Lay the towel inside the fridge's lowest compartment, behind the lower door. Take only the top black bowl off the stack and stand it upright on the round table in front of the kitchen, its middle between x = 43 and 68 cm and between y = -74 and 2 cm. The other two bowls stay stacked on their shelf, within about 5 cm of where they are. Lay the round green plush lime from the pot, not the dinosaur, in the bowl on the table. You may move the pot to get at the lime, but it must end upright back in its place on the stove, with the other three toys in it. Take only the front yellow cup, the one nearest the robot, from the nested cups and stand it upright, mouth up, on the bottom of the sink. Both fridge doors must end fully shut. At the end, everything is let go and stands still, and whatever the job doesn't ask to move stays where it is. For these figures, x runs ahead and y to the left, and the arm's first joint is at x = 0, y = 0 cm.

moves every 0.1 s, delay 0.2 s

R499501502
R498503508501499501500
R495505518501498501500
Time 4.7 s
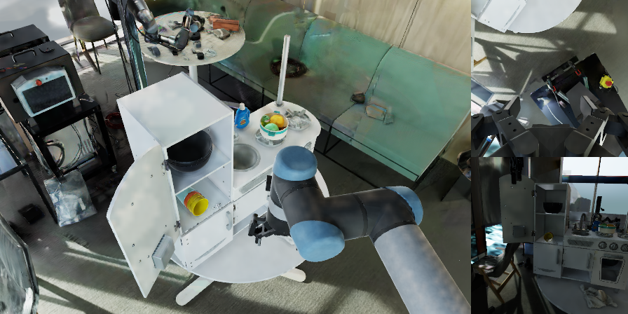C546 R528686355500600500599500488085

R492509528502497502500
R489514536502496502500
R487518544504495504500
R485523551504494504500
R484527557505494504500
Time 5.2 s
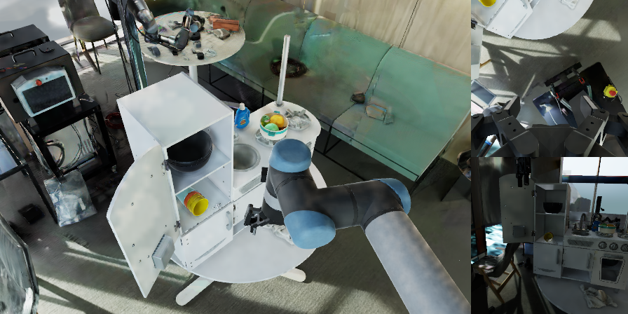C546 R525689366497600503600503492085

R483532561505493504500
R482537565507492505500
R482542567507491505500
R482548568508491505500
R483553566508490504500
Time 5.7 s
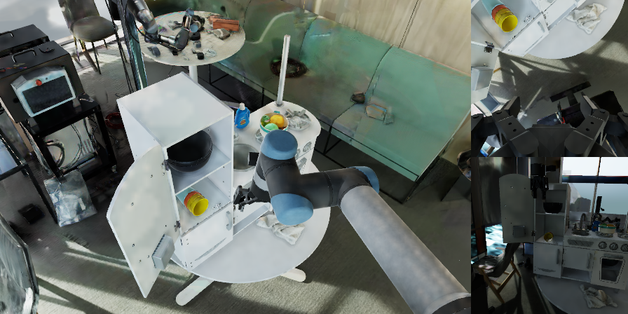C546 R517702394489599512599510504085

R484558564509490504500
R485563561509489504500
R486567557509489504500
R488570551510489504500
R489571544510489504500
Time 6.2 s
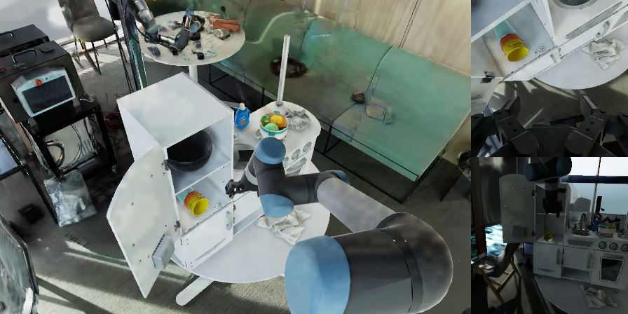C546 R510727423480595524596515521085

R491573537511489503500
R492574530510489503500
R494574523511490502500
R495571516510490502500
R496569509510491501500
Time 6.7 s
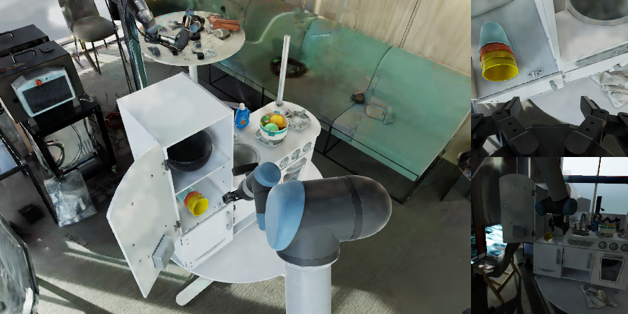C546 R505759442470588535590515541085

R497565504510491501500
R498562498510491501500
R499556494509492501500
R500551490508493500500
R500545488507494500500
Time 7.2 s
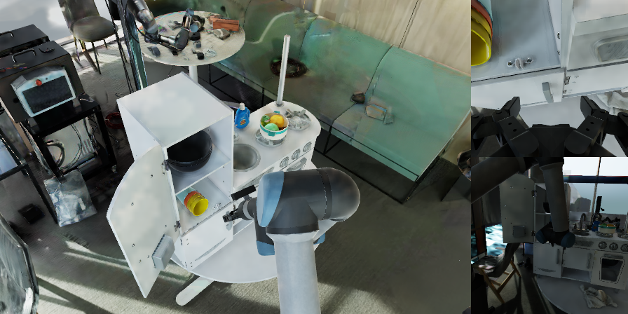C546 R502788445462581545583508556085

R501540487507494500500
R501533487506495500500
R501526488504496500500
R501519490503497500500
R501512494
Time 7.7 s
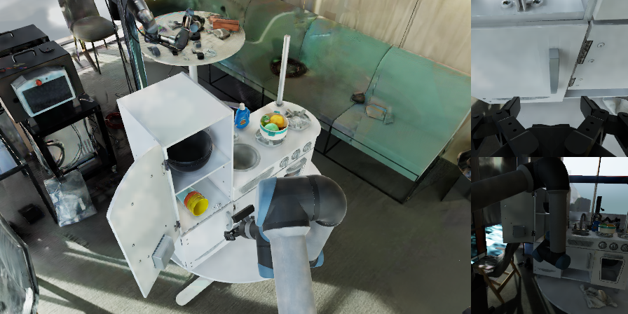C546 R502806440457575550577501564085

R501507497
R501503498
R501502498
R501502498
R501502498
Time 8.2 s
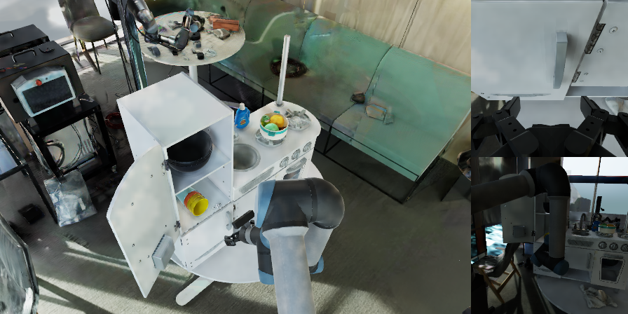C546 R502810439456574551576500565085

R501502499
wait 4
R498503504500500500482
R496506509500500500482
R496506510500500500482
R495506511500500500478
R495506511500500500481
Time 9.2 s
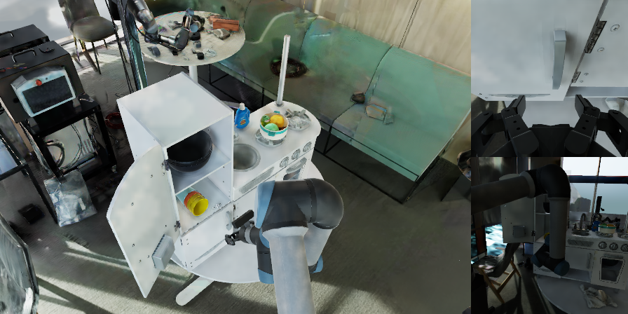C546 R502811440456574551576500565069

R495506511500500500482
R495506510500500500475
R494507511500500500482
R494506510500500500481
R496503506500500500479
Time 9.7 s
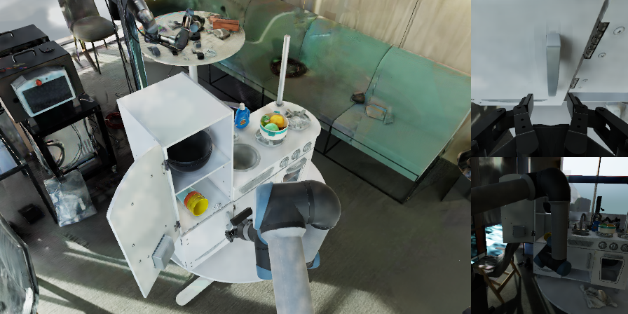C546 R500814445456574551576500565043

R498500502500500500486
R499500500500500500487
hold
R499500500500500500495
R499500500500500500495
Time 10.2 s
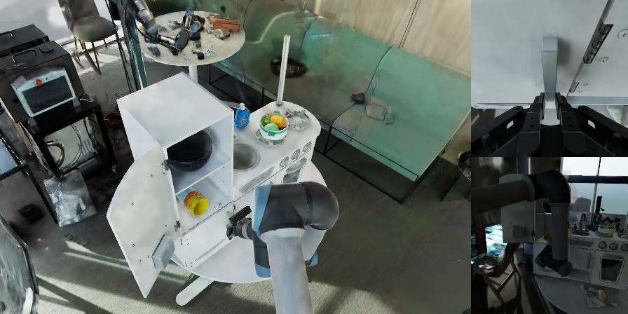C546 R499815447456574551576500565016

R499500500500500500495
R500499499
R503497494500503500488
R506497489500507500488
R509497484500509500488
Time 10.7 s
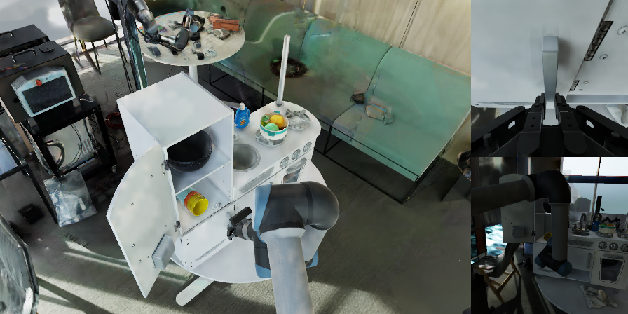C546 R500815446456574551576500565012

R506497487500509500490
R506497489501507500490
R505497488501507500490
R505497487501508500490
R506497486500509500490
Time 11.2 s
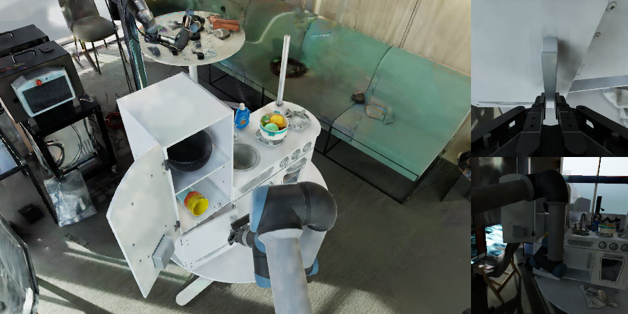C546 R503815440463575555583500555012

R505497486501509500490
R505497488501507500490
R504497488501507500490
R504497487501508500490
R504497486501509500490
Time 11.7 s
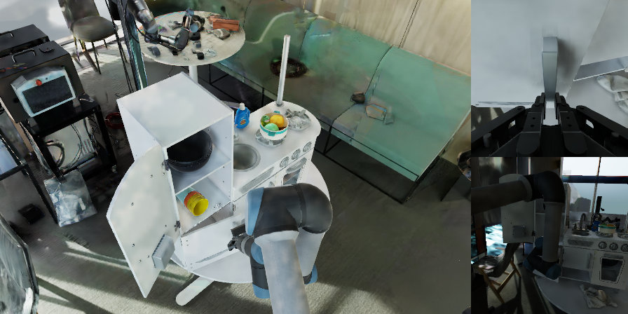C546 R505815433471575560590500544012

R504497485501509500490
R503497488501507500490
R502497493501505500522
R501497499501502500522
R504497496501500500522
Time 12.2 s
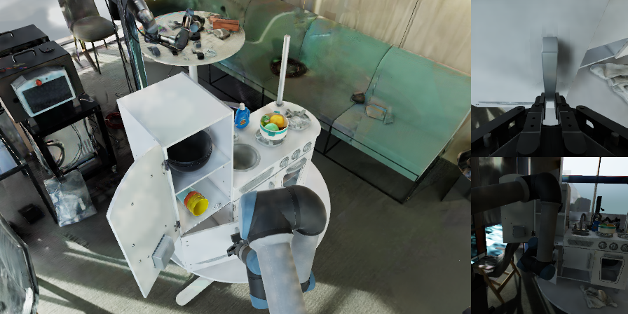C546 R507815427478575563594500533012

R508497491501500500513
R510498487
R510499487
R509499489
R522487500500496500486
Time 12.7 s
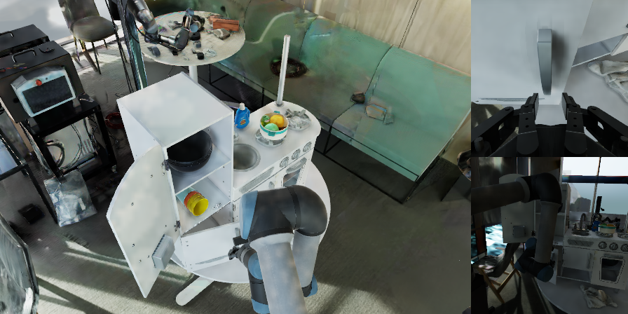C546 R509814423479574564595500532034

R535476512500492500486
R540467522500489500474
R535466525500490500487
R515465534500491500487
R498465541501491500500
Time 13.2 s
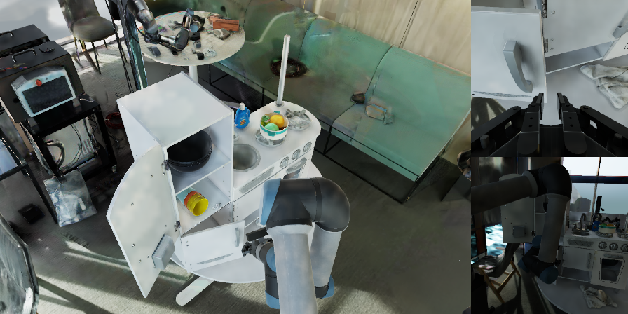C546 R521807426473575561591500541014

R485465548501491500500
R484465548501491500500
R484464549501491500500
R483464548501491500500
R484475529501494500527
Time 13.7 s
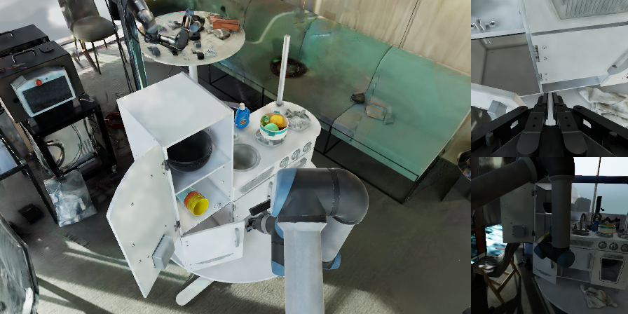C546 R519793445465575556585501553007

R483487510501497500527
R484496497501499500527
R483496497501499500514
R484497496
R484498496
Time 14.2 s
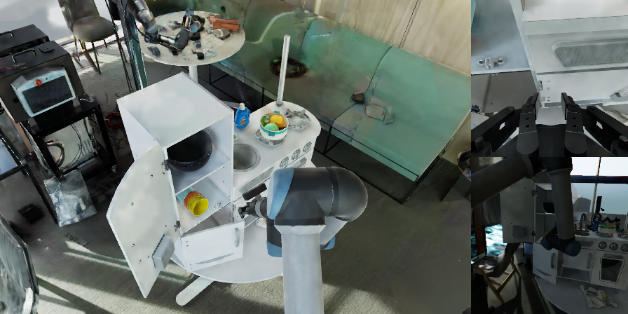C546 R512786453461575554581500559033

R488498493500499500510
R491499489500499500510
R493499486500499500510
R493498486
R493497486
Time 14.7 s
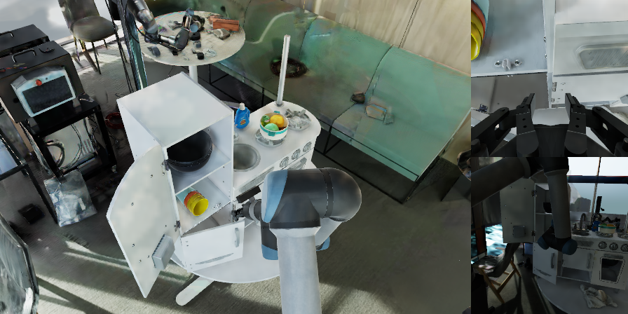C546 R506786450460575553580500560043

R493497485
R493497487
R493497487501500500511
R493496488501500500511
R493496486501500500510
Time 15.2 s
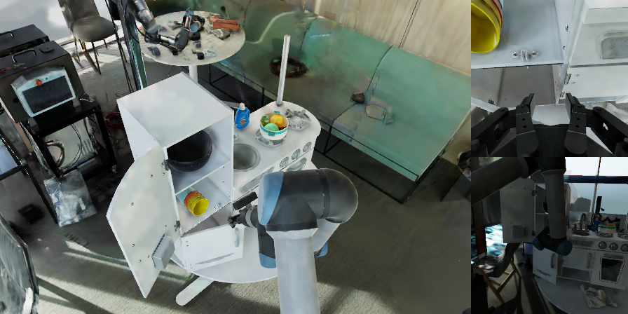C546 R503787443460575553580500560044

R493496486
R493496486
R493496486
R493496488
R493497487501500500510
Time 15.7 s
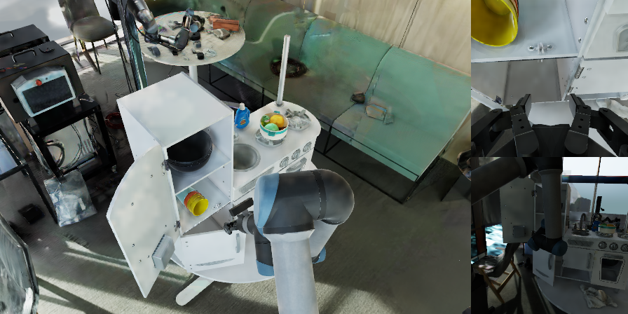C546 R500787436460575553580500560054

R493496487501500500510
R493497486501500500510
R493497486
R493497486
R493498485
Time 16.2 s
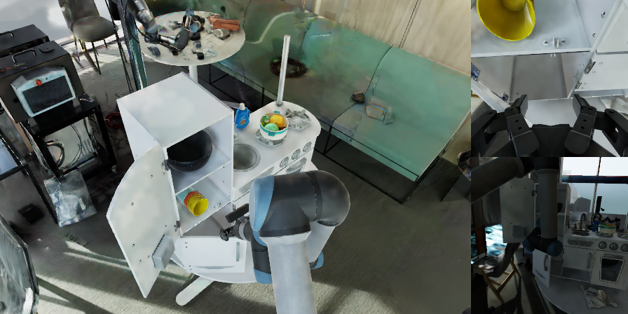C546 R497787430460575553580500560064

R493498487
R493498487500499501510
R493498486500499501510
R493498485500499500510
R493498485
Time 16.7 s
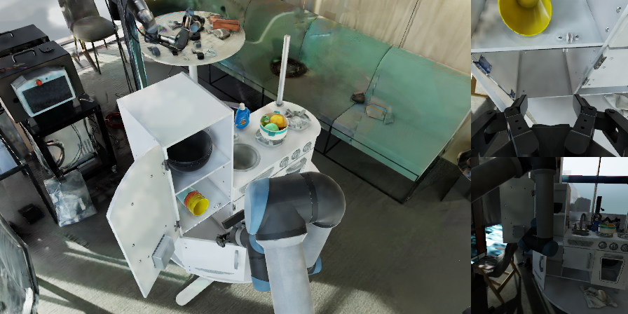C546 R495787424460574553580500560069

R493498485
R493498485
R494498486
R494499487500500501510
R493499486500500500510
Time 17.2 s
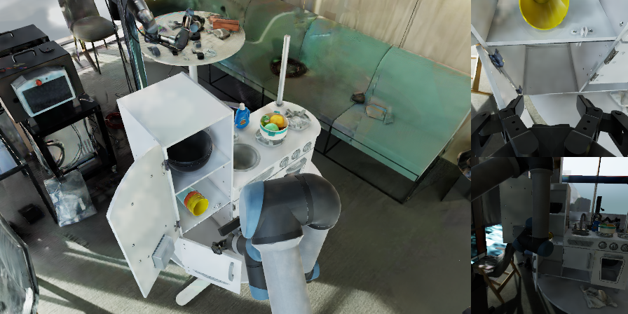C546 R491787417460575553579500561075

R493500485500500500510
R493500484
R493499485
R493499485
R494500486
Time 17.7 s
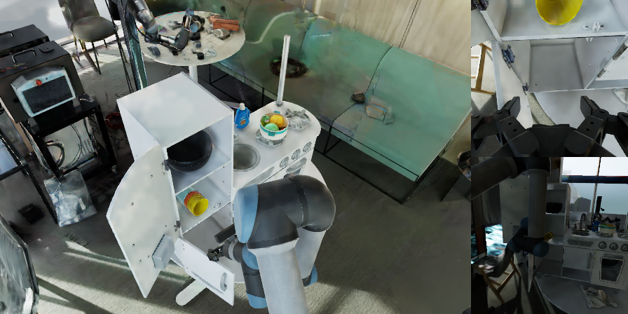C546 R489787411459575553579500561085

R496500491
R514487491
R532474489
R529476491
R512488497
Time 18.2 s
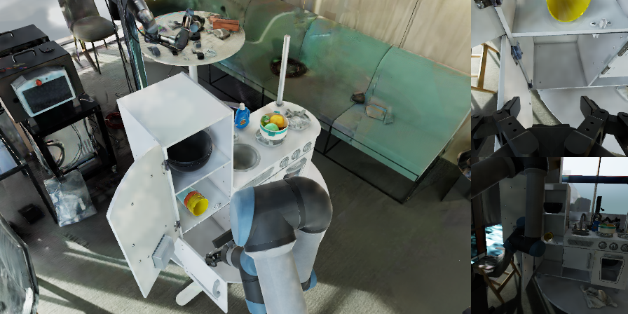C546 R490785406459575553579500561085

R500497501
R500498501
R500498501
R500498501
hold
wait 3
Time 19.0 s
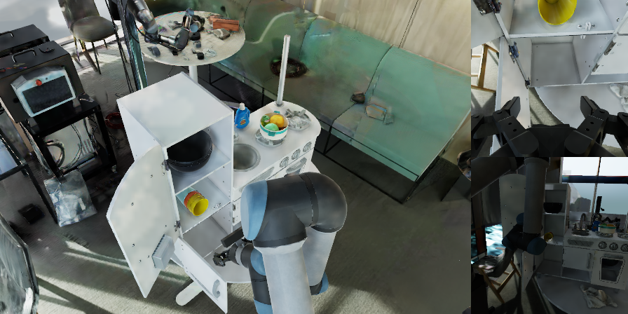C546 R495780404459575553579500561085

R501502504
R504509513
R508520528498499499500
R514532542496499498500
R521542555495499498500
R530550564494499498500
R538556571494499499500
R547560575493499500500
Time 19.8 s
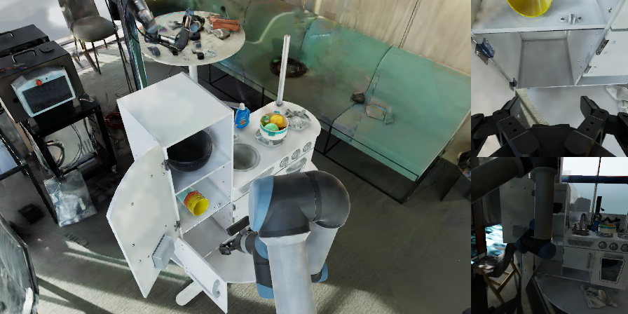C546 R500792421460577549579501562085

R556563576493499501500
R565564575493499501500
R572563571493499502500
R577561564494500503500
R581557557494500504500
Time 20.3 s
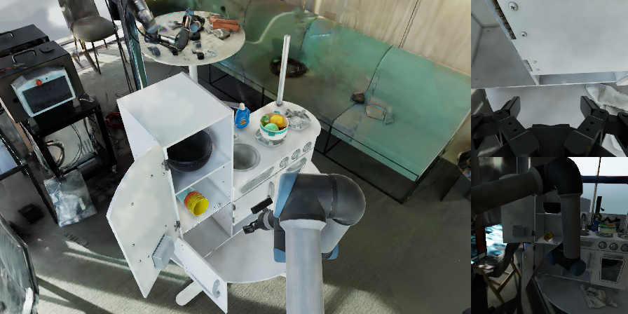C546 R525818455459582541578508563085

R582554548495500505500
R581549540496500506500
R577544531497501506500
R571538523498501505500
R562532516498501505500
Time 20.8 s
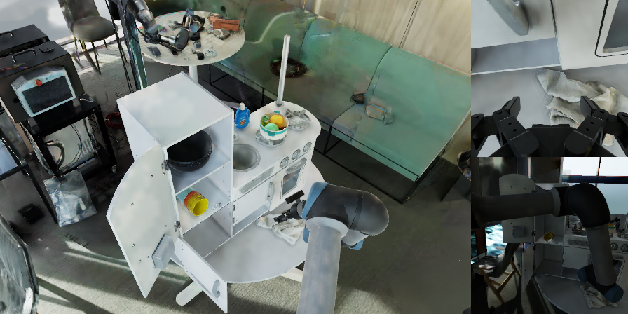C546 R562841480453581535577518562085

R551526510499501504500
R538520505499501503500
R523514501
R509508499
R501505498
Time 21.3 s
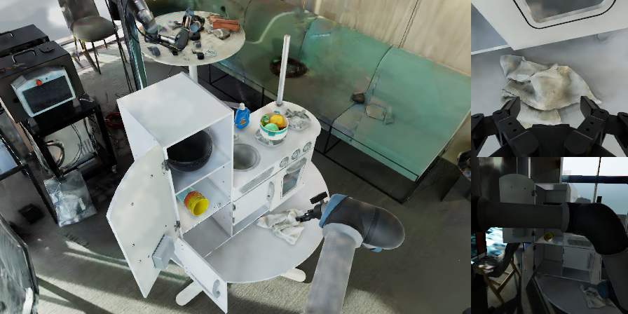C546 R586852487449579535576523560085

R499504498
R499504498
R499503498
R499502499
hold
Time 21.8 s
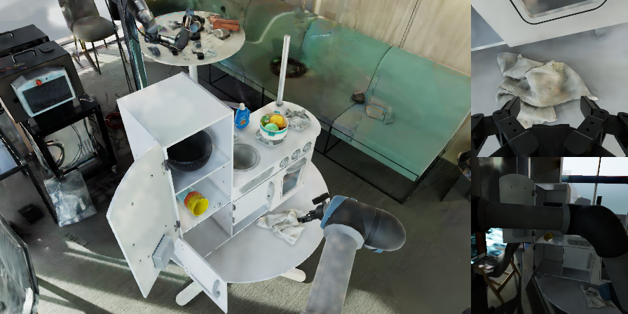C546 R588853486449579534576524560085

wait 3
R497505501500501501500
R493510502
R491513504500502501500
R490513504500502500500
R493509503
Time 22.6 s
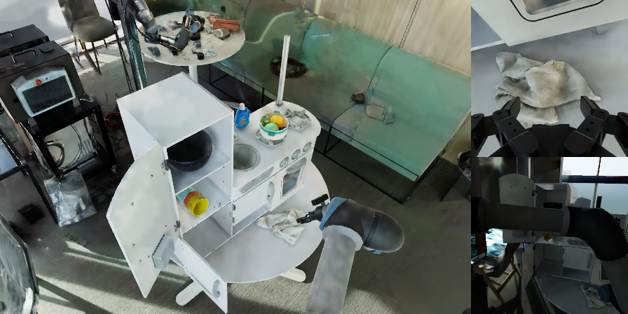C546 R586856487448578535577524559085

R493509503500501499500
R493509505
R491512506500501500500
R491513506
R494509504
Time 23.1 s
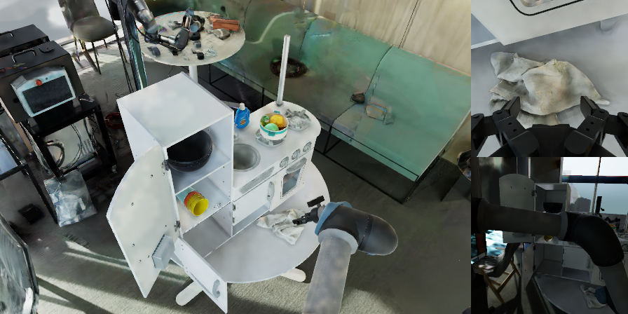C546 R583861488449578536578524558085

R494508505500501499500
R493509505
R490513506
R490514505
R493510503
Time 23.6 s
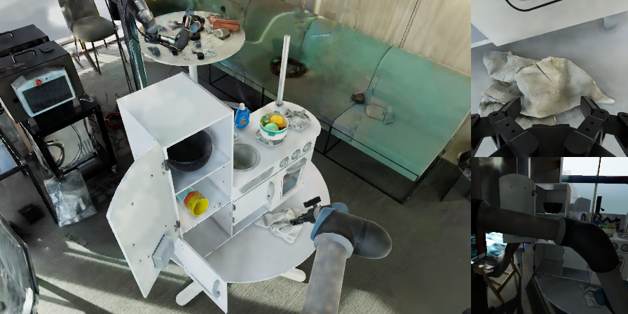C546 R580865491450578536579524556085

R496506500500500500460
R498503498499500500460
R499503498499500500460
R499503498499500500460
R498501497499500500460
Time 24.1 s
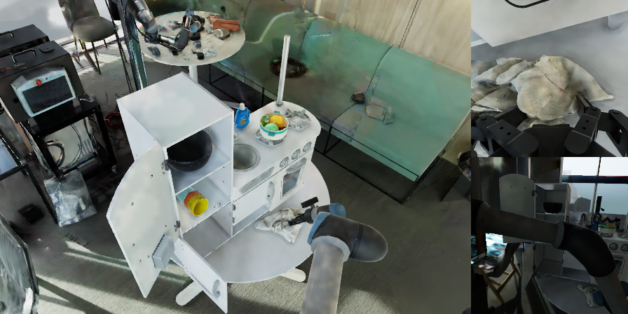C546 R578867492450578537579524557064

R499502496499500500460
R500501497499500500460
R500500497499500500460
R501492487502500501490
R501483474504500502490
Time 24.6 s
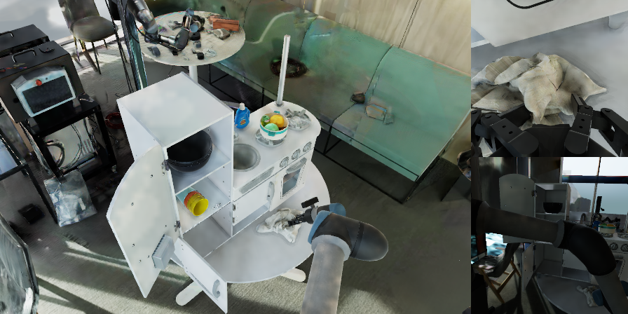C546 R578867491450578537579525556058

R501475465506500502490
R500473466507500502490
R488469469509500503490
R476465470510500504490
R464461472511500504490
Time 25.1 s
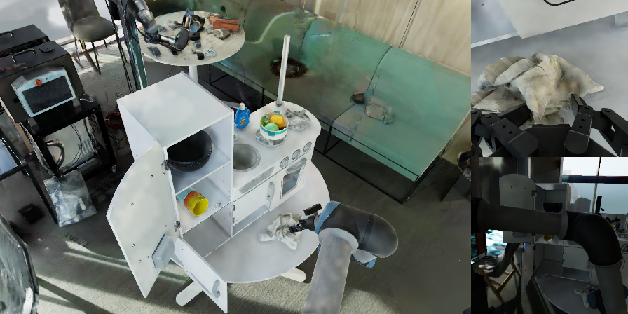C546 R577860478447574542578523558058

R459460472511500504490
R455459473512500504490
R455459473512501505490
R454459472512501505490
R454459472512500505490
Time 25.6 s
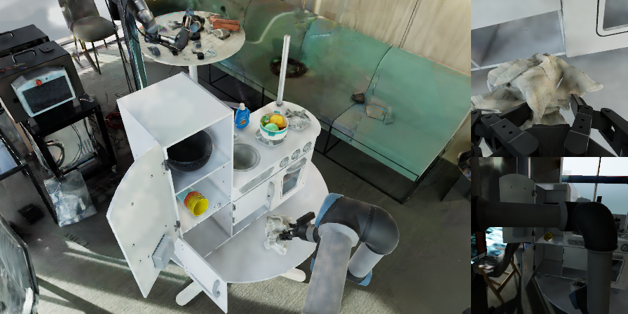C546 R560844464443562553577519561058

R454459472512500504490
R454460472512500505490
R454460471511501505490
R454461471511500505490
R453461470512500505490
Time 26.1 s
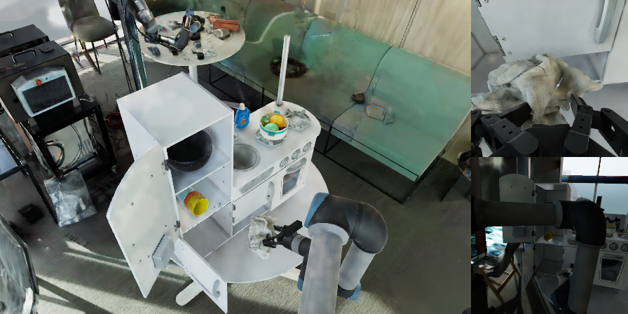C546 R539827451439547564576513563058

R452461472512500505490
R451462472512501505490
R451464473512501505490
R451463473513500506490
R451463473513500506490
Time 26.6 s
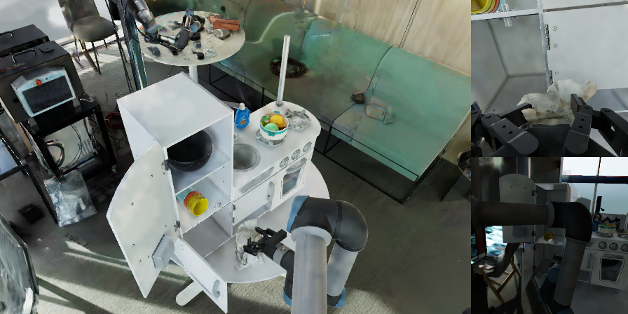C546 R517810438436529572576507565057

R451463473513500506490
R451463474513501505490
R469475484508500503490
R486487494504500502490
R500497501
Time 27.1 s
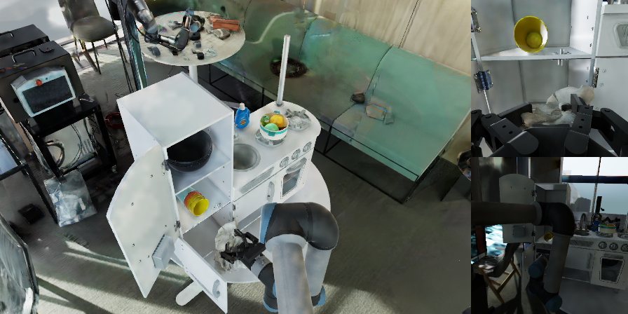C546 R496794426435509576576501565057

R500497501
R500497501
R500498501
R500498501
hold
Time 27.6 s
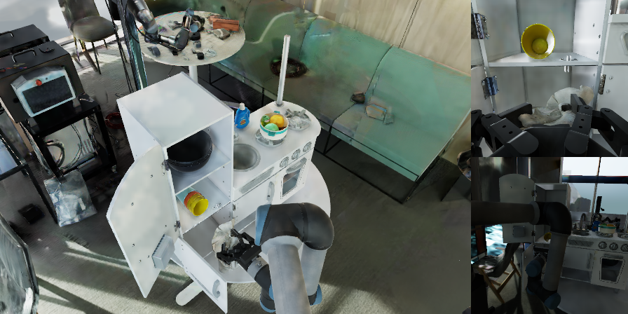C546 R494793425435507576576501565057

hold
hold
R497501505
R489507518
R476514535
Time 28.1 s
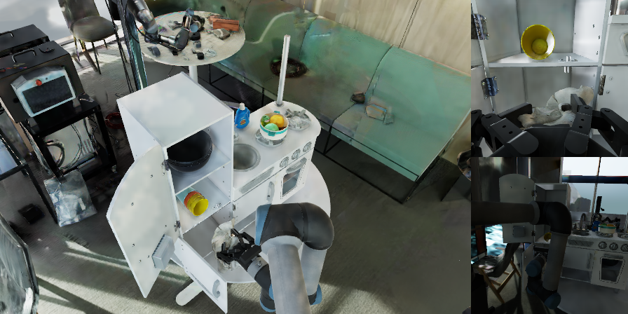C546 R494793425435507576576500565057

R462519549
R451519556501500501490
R442514558
R439508553
R441502545501500501490
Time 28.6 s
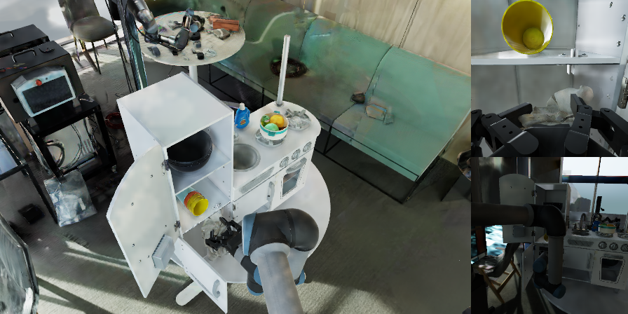C546 R480798444435505576576500565057

R450499533
R467499519
R485502506
R496504500
R499505498
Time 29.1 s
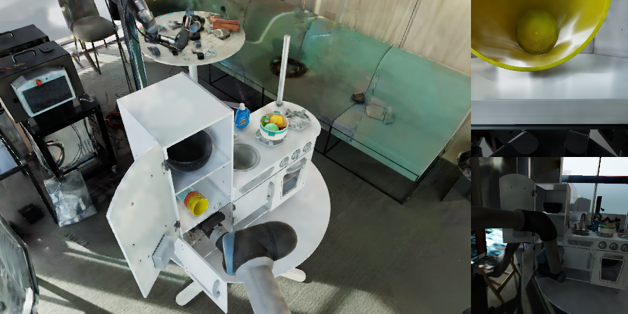C546 R458797461435503576576500565057

R499504499
R500504498
R500504498
R500503499
R500502500
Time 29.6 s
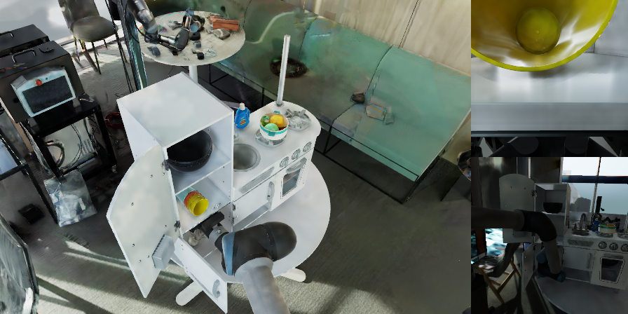C546 R458798461435503576576500565057

hold
hold
R500506500
R499512500
R499517500
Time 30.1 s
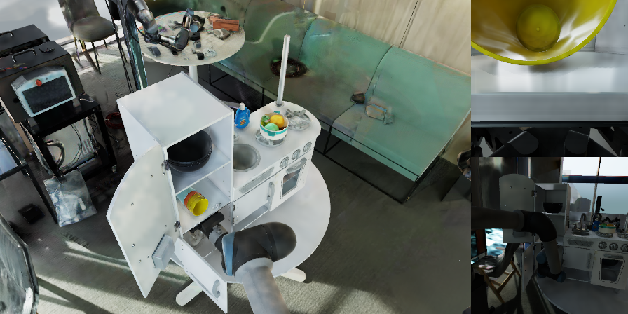C546 R458799461435504576576500565057

R499517500
R500517501
R500516501
R500514501
R498513503499500499490
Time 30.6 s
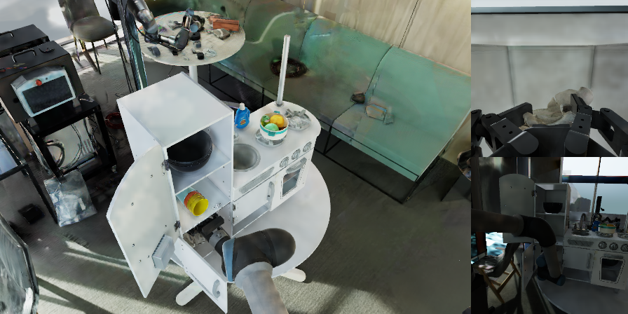C546 R457806461435504576576500565057

R496513505
R495514507498500498490
R495514506498500498490
R495515506497500497490
R495515506497500498490
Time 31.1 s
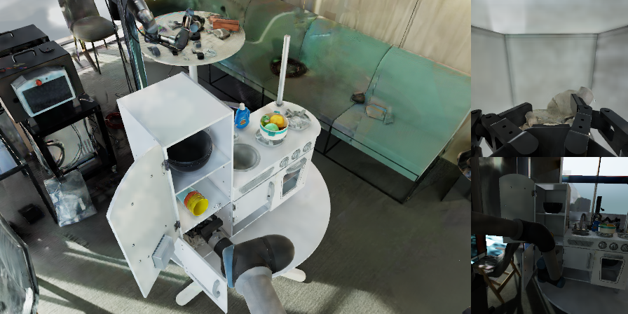C546 R456812463435506576576500565057

R496511505
R496510505498500498490
R494510506498500497490
R493513508497500497490
R493513509497500497490
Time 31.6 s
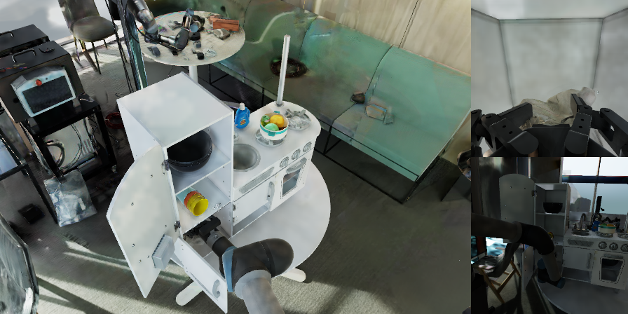C546 R454818465435511575576501565057

R493513509497500497490
R493513508497500497490
R494511507498500497490
R497506504499500498520
R499501502500500499520
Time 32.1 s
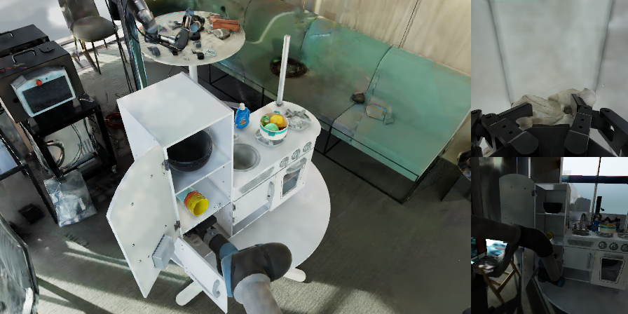C546 R451824469436518574576501565057

R500499500500500500520
R500500500500500500515
R512487485
R524474471
R533464459501500501500
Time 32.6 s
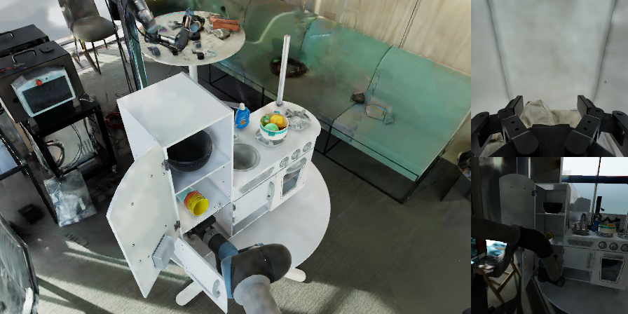C546 R451825469436519574576500565076

R533463461
R534462461
R534462462502500501500
R534462462
R533463462
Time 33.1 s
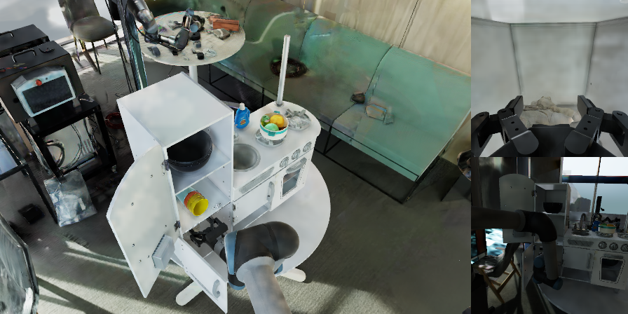C546 R464811450436518574576501565077

R530464463496502496486
R526466464492503493486
R523468465487504489469
R522470465486505488482
R519469465484505487468
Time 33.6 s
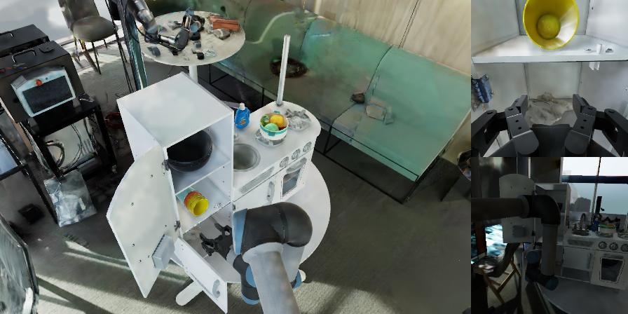C546 R478797432438526574577501564063

R515469464485505488482
R503466464485506489475
R492464464486508490488
R478460464487510492483
R472459465487511493492
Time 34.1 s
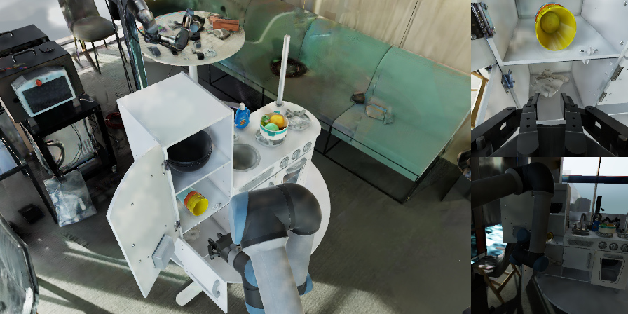C546 R483784415452554569582501557025

R468459464487511493486
R468458464487511493493
R468458463488511493487
R468458464488511493493
R480472478492507496494
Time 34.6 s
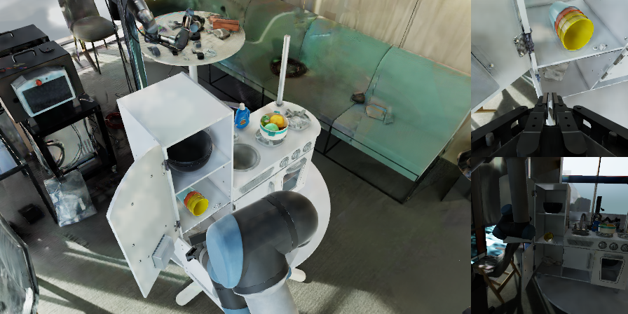C546 R471767399471574561591501541007

R491485492497503499500
R500497501
R500498501
hold
hold
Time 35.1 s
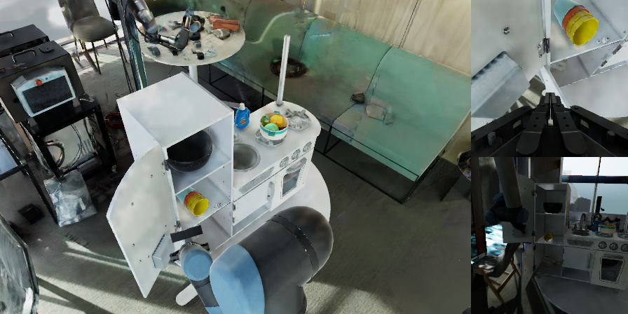C546 R464759391479580556594500534001

R499509502
R498534505500499500499
R499565506500498500499
R502586503500497500499
R506585498500497500499
R506562497
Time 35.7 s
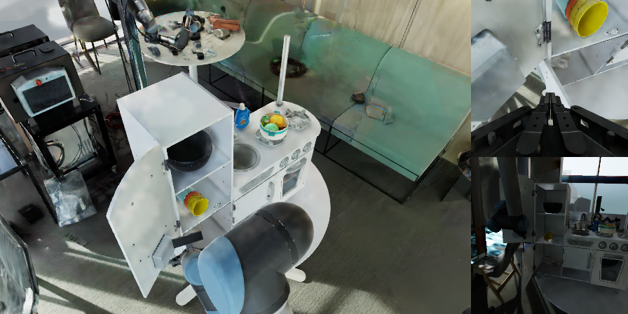C546 R463773393478580556593500536001

R504530498
R501508500
hold
hold
hold
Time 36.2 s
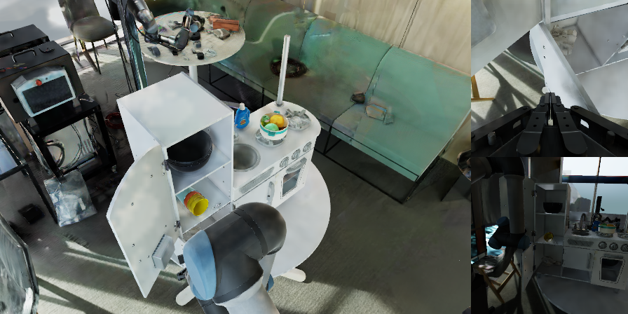C546 R465792392477580556593500538001

R504500505500499500499
R508500509500498500499
R512501512500497500499
R512501511500497499499
R512501511500497499499
R512501511500497500499
R512500512
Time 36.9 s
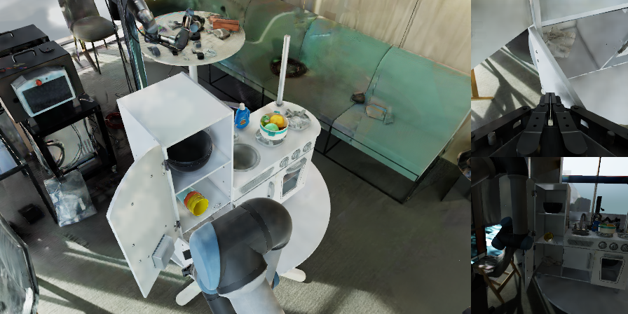C546 R469793396475580555591500541001

R512500511500498500499
R510500511500497499499
R509500512500496500499
R509500514500497500499
R509500514500497500499
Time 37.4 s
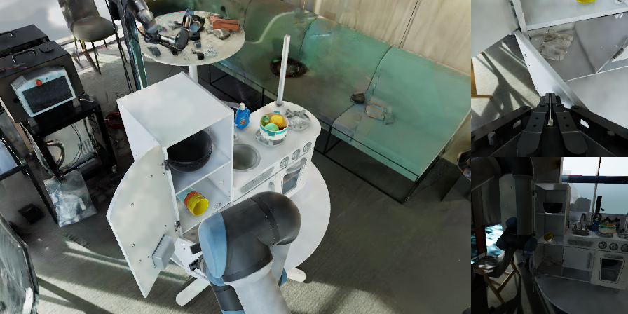C546 R474793401473580554589500545001

R509500514500497500499
R508500514500497500499
R509500514500497500499
R507500512
R506500513499497500499
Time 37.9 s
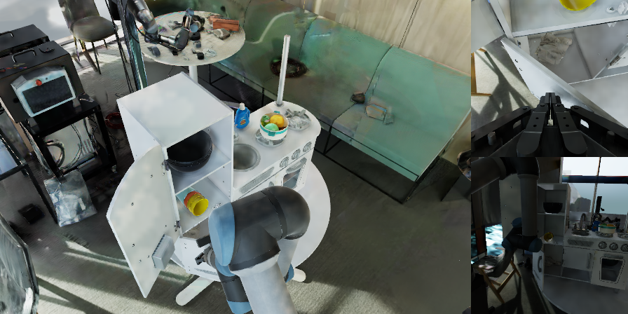C546 R477793408470580553587500549001

R503500515499497500499
R503500517500496500499
R502499517501496500499
R503499517500496500499
R503500517500496500499
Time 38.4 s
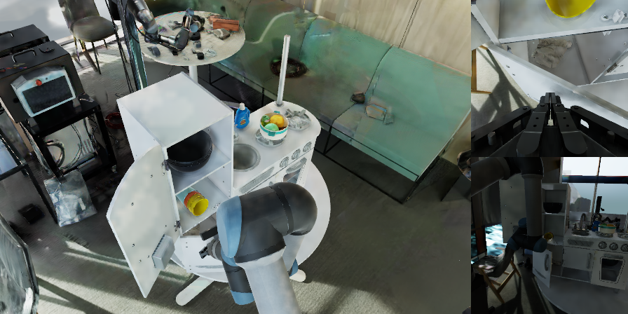C546 R480793414468580551585500553001

R503500517500497500499
R502499515500497500499
R500499514500497500499
R498499515500497500499
R497499517500497500499
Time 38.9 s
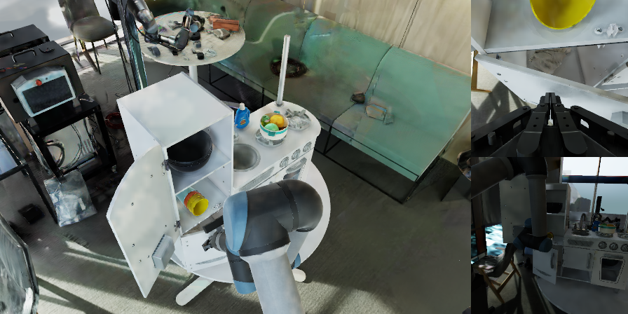C546 R481793421465580549581500558001

R498500517500496500499
R498501516500496500499
R498501516500496500499
R497501516499497500499
R498501515500497500499
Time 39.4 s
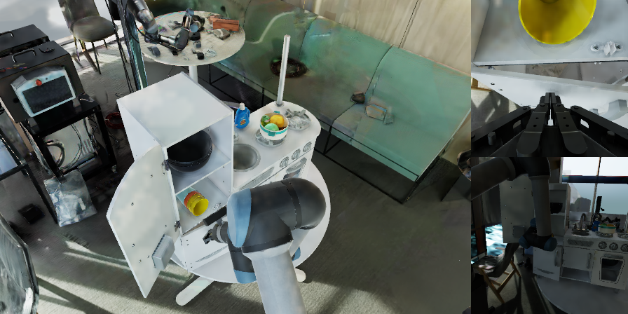C546 R480792428462580547578500563001

R499501509
R500501503
R516485502502498503514
R531470503505497505505
R532462506510495509511
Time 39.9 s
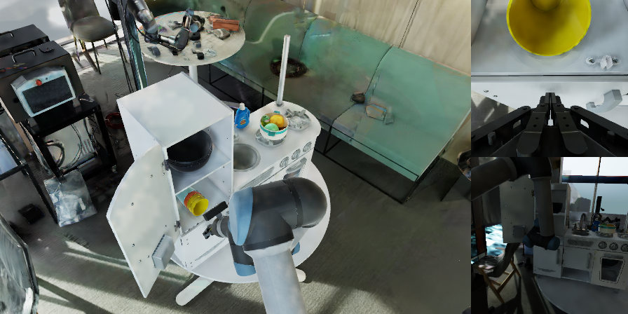C546 R479792433460579546576500565001

R520466508512495511500
R507471509513494514511
R501475509513495514507
R496477508514494515512
R496478509514494515506
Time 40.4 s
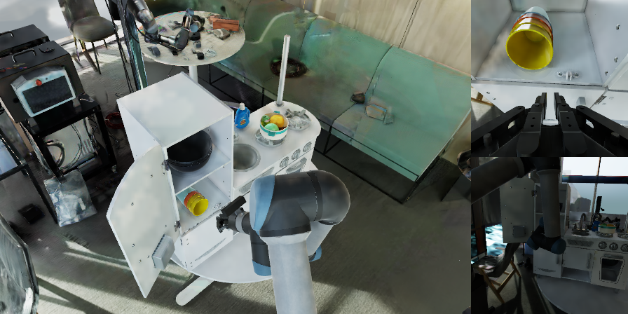C546 R489778436445564554571501571015

R496477509514494515511
R497478510514495515506
R498486506509497510505
R500495502503499504500
hold
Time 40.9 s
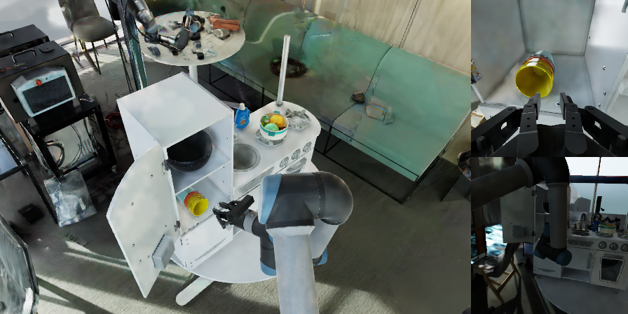C546 R487767440428536560564500577029

hold
hold
hold
R489504510
R470514527500498500500
R462518533
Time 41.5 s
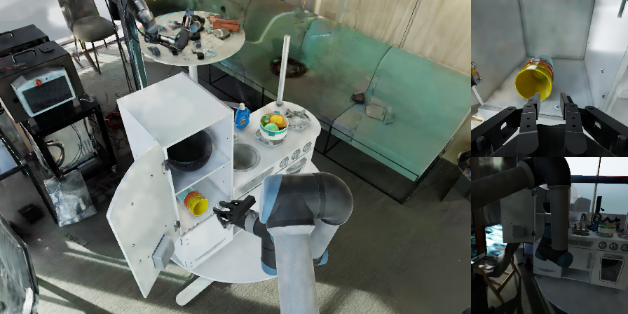C546 R487767441428534560564500577029

R474512521
R492504505
R500502499
hold
hold
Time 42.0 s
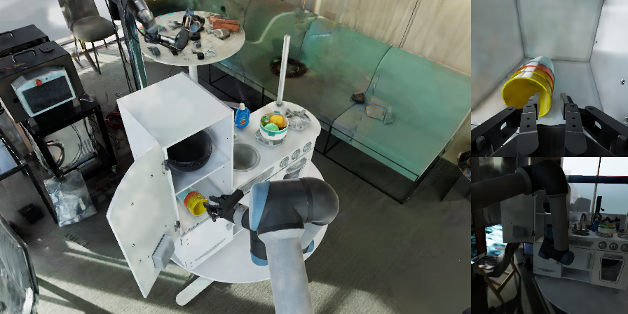C546 R477771449427534559562500578029

R500501500500500500470
R500501500500500500470
R500501500500500500471
R500500500500500500486
hold
R500500500
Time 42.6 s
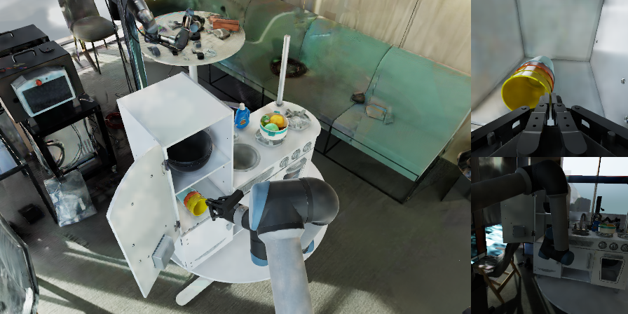C546 R477772449427534558562500578003

R504498496
R508496492
R511494490
R512493490
R510493493
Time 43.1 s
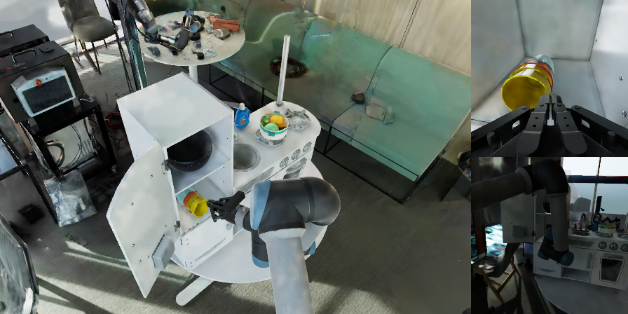C546 R478771447427535558562501578003

R510493492
R510494492
R513494490
R513494490
R509494493
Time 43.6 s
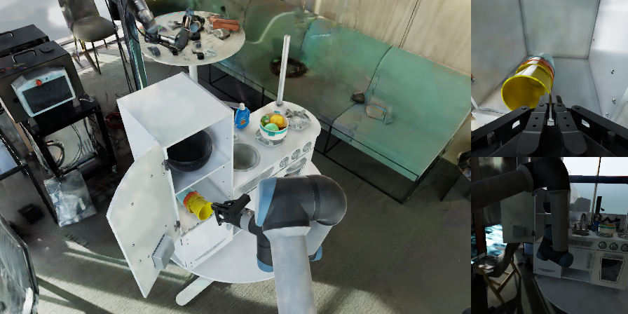C546 R483770443427535558562501578003

R509495493
R510495492
R513495489
R513494490
R509495494
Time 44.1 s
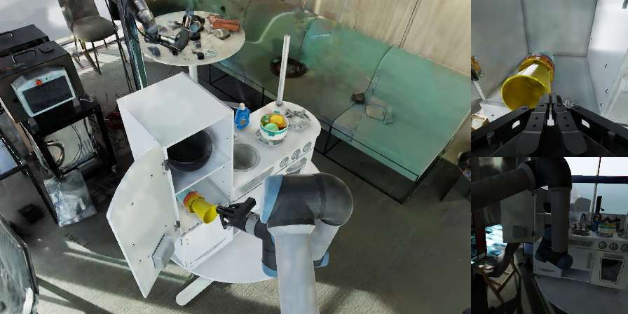C546 R488770439427535558562501578003

R523482490495505501497
R537469485490510501497
R548461482485514502497
R545463486485514502497
R536468495484514502497
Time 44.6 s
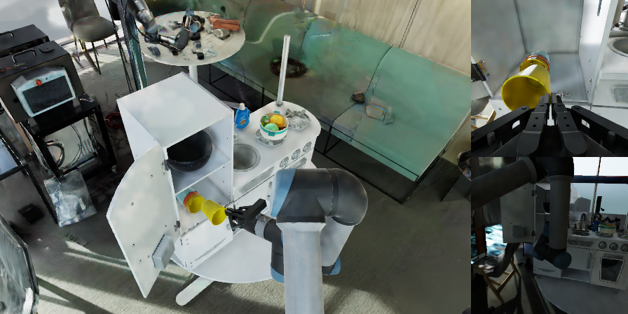C546 R498763433431539561568508573003

R528472502484514501497
R520476509484514502497
R518478511484515502497
R516479513483515502497
R516479513483515501497
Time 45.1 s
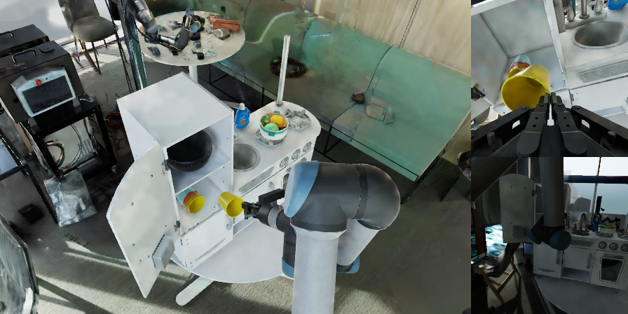C546 R512751432443553563582526552003

R515478513483515502497
R515477513484515502497
R514477513484515502497
R515478513484515502497
R514478513484515502497
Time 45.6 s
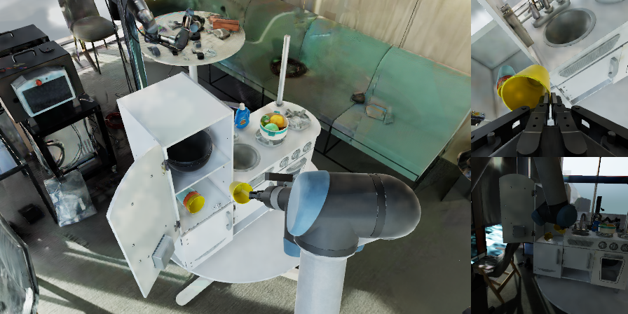C546 R520743438456569558589539522003

R514477513484514502497
R512476516484514502497
R510476518483515502497
R508476521483515502497
R506476522484515501497
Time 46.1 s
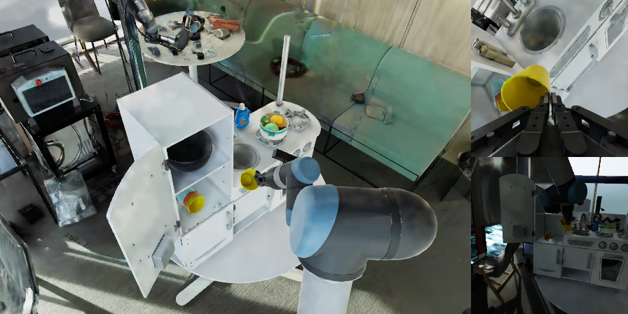C546 R526734444466582547589543489003

R503475525484514501497
R501475527484515502497
R499476530483515502497
R497477531483515502497
R496477533483514502497
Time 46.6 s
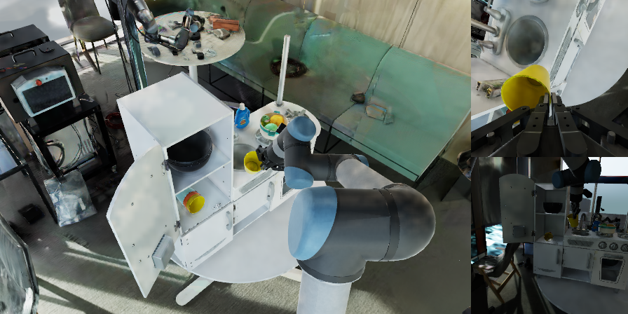C546 R528724455473591530582539458003

R496477532483515502497
R496477532483515502497
R495477532483515501497
R495478533483514502497
R495478533483514502497
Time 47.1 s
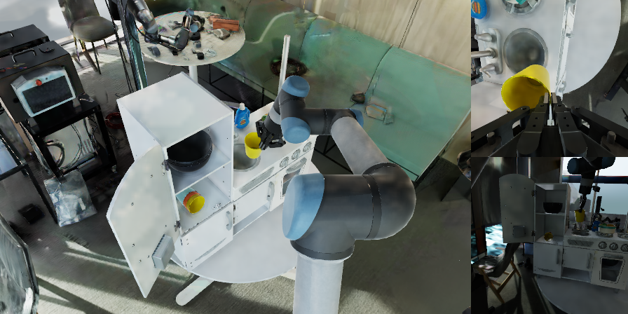C546 R527714470475596511567526431003

R497486520490509501497
R499494508496504500497
hold
R500498500
hold
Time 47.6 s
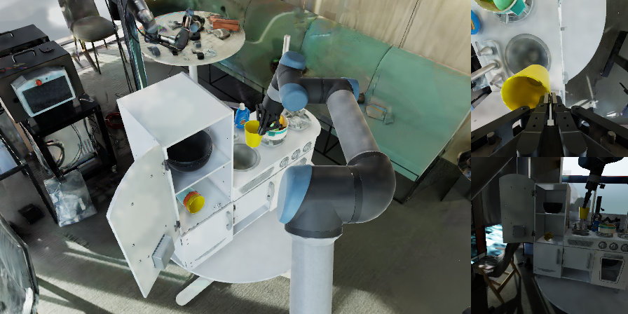C546 R526707479474596498556513418003

hold
R493527511
R478592531
R464652542
R472615528
R480580513500500501497
R492530504
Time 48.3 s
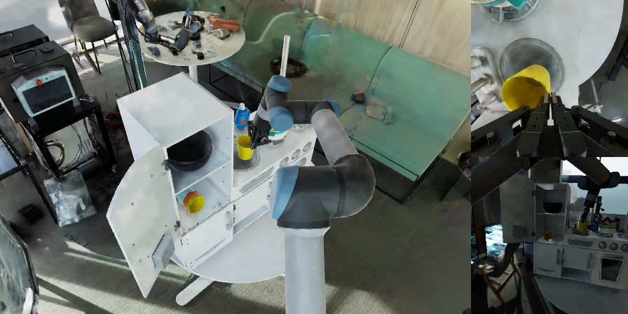C546 R518741489474596498556513418003

R494523503
hold
hold
hold
R499500499500500500523
R499500499500500500523
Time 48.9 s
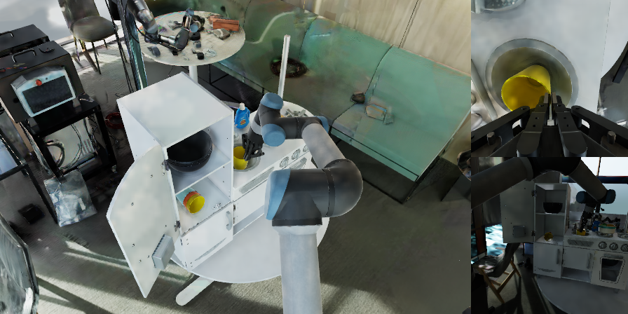C546 R515755492473596498556514418003

R500500500500500500523
R500499500500500500511
R501487495502500501500
R503476489503500501500
R507463473508500502500
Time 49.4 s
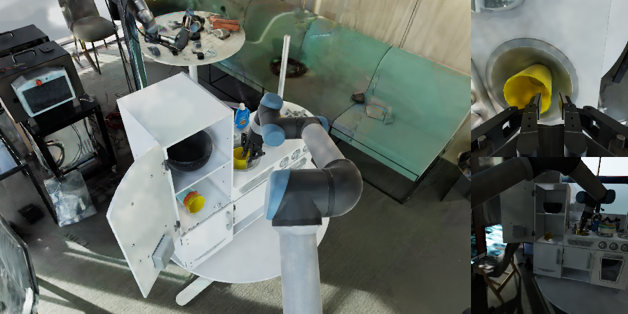C546 R514754491473596498556514418026

R511460461511500503500
R512458451514500504500
R512457452514500505500
R504458454513500504500
R498458456513500504500
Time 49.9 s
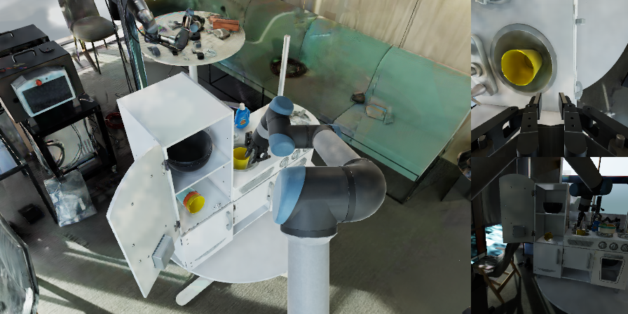C546 R517739476469594512555528421025

R486459460512500503500
R478459461512500504500
R468460464510500503500
R464460465510500503500
R461460466510500503500
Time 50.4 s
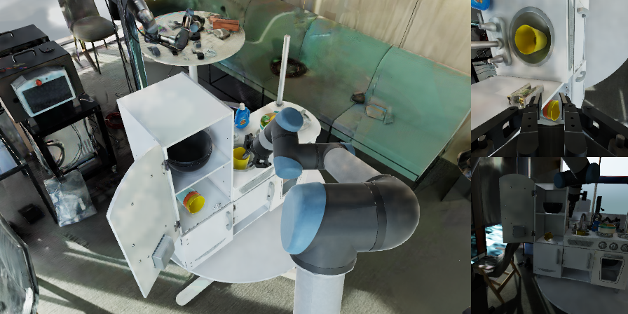C546 R513721457463588529553546428025

R461460465510500503500
R461460465510500503500
R461460465510500503500
R461461465510500503500
R461461465510500503500
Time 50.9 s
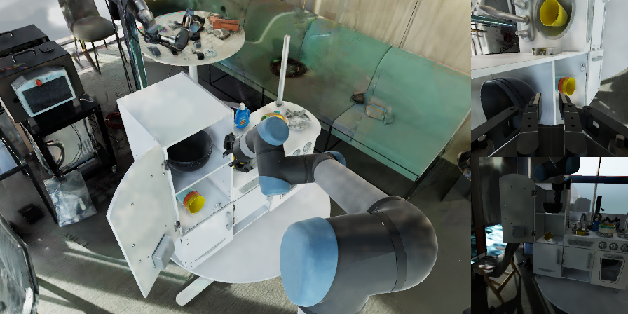C546 R495703442459581543550559437025

R475475478507500502500
R490489490503500501500
hold
hold
hold
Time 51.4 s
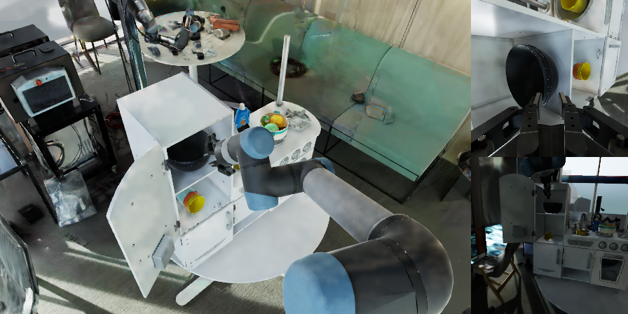C546 R483692432456574551548567443025

hold
R498503504
R495507507
R492510510
R493508508
R492508509
R492509510
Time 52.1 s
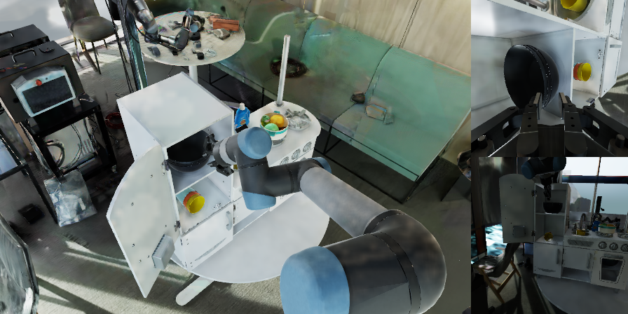C546 R481694434457574551548567443025

R491511511
R493509509
R492509509
R491509510
R490511511
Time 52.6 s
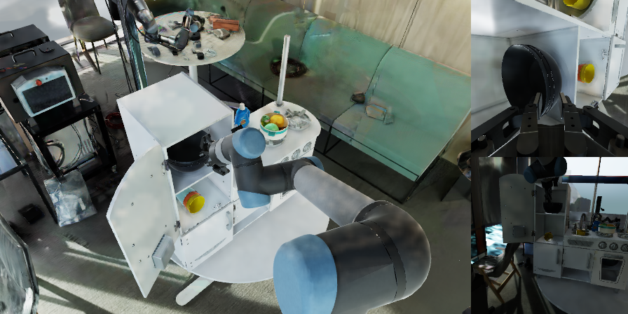C546 R478698438457574551548567443025

R492508509
R495505505500500500475
R498501502500500500475
R499501501500500500475
R499501501500500500490
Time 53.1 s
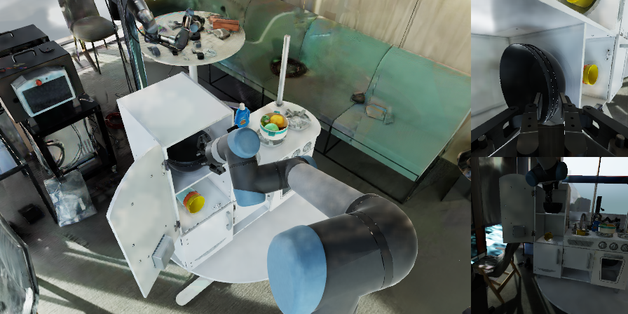C546 R476701441457574551548567443017

hold
hold
R506494493
R512488486
R518482479
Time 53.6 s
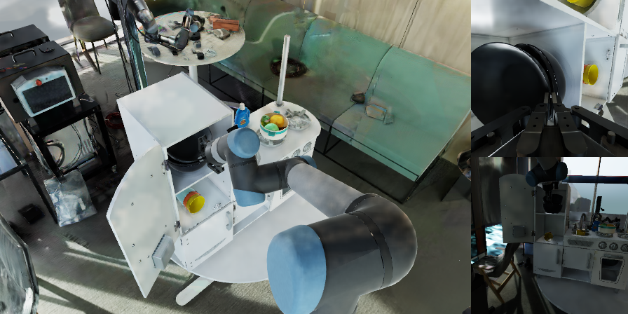C546 R476701441457575551548567443003

R518482479
R521480476496500496497
R523479474491500493497
R526476471486500488497
R528474470485500486497
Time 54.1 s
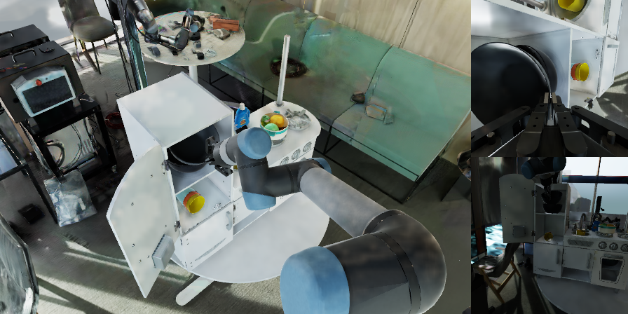C546 R483694432459577548550564441003

R529472470484499485497
R528472469484499486497
R530469467487500489497
R534467465490500491497
R538463462494500494497
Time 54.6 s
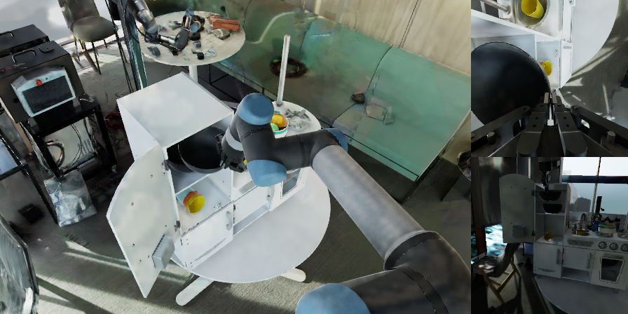C546 R496683418477594526561535429003

R540462461496500496497
R526474474
R512489489
hold
hold
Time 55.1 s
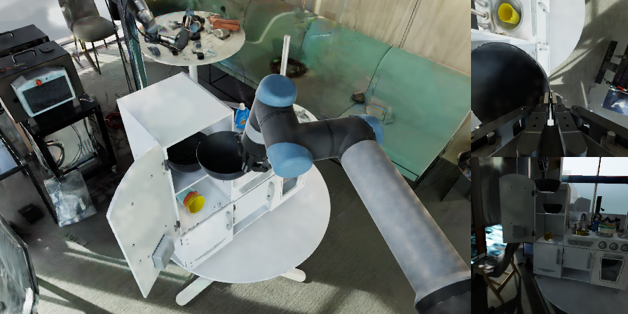C546 R510669403484597518563524426003

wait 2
R504506503
R513523511
R526549521500501499497
R540574527
R552593526499502500497
R562604519499503500497
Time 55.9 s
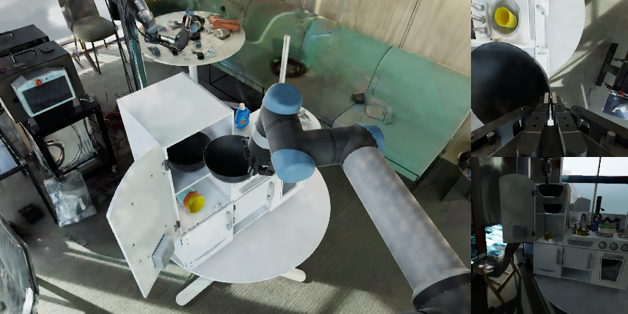C546 R516680408485597519563524426003

R566609506499503500497
R566606492500503500497
R561597479
R552583471500503501497
R541567468
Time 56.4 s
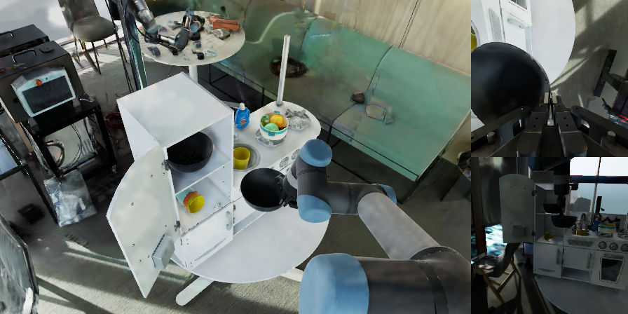C546 R544726412486597519559524423003

R529549471
R517530480500501500497
R506513491
R501504498
hold
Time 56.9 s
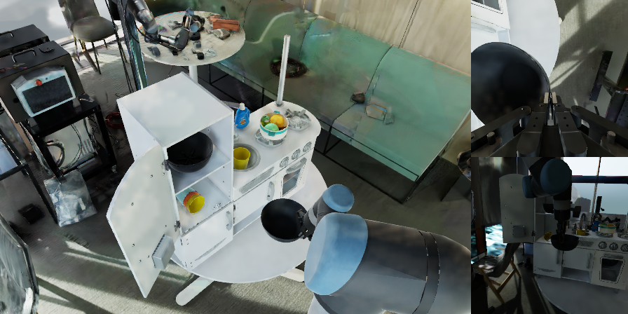C546 R559750400486597520557524422003

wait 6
R500502502
R502507509
R505515520
R508525531
R510536538
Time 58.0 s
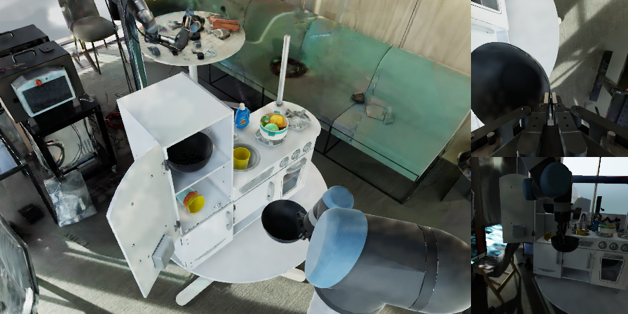C546 R560752401486597520557524421003

R511547543
R511558545
R511569544
R510580540
R509589535
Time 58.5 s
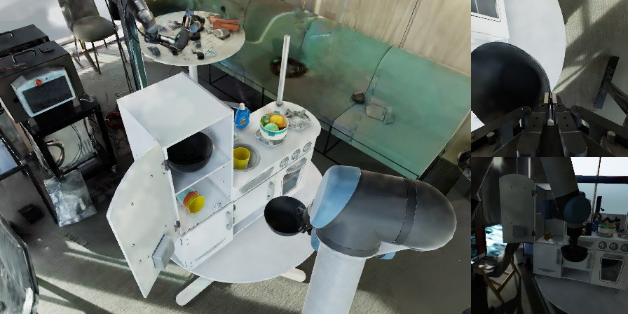C546 R565772419486597520557524421003

R507596527499500500497
R505599518
R502599509
R500595501
R498588494
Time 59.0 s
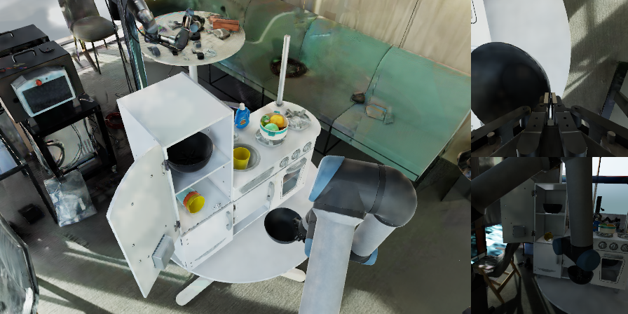C546 R568814432486597519557524421003

R497578489
R496565487
R496549488
R498529492
R499513496
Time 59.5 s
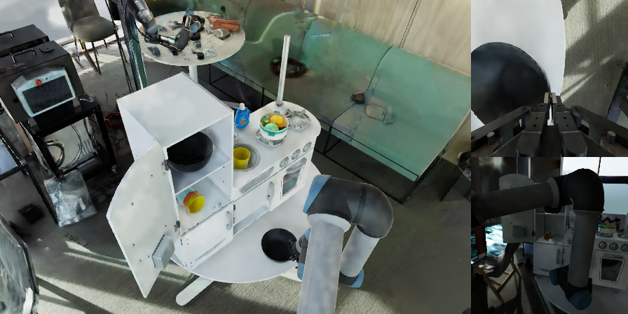C546 R567850429486597519557524421003

R500503499
hold
hold
hold
R500500501500500500519
R500500500500500500519
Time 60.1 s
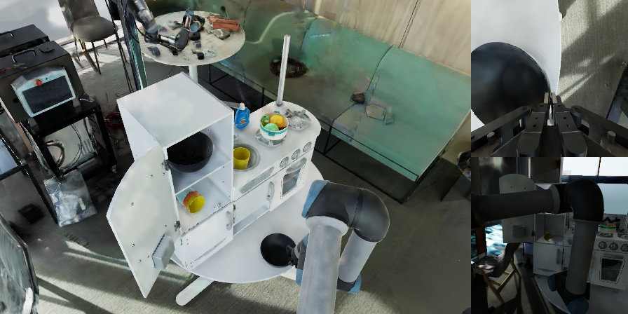C546 R567856427486597519557524421003

R500500500500500500519
R500500500500500500507
R499484501
R499469502
R498451512500497499500
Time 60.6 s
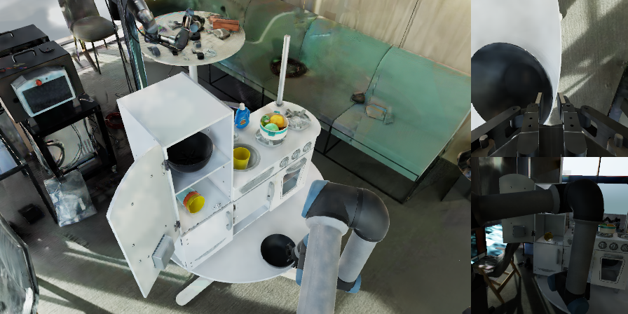C546 R567855427486597519557524421021

R497445522501495498500
R495439530502493497508
R494438531502494497508
R494437531502493496512
R494437531502494496500
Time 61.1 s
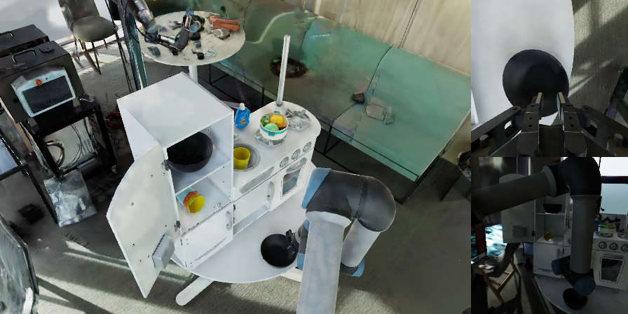C546 R566834435487597519562523425025

R494437532502493496508
R494437533502493497500
R494436533502493497507
R494436533502493497500
R494436533502494496508
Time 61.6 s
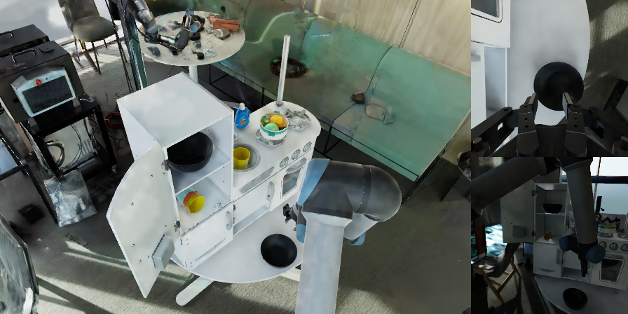C546 R563807448490597520570521432037

R494436533502493496505
R494438534502493497508
R493439535502493497500
R492442538503493497507
R490443540503493496500
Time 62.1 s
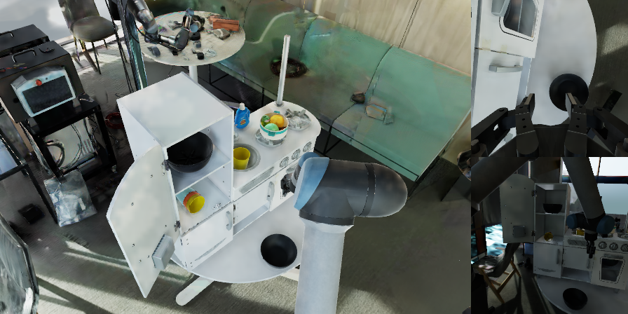C546 R560780463493598521578519440046

R489446544503493496507
R489447546502494496500
R488451549502494497507
R487455550502493497500
R485458552502493497506
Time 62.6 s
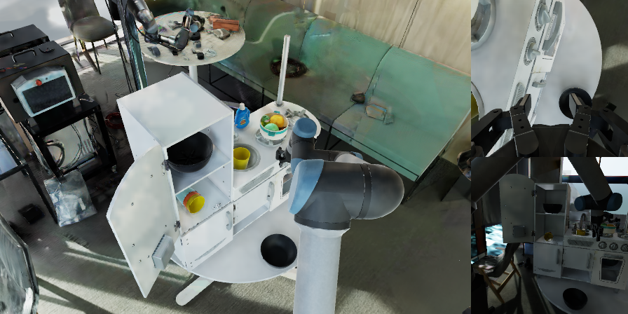C546 R556756482496597524585516449055

R485459552502493497500
R485461553501493497506
R486462553501493496500
R485461553501493496507
R485461552502494496500
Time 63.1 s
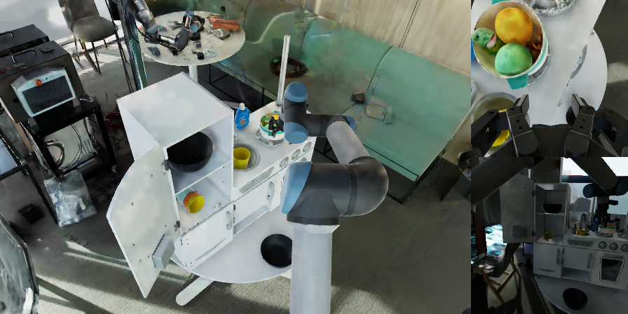C546 R550737506498597526590513459063

R490476533501496498500
R496491514
hold
hold
hold
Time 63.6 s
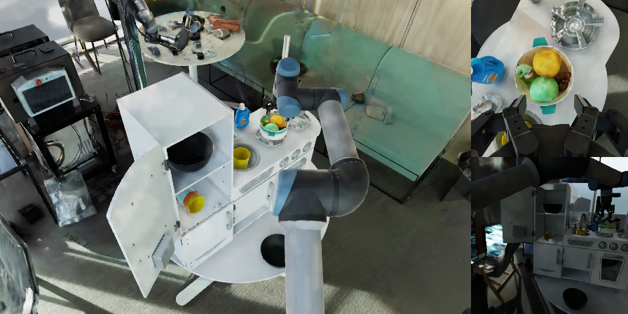C546 R546726522500596527593510465068

R499505503
R497510506
R496513509499501501500
R496514509
R497511507
R497512506
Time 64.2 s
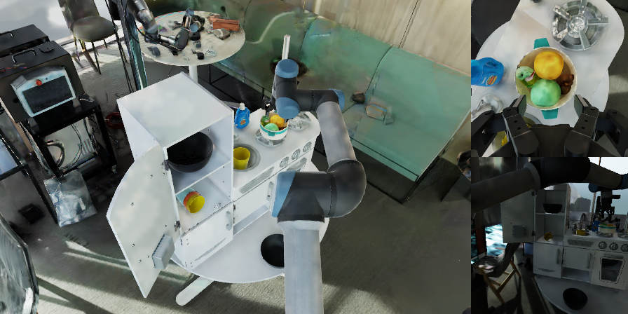C546 R545729524500596527593510465068

R496512507500501500500
R496515508
R496515508499502500500
R497511505
R497511504
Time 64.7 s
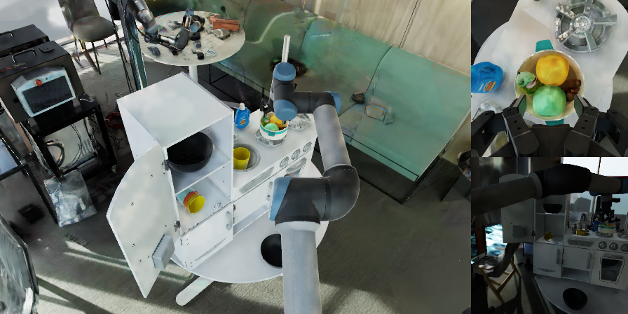C546 R544734528500596527593510464068

R498514501
R498517502
R499512501
R499510501
R499512500
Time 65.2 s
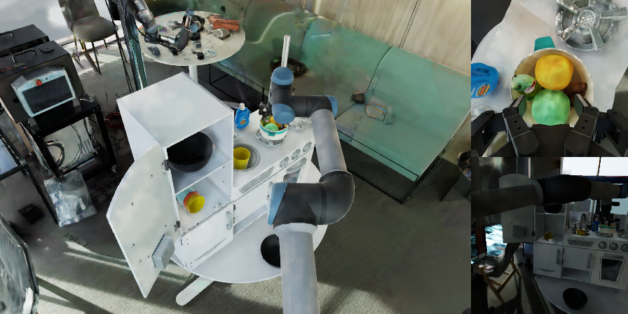C546 R543741529500597526592510463068

R499516500
R499507500500500500460
R499503499500500500460
R499503498499500500460
R499503498499500500460
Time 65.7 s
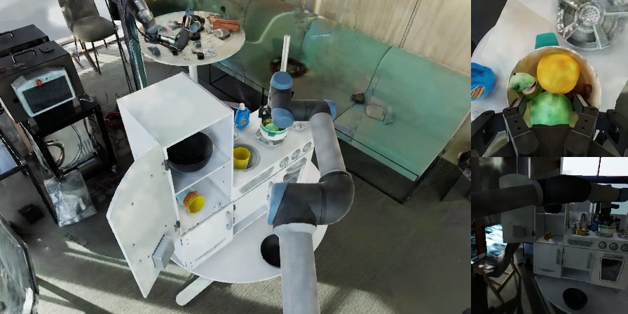C546 R543745530500596526592510463060

R499501499499500500460
R500502499500500500460
R500501500500500500460
hold
R500482501502500500490
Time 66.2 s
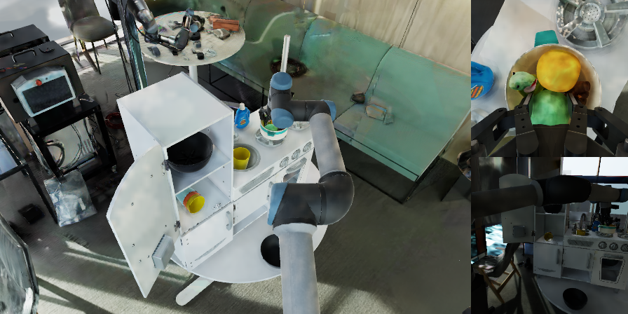C546 R543745529500597526592510463047

R501466501504500500490
R501451502506500500490
R502448503507500500490
R506451489505500500490
R511455475503500500490
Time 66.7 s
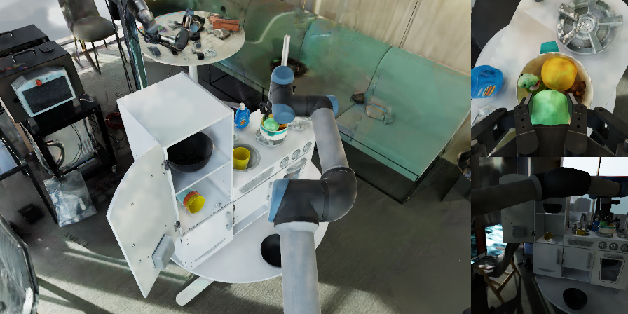C546 R543735530500595530592512463047

R516459460
R518459457
R513472471
R507484489
R502493502
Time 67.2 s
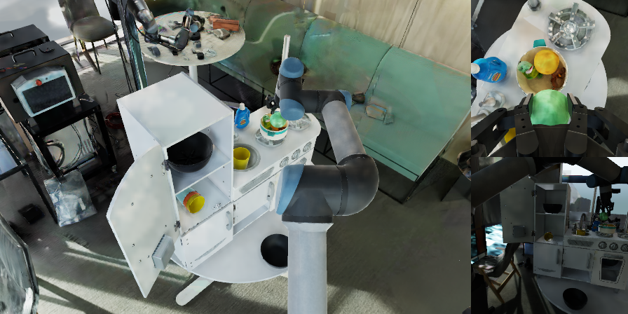C546 R548718516500594533592513464047

R502495501
R502495501
R501496501
R501497501
R500497501
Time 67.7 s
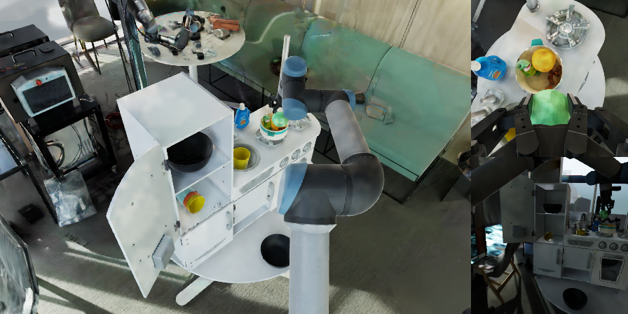C546 R549716515500594533592513464047

R500498500
hold
hold
hold
hold
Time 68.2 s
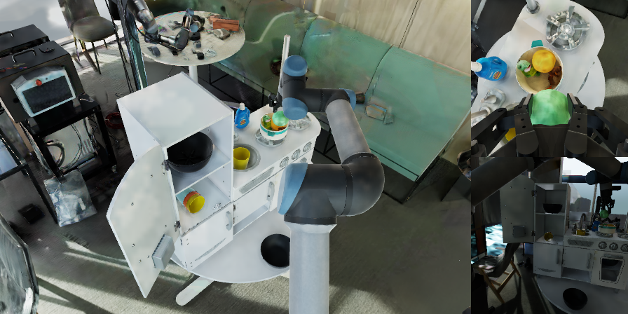C546 R549715515500594534592513464047

R501501499
R502505496
R505510492
R507516486
R510520480
R512524473
R513527467
R514530460
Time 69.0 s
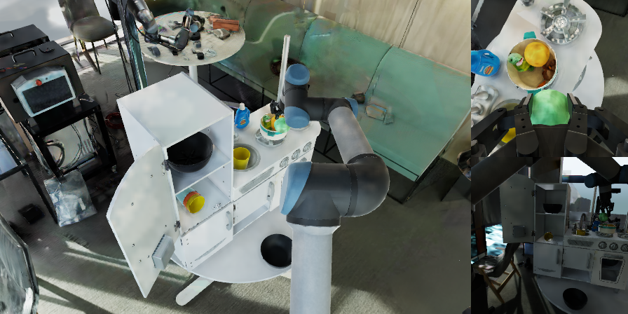C546 R552721509500594534592513464047

R514532453
R514533447
R512533441
R511532437
R509531433
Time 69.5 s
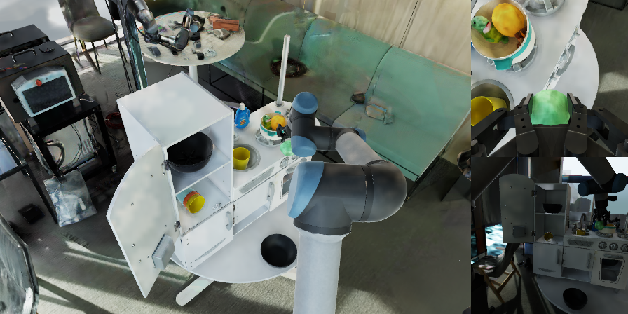C546 R558735489500594534592513464047

R508528432
R506526432
R504522435
R503520439
R502516445
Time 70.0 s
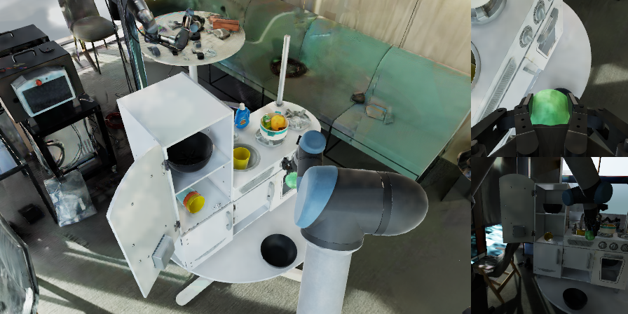C546 R561748459500594534592513464047

R501513454
R500509465
R500506478
R500503490
R500501497
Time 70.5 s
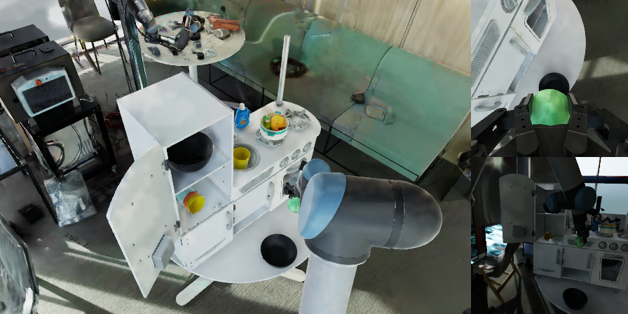C546 R561754438500594534592513464047

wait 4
R501505502
R501515509
R501530520
R501548529
R500565535
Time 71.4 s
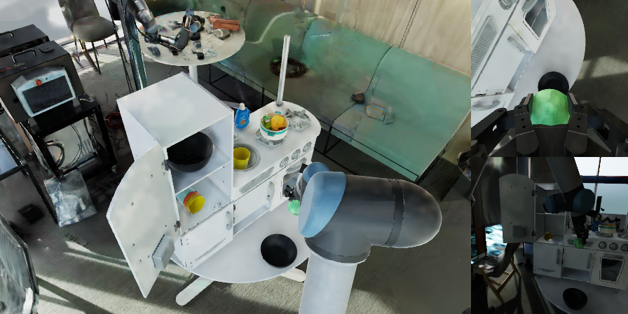C546 R561757438500594534592513464047

R499581535
R497594533
R496606526
R494614517
R493618506
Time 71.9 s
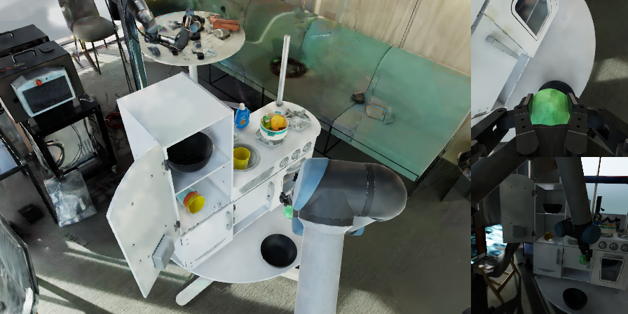C546 R562790453500594534592513464047

R492616496
R492610487
R491599481
R492584478
R493564479
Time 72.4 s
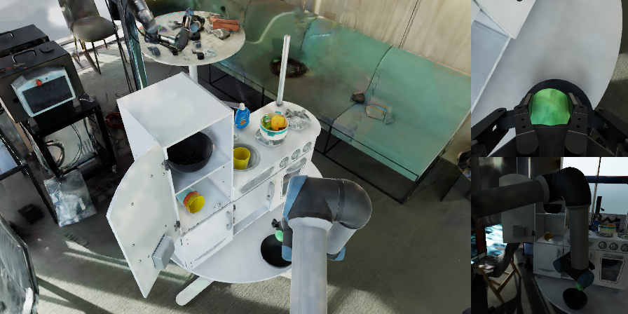C546 R559840454500594534592513464047

R496540484
R497519492
R499507497
R499503498
R499503497
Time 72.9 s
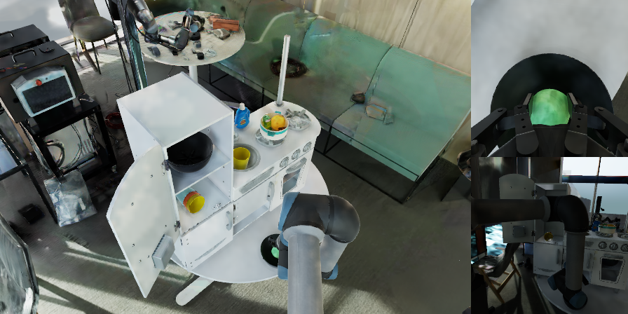C546 R557861448500594534592513464047

R499503497
R499503498
R499502498
hold
hold
hold
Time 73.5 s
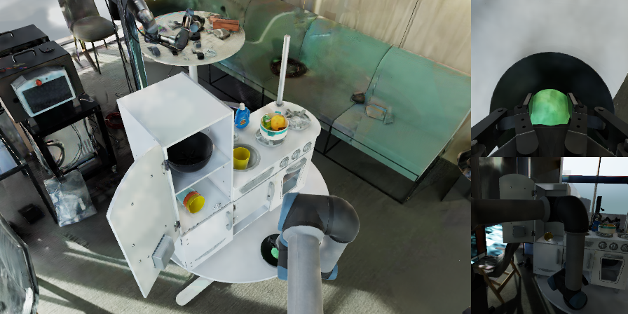C546 R557861448500594534592513464047

hold
R500500500500500500525
R500500500500500500525
R500500500500500500525
R500500500500500500521
R500476500500500500508
R499451500
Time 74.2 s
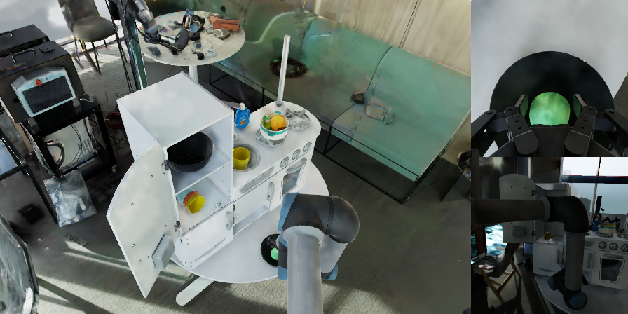C546 R557861447500594534592513464068

R494433497500498500500
R490432495501496500500
R483434491501493499491
R479434489501492498491
R476435487501491498486
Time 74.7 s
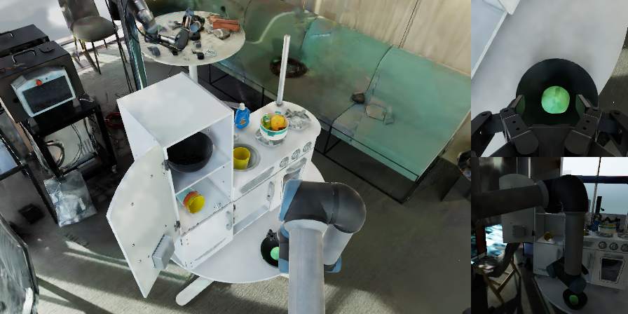C546 R554840445499594534593513466072

R476435487501490499494
R476436487501490499490
R476436487501490498494
R476436486501490498490
R476436486501490498494
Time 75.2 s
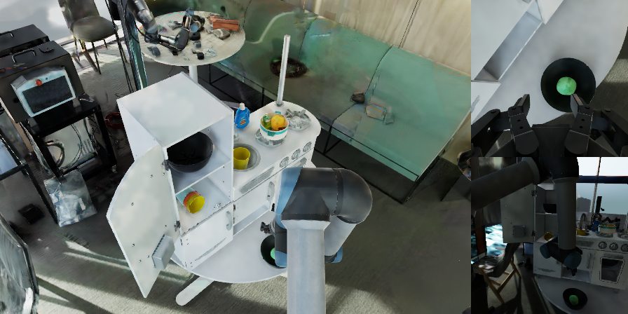C546 R544812439496594534597511480056

R476436486501490499490
R476436485501491499494
R476435485500490499489
R475435485500490498494
R475436486501490498489
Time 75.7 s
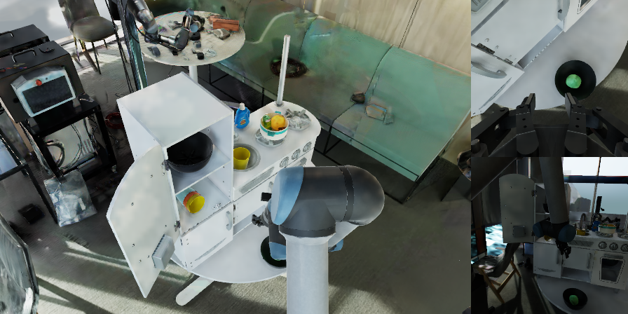C546 R533784432494594534600509495043

R476436485501491498495
R476436484501491499490
R476436484501490499495
R476437484501490499489
R476437485501490498494
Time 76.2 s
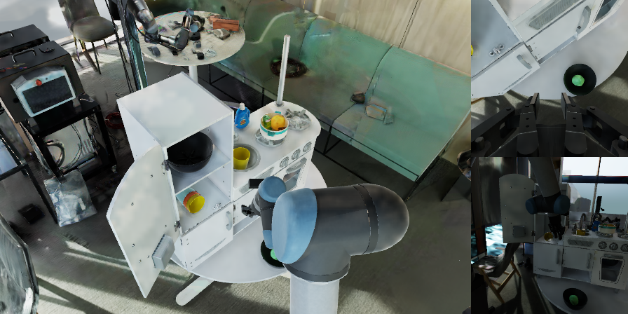C546 R522756425491594533599506510030

R476436485501490498489
R476435485501490498495
R476435485501490499490
R475435485501491499494
R473436485501491499490
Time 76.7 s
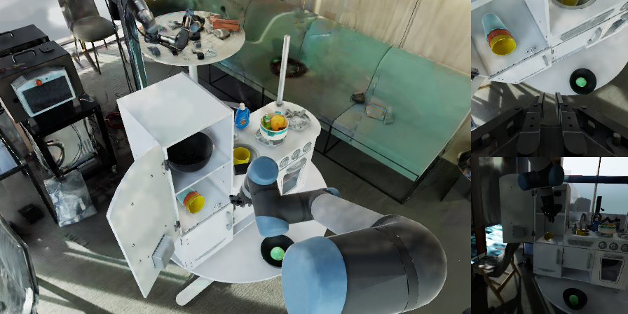C546 R511728418489594532597503525016

R471436485501492499495
R468438485501492499493
R466440485501493499500
R463442485501494499495
R461444484501496499500
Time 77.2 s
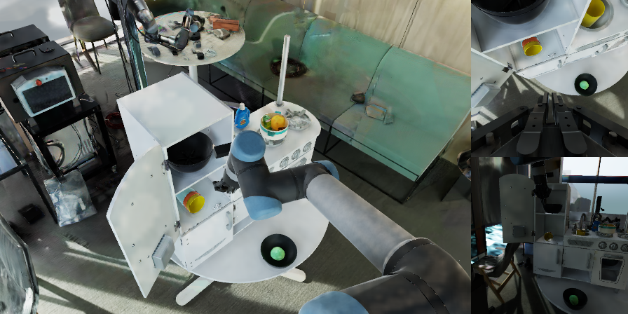C546 R498701411486594531593501537005

R457446484501497500500
R455448484
R453451485
R452454485
R450456485
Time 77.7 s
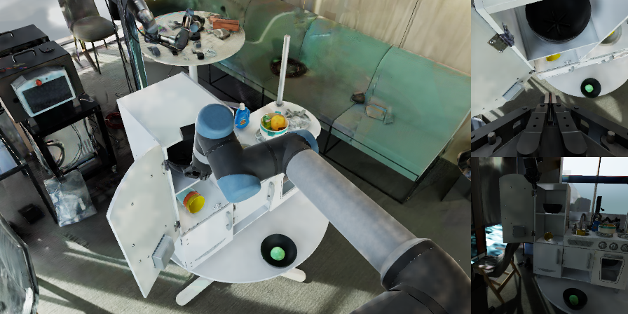C546 R478678404485594530590500543002

R450457485
R449457486
R449457488
R448458498
R448460507
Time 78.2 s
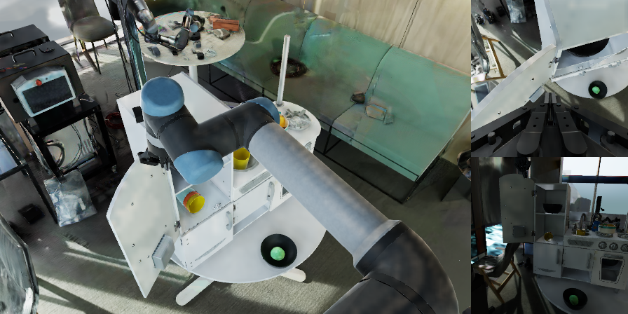C546 R456658397485594531590500543002

R447461516
R447462518
R467476512
R487490505
hold
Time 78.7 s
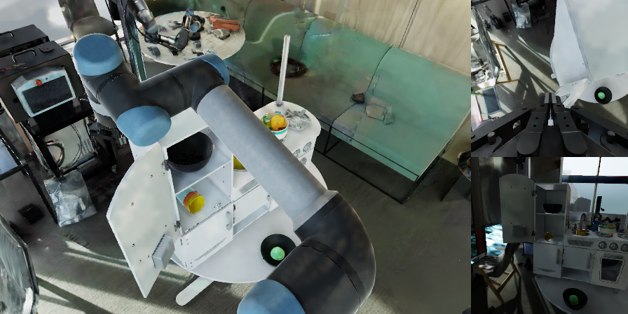C546 R432641402485594531590500543002

R501497500
R501498500
R501498500
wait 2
R500505500
R499520502
R498540502
R499552501
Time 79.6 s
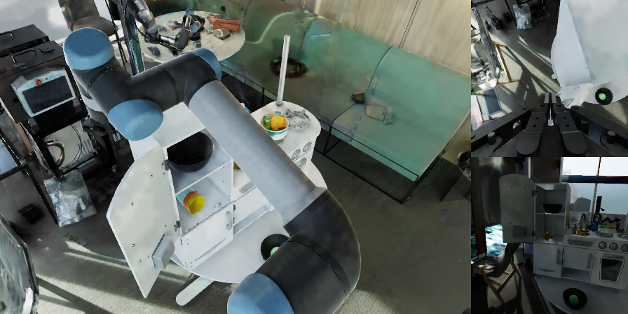C546 R430642403485594531591500543002

R501552498
R502537497
R502518498
R501504499
hold
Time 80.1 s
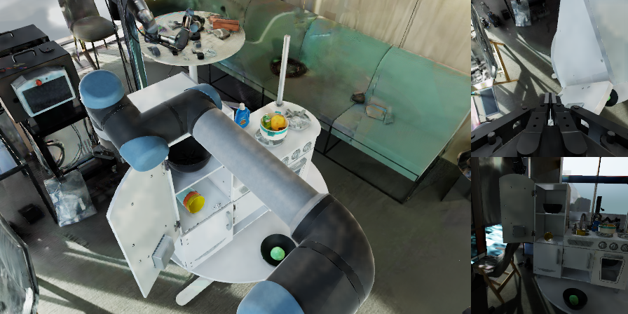C546 R430661403485594531591500543002

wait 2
R505500497
R511500495
R515500493
R515500493
R515500493
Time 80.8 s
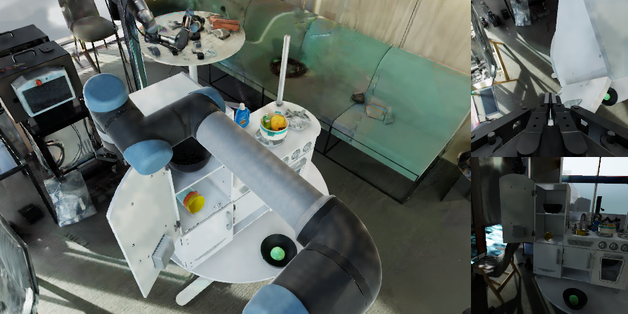C546 R433661401485594531590500543002

R515500493
R516500494
R512500495
R512500497
R513500497
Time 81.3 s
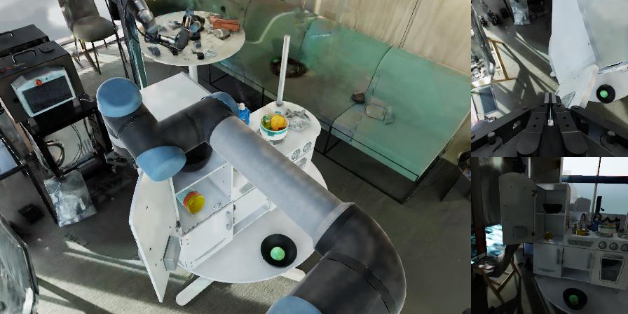C546 R439661398485594531590500543002

R516500497
R517500496
R516501497
R516501497
R516501497
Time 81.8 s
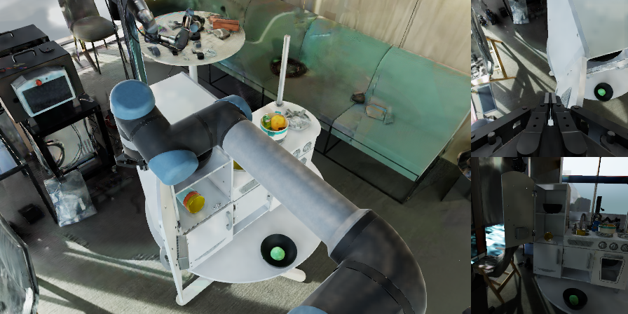C546 R446661397485594531590500543002

R512500498
R513500500
R513500502
R517501503
R516501503
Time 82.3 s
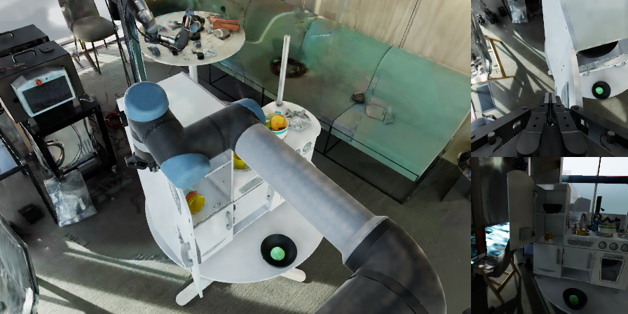C546 R452661396485594531590500543002

R517500504
R517500503
R517500504
R511501502
R510501505
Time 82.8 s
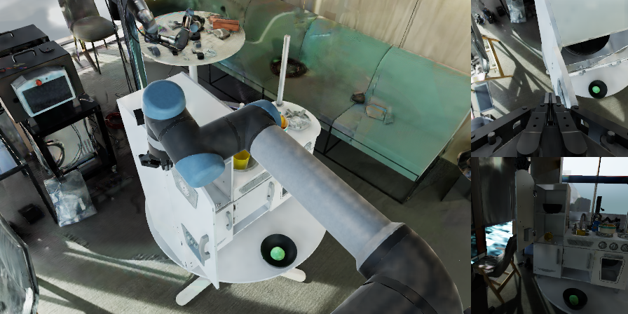C546 R459661397485594531590500543002

R510501507
R514500510
R514500510
R514501510
R514501510
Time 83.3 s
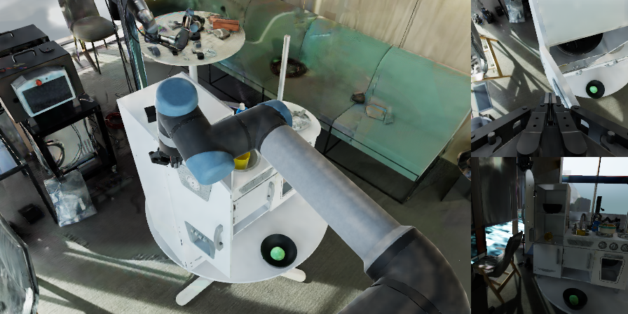C546 R465661400485594531590500543002

R514501510
R510500506
R508501508
R507500511
R509501515
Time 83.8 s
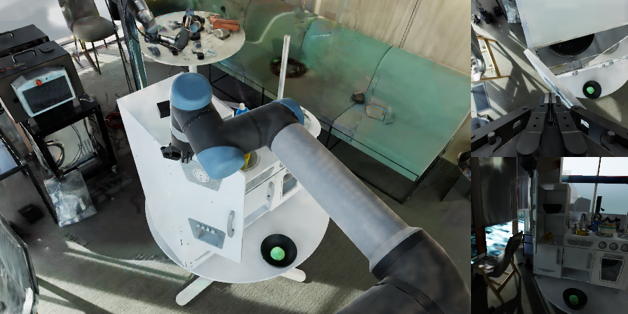C546 R470661403485594531590500543002

R508501515
R508501515
R508501516
R508501516
R505502512
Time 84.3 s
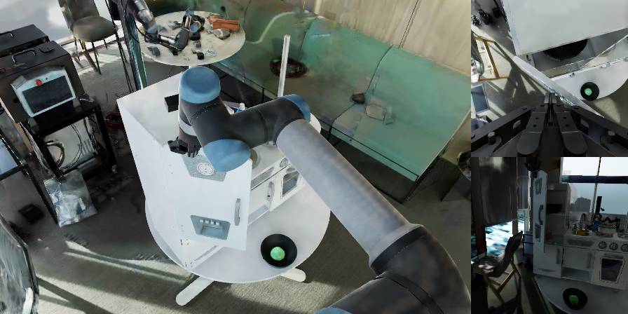C546 R474661409485594531590500543002

R503501512
R502502514
R503501518
R503502519
R503501518
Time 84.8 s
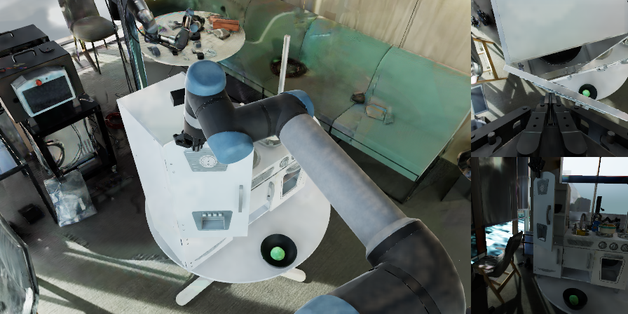C546 R476661414485594531590500543002

R503502518
R503502518
R503502514
R502502514
R502502515
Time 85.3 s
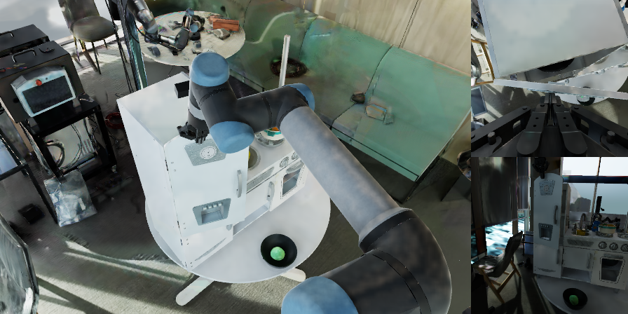C546 R478661422485594531590500543002

R502502518
R503502518
R503502518
R503502518
R503502518
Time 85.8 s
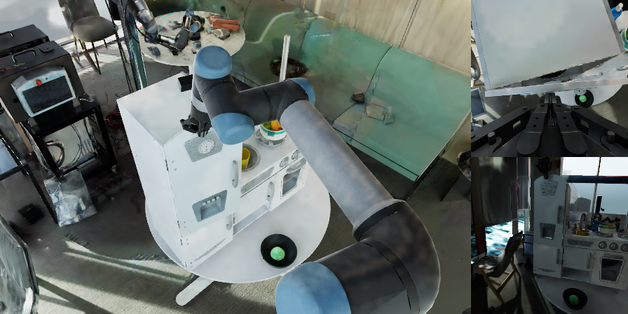C546 R479661428485594531590500543002

R502502514
R501502508
R500502503
R505497497500499499515
R510491493500499499515
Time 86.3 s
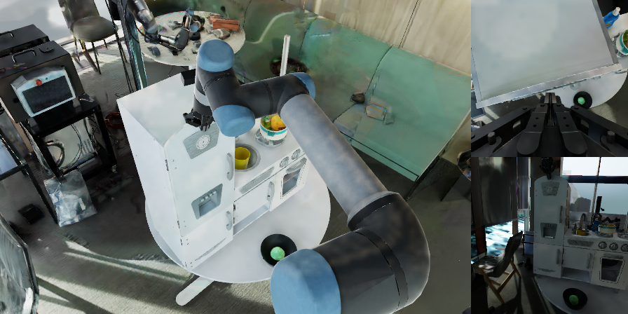C546 R480661433485594531590500543002

R514486489500499500532
R514485488500500500520
R514485487500500500534
R514485486500500500522
R514485486500500500534
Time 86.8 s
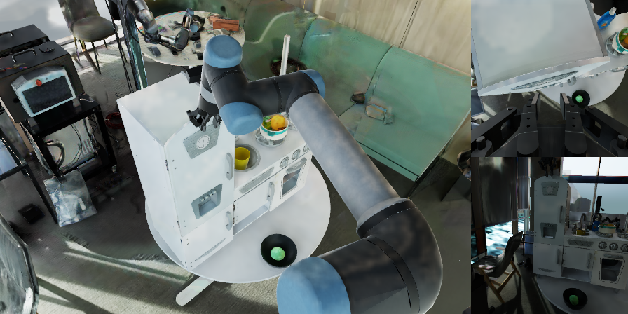C546 R484656430485594531590500543032

R514485486499500500522
R509491491499500500517
R504496496500500500505
hold
hold
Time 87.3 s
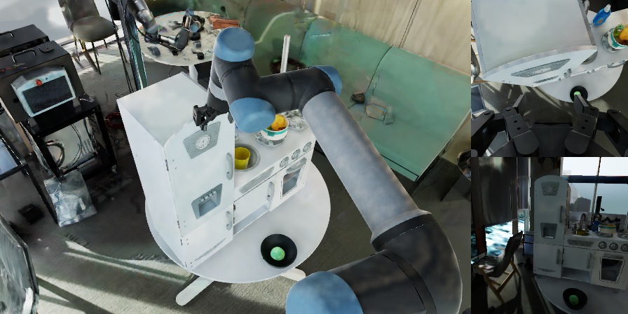C546 R490650425485594530590500543068

hold
hold
hold
hold
hold
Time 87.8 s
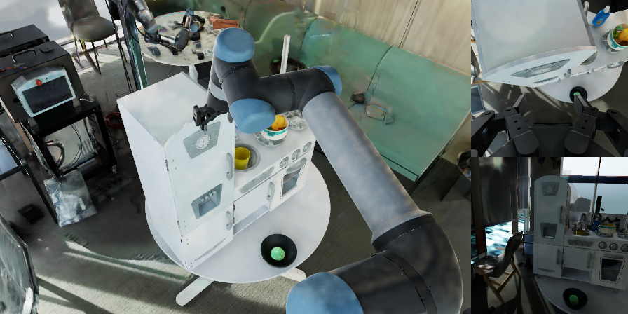C546 R490650425485594531590500543068

hold
hold
hold
hold
hold
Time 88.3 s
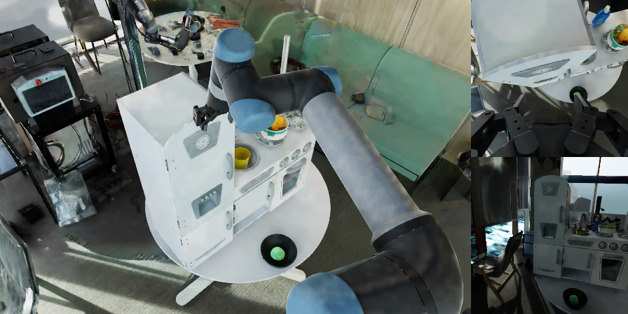C546 R490650425485594531590500543068

hold
hold
hold
hold
hold
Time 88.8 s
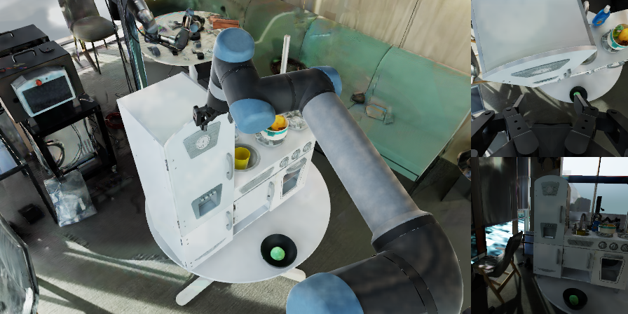C546 R490650425485594531590500543068

done
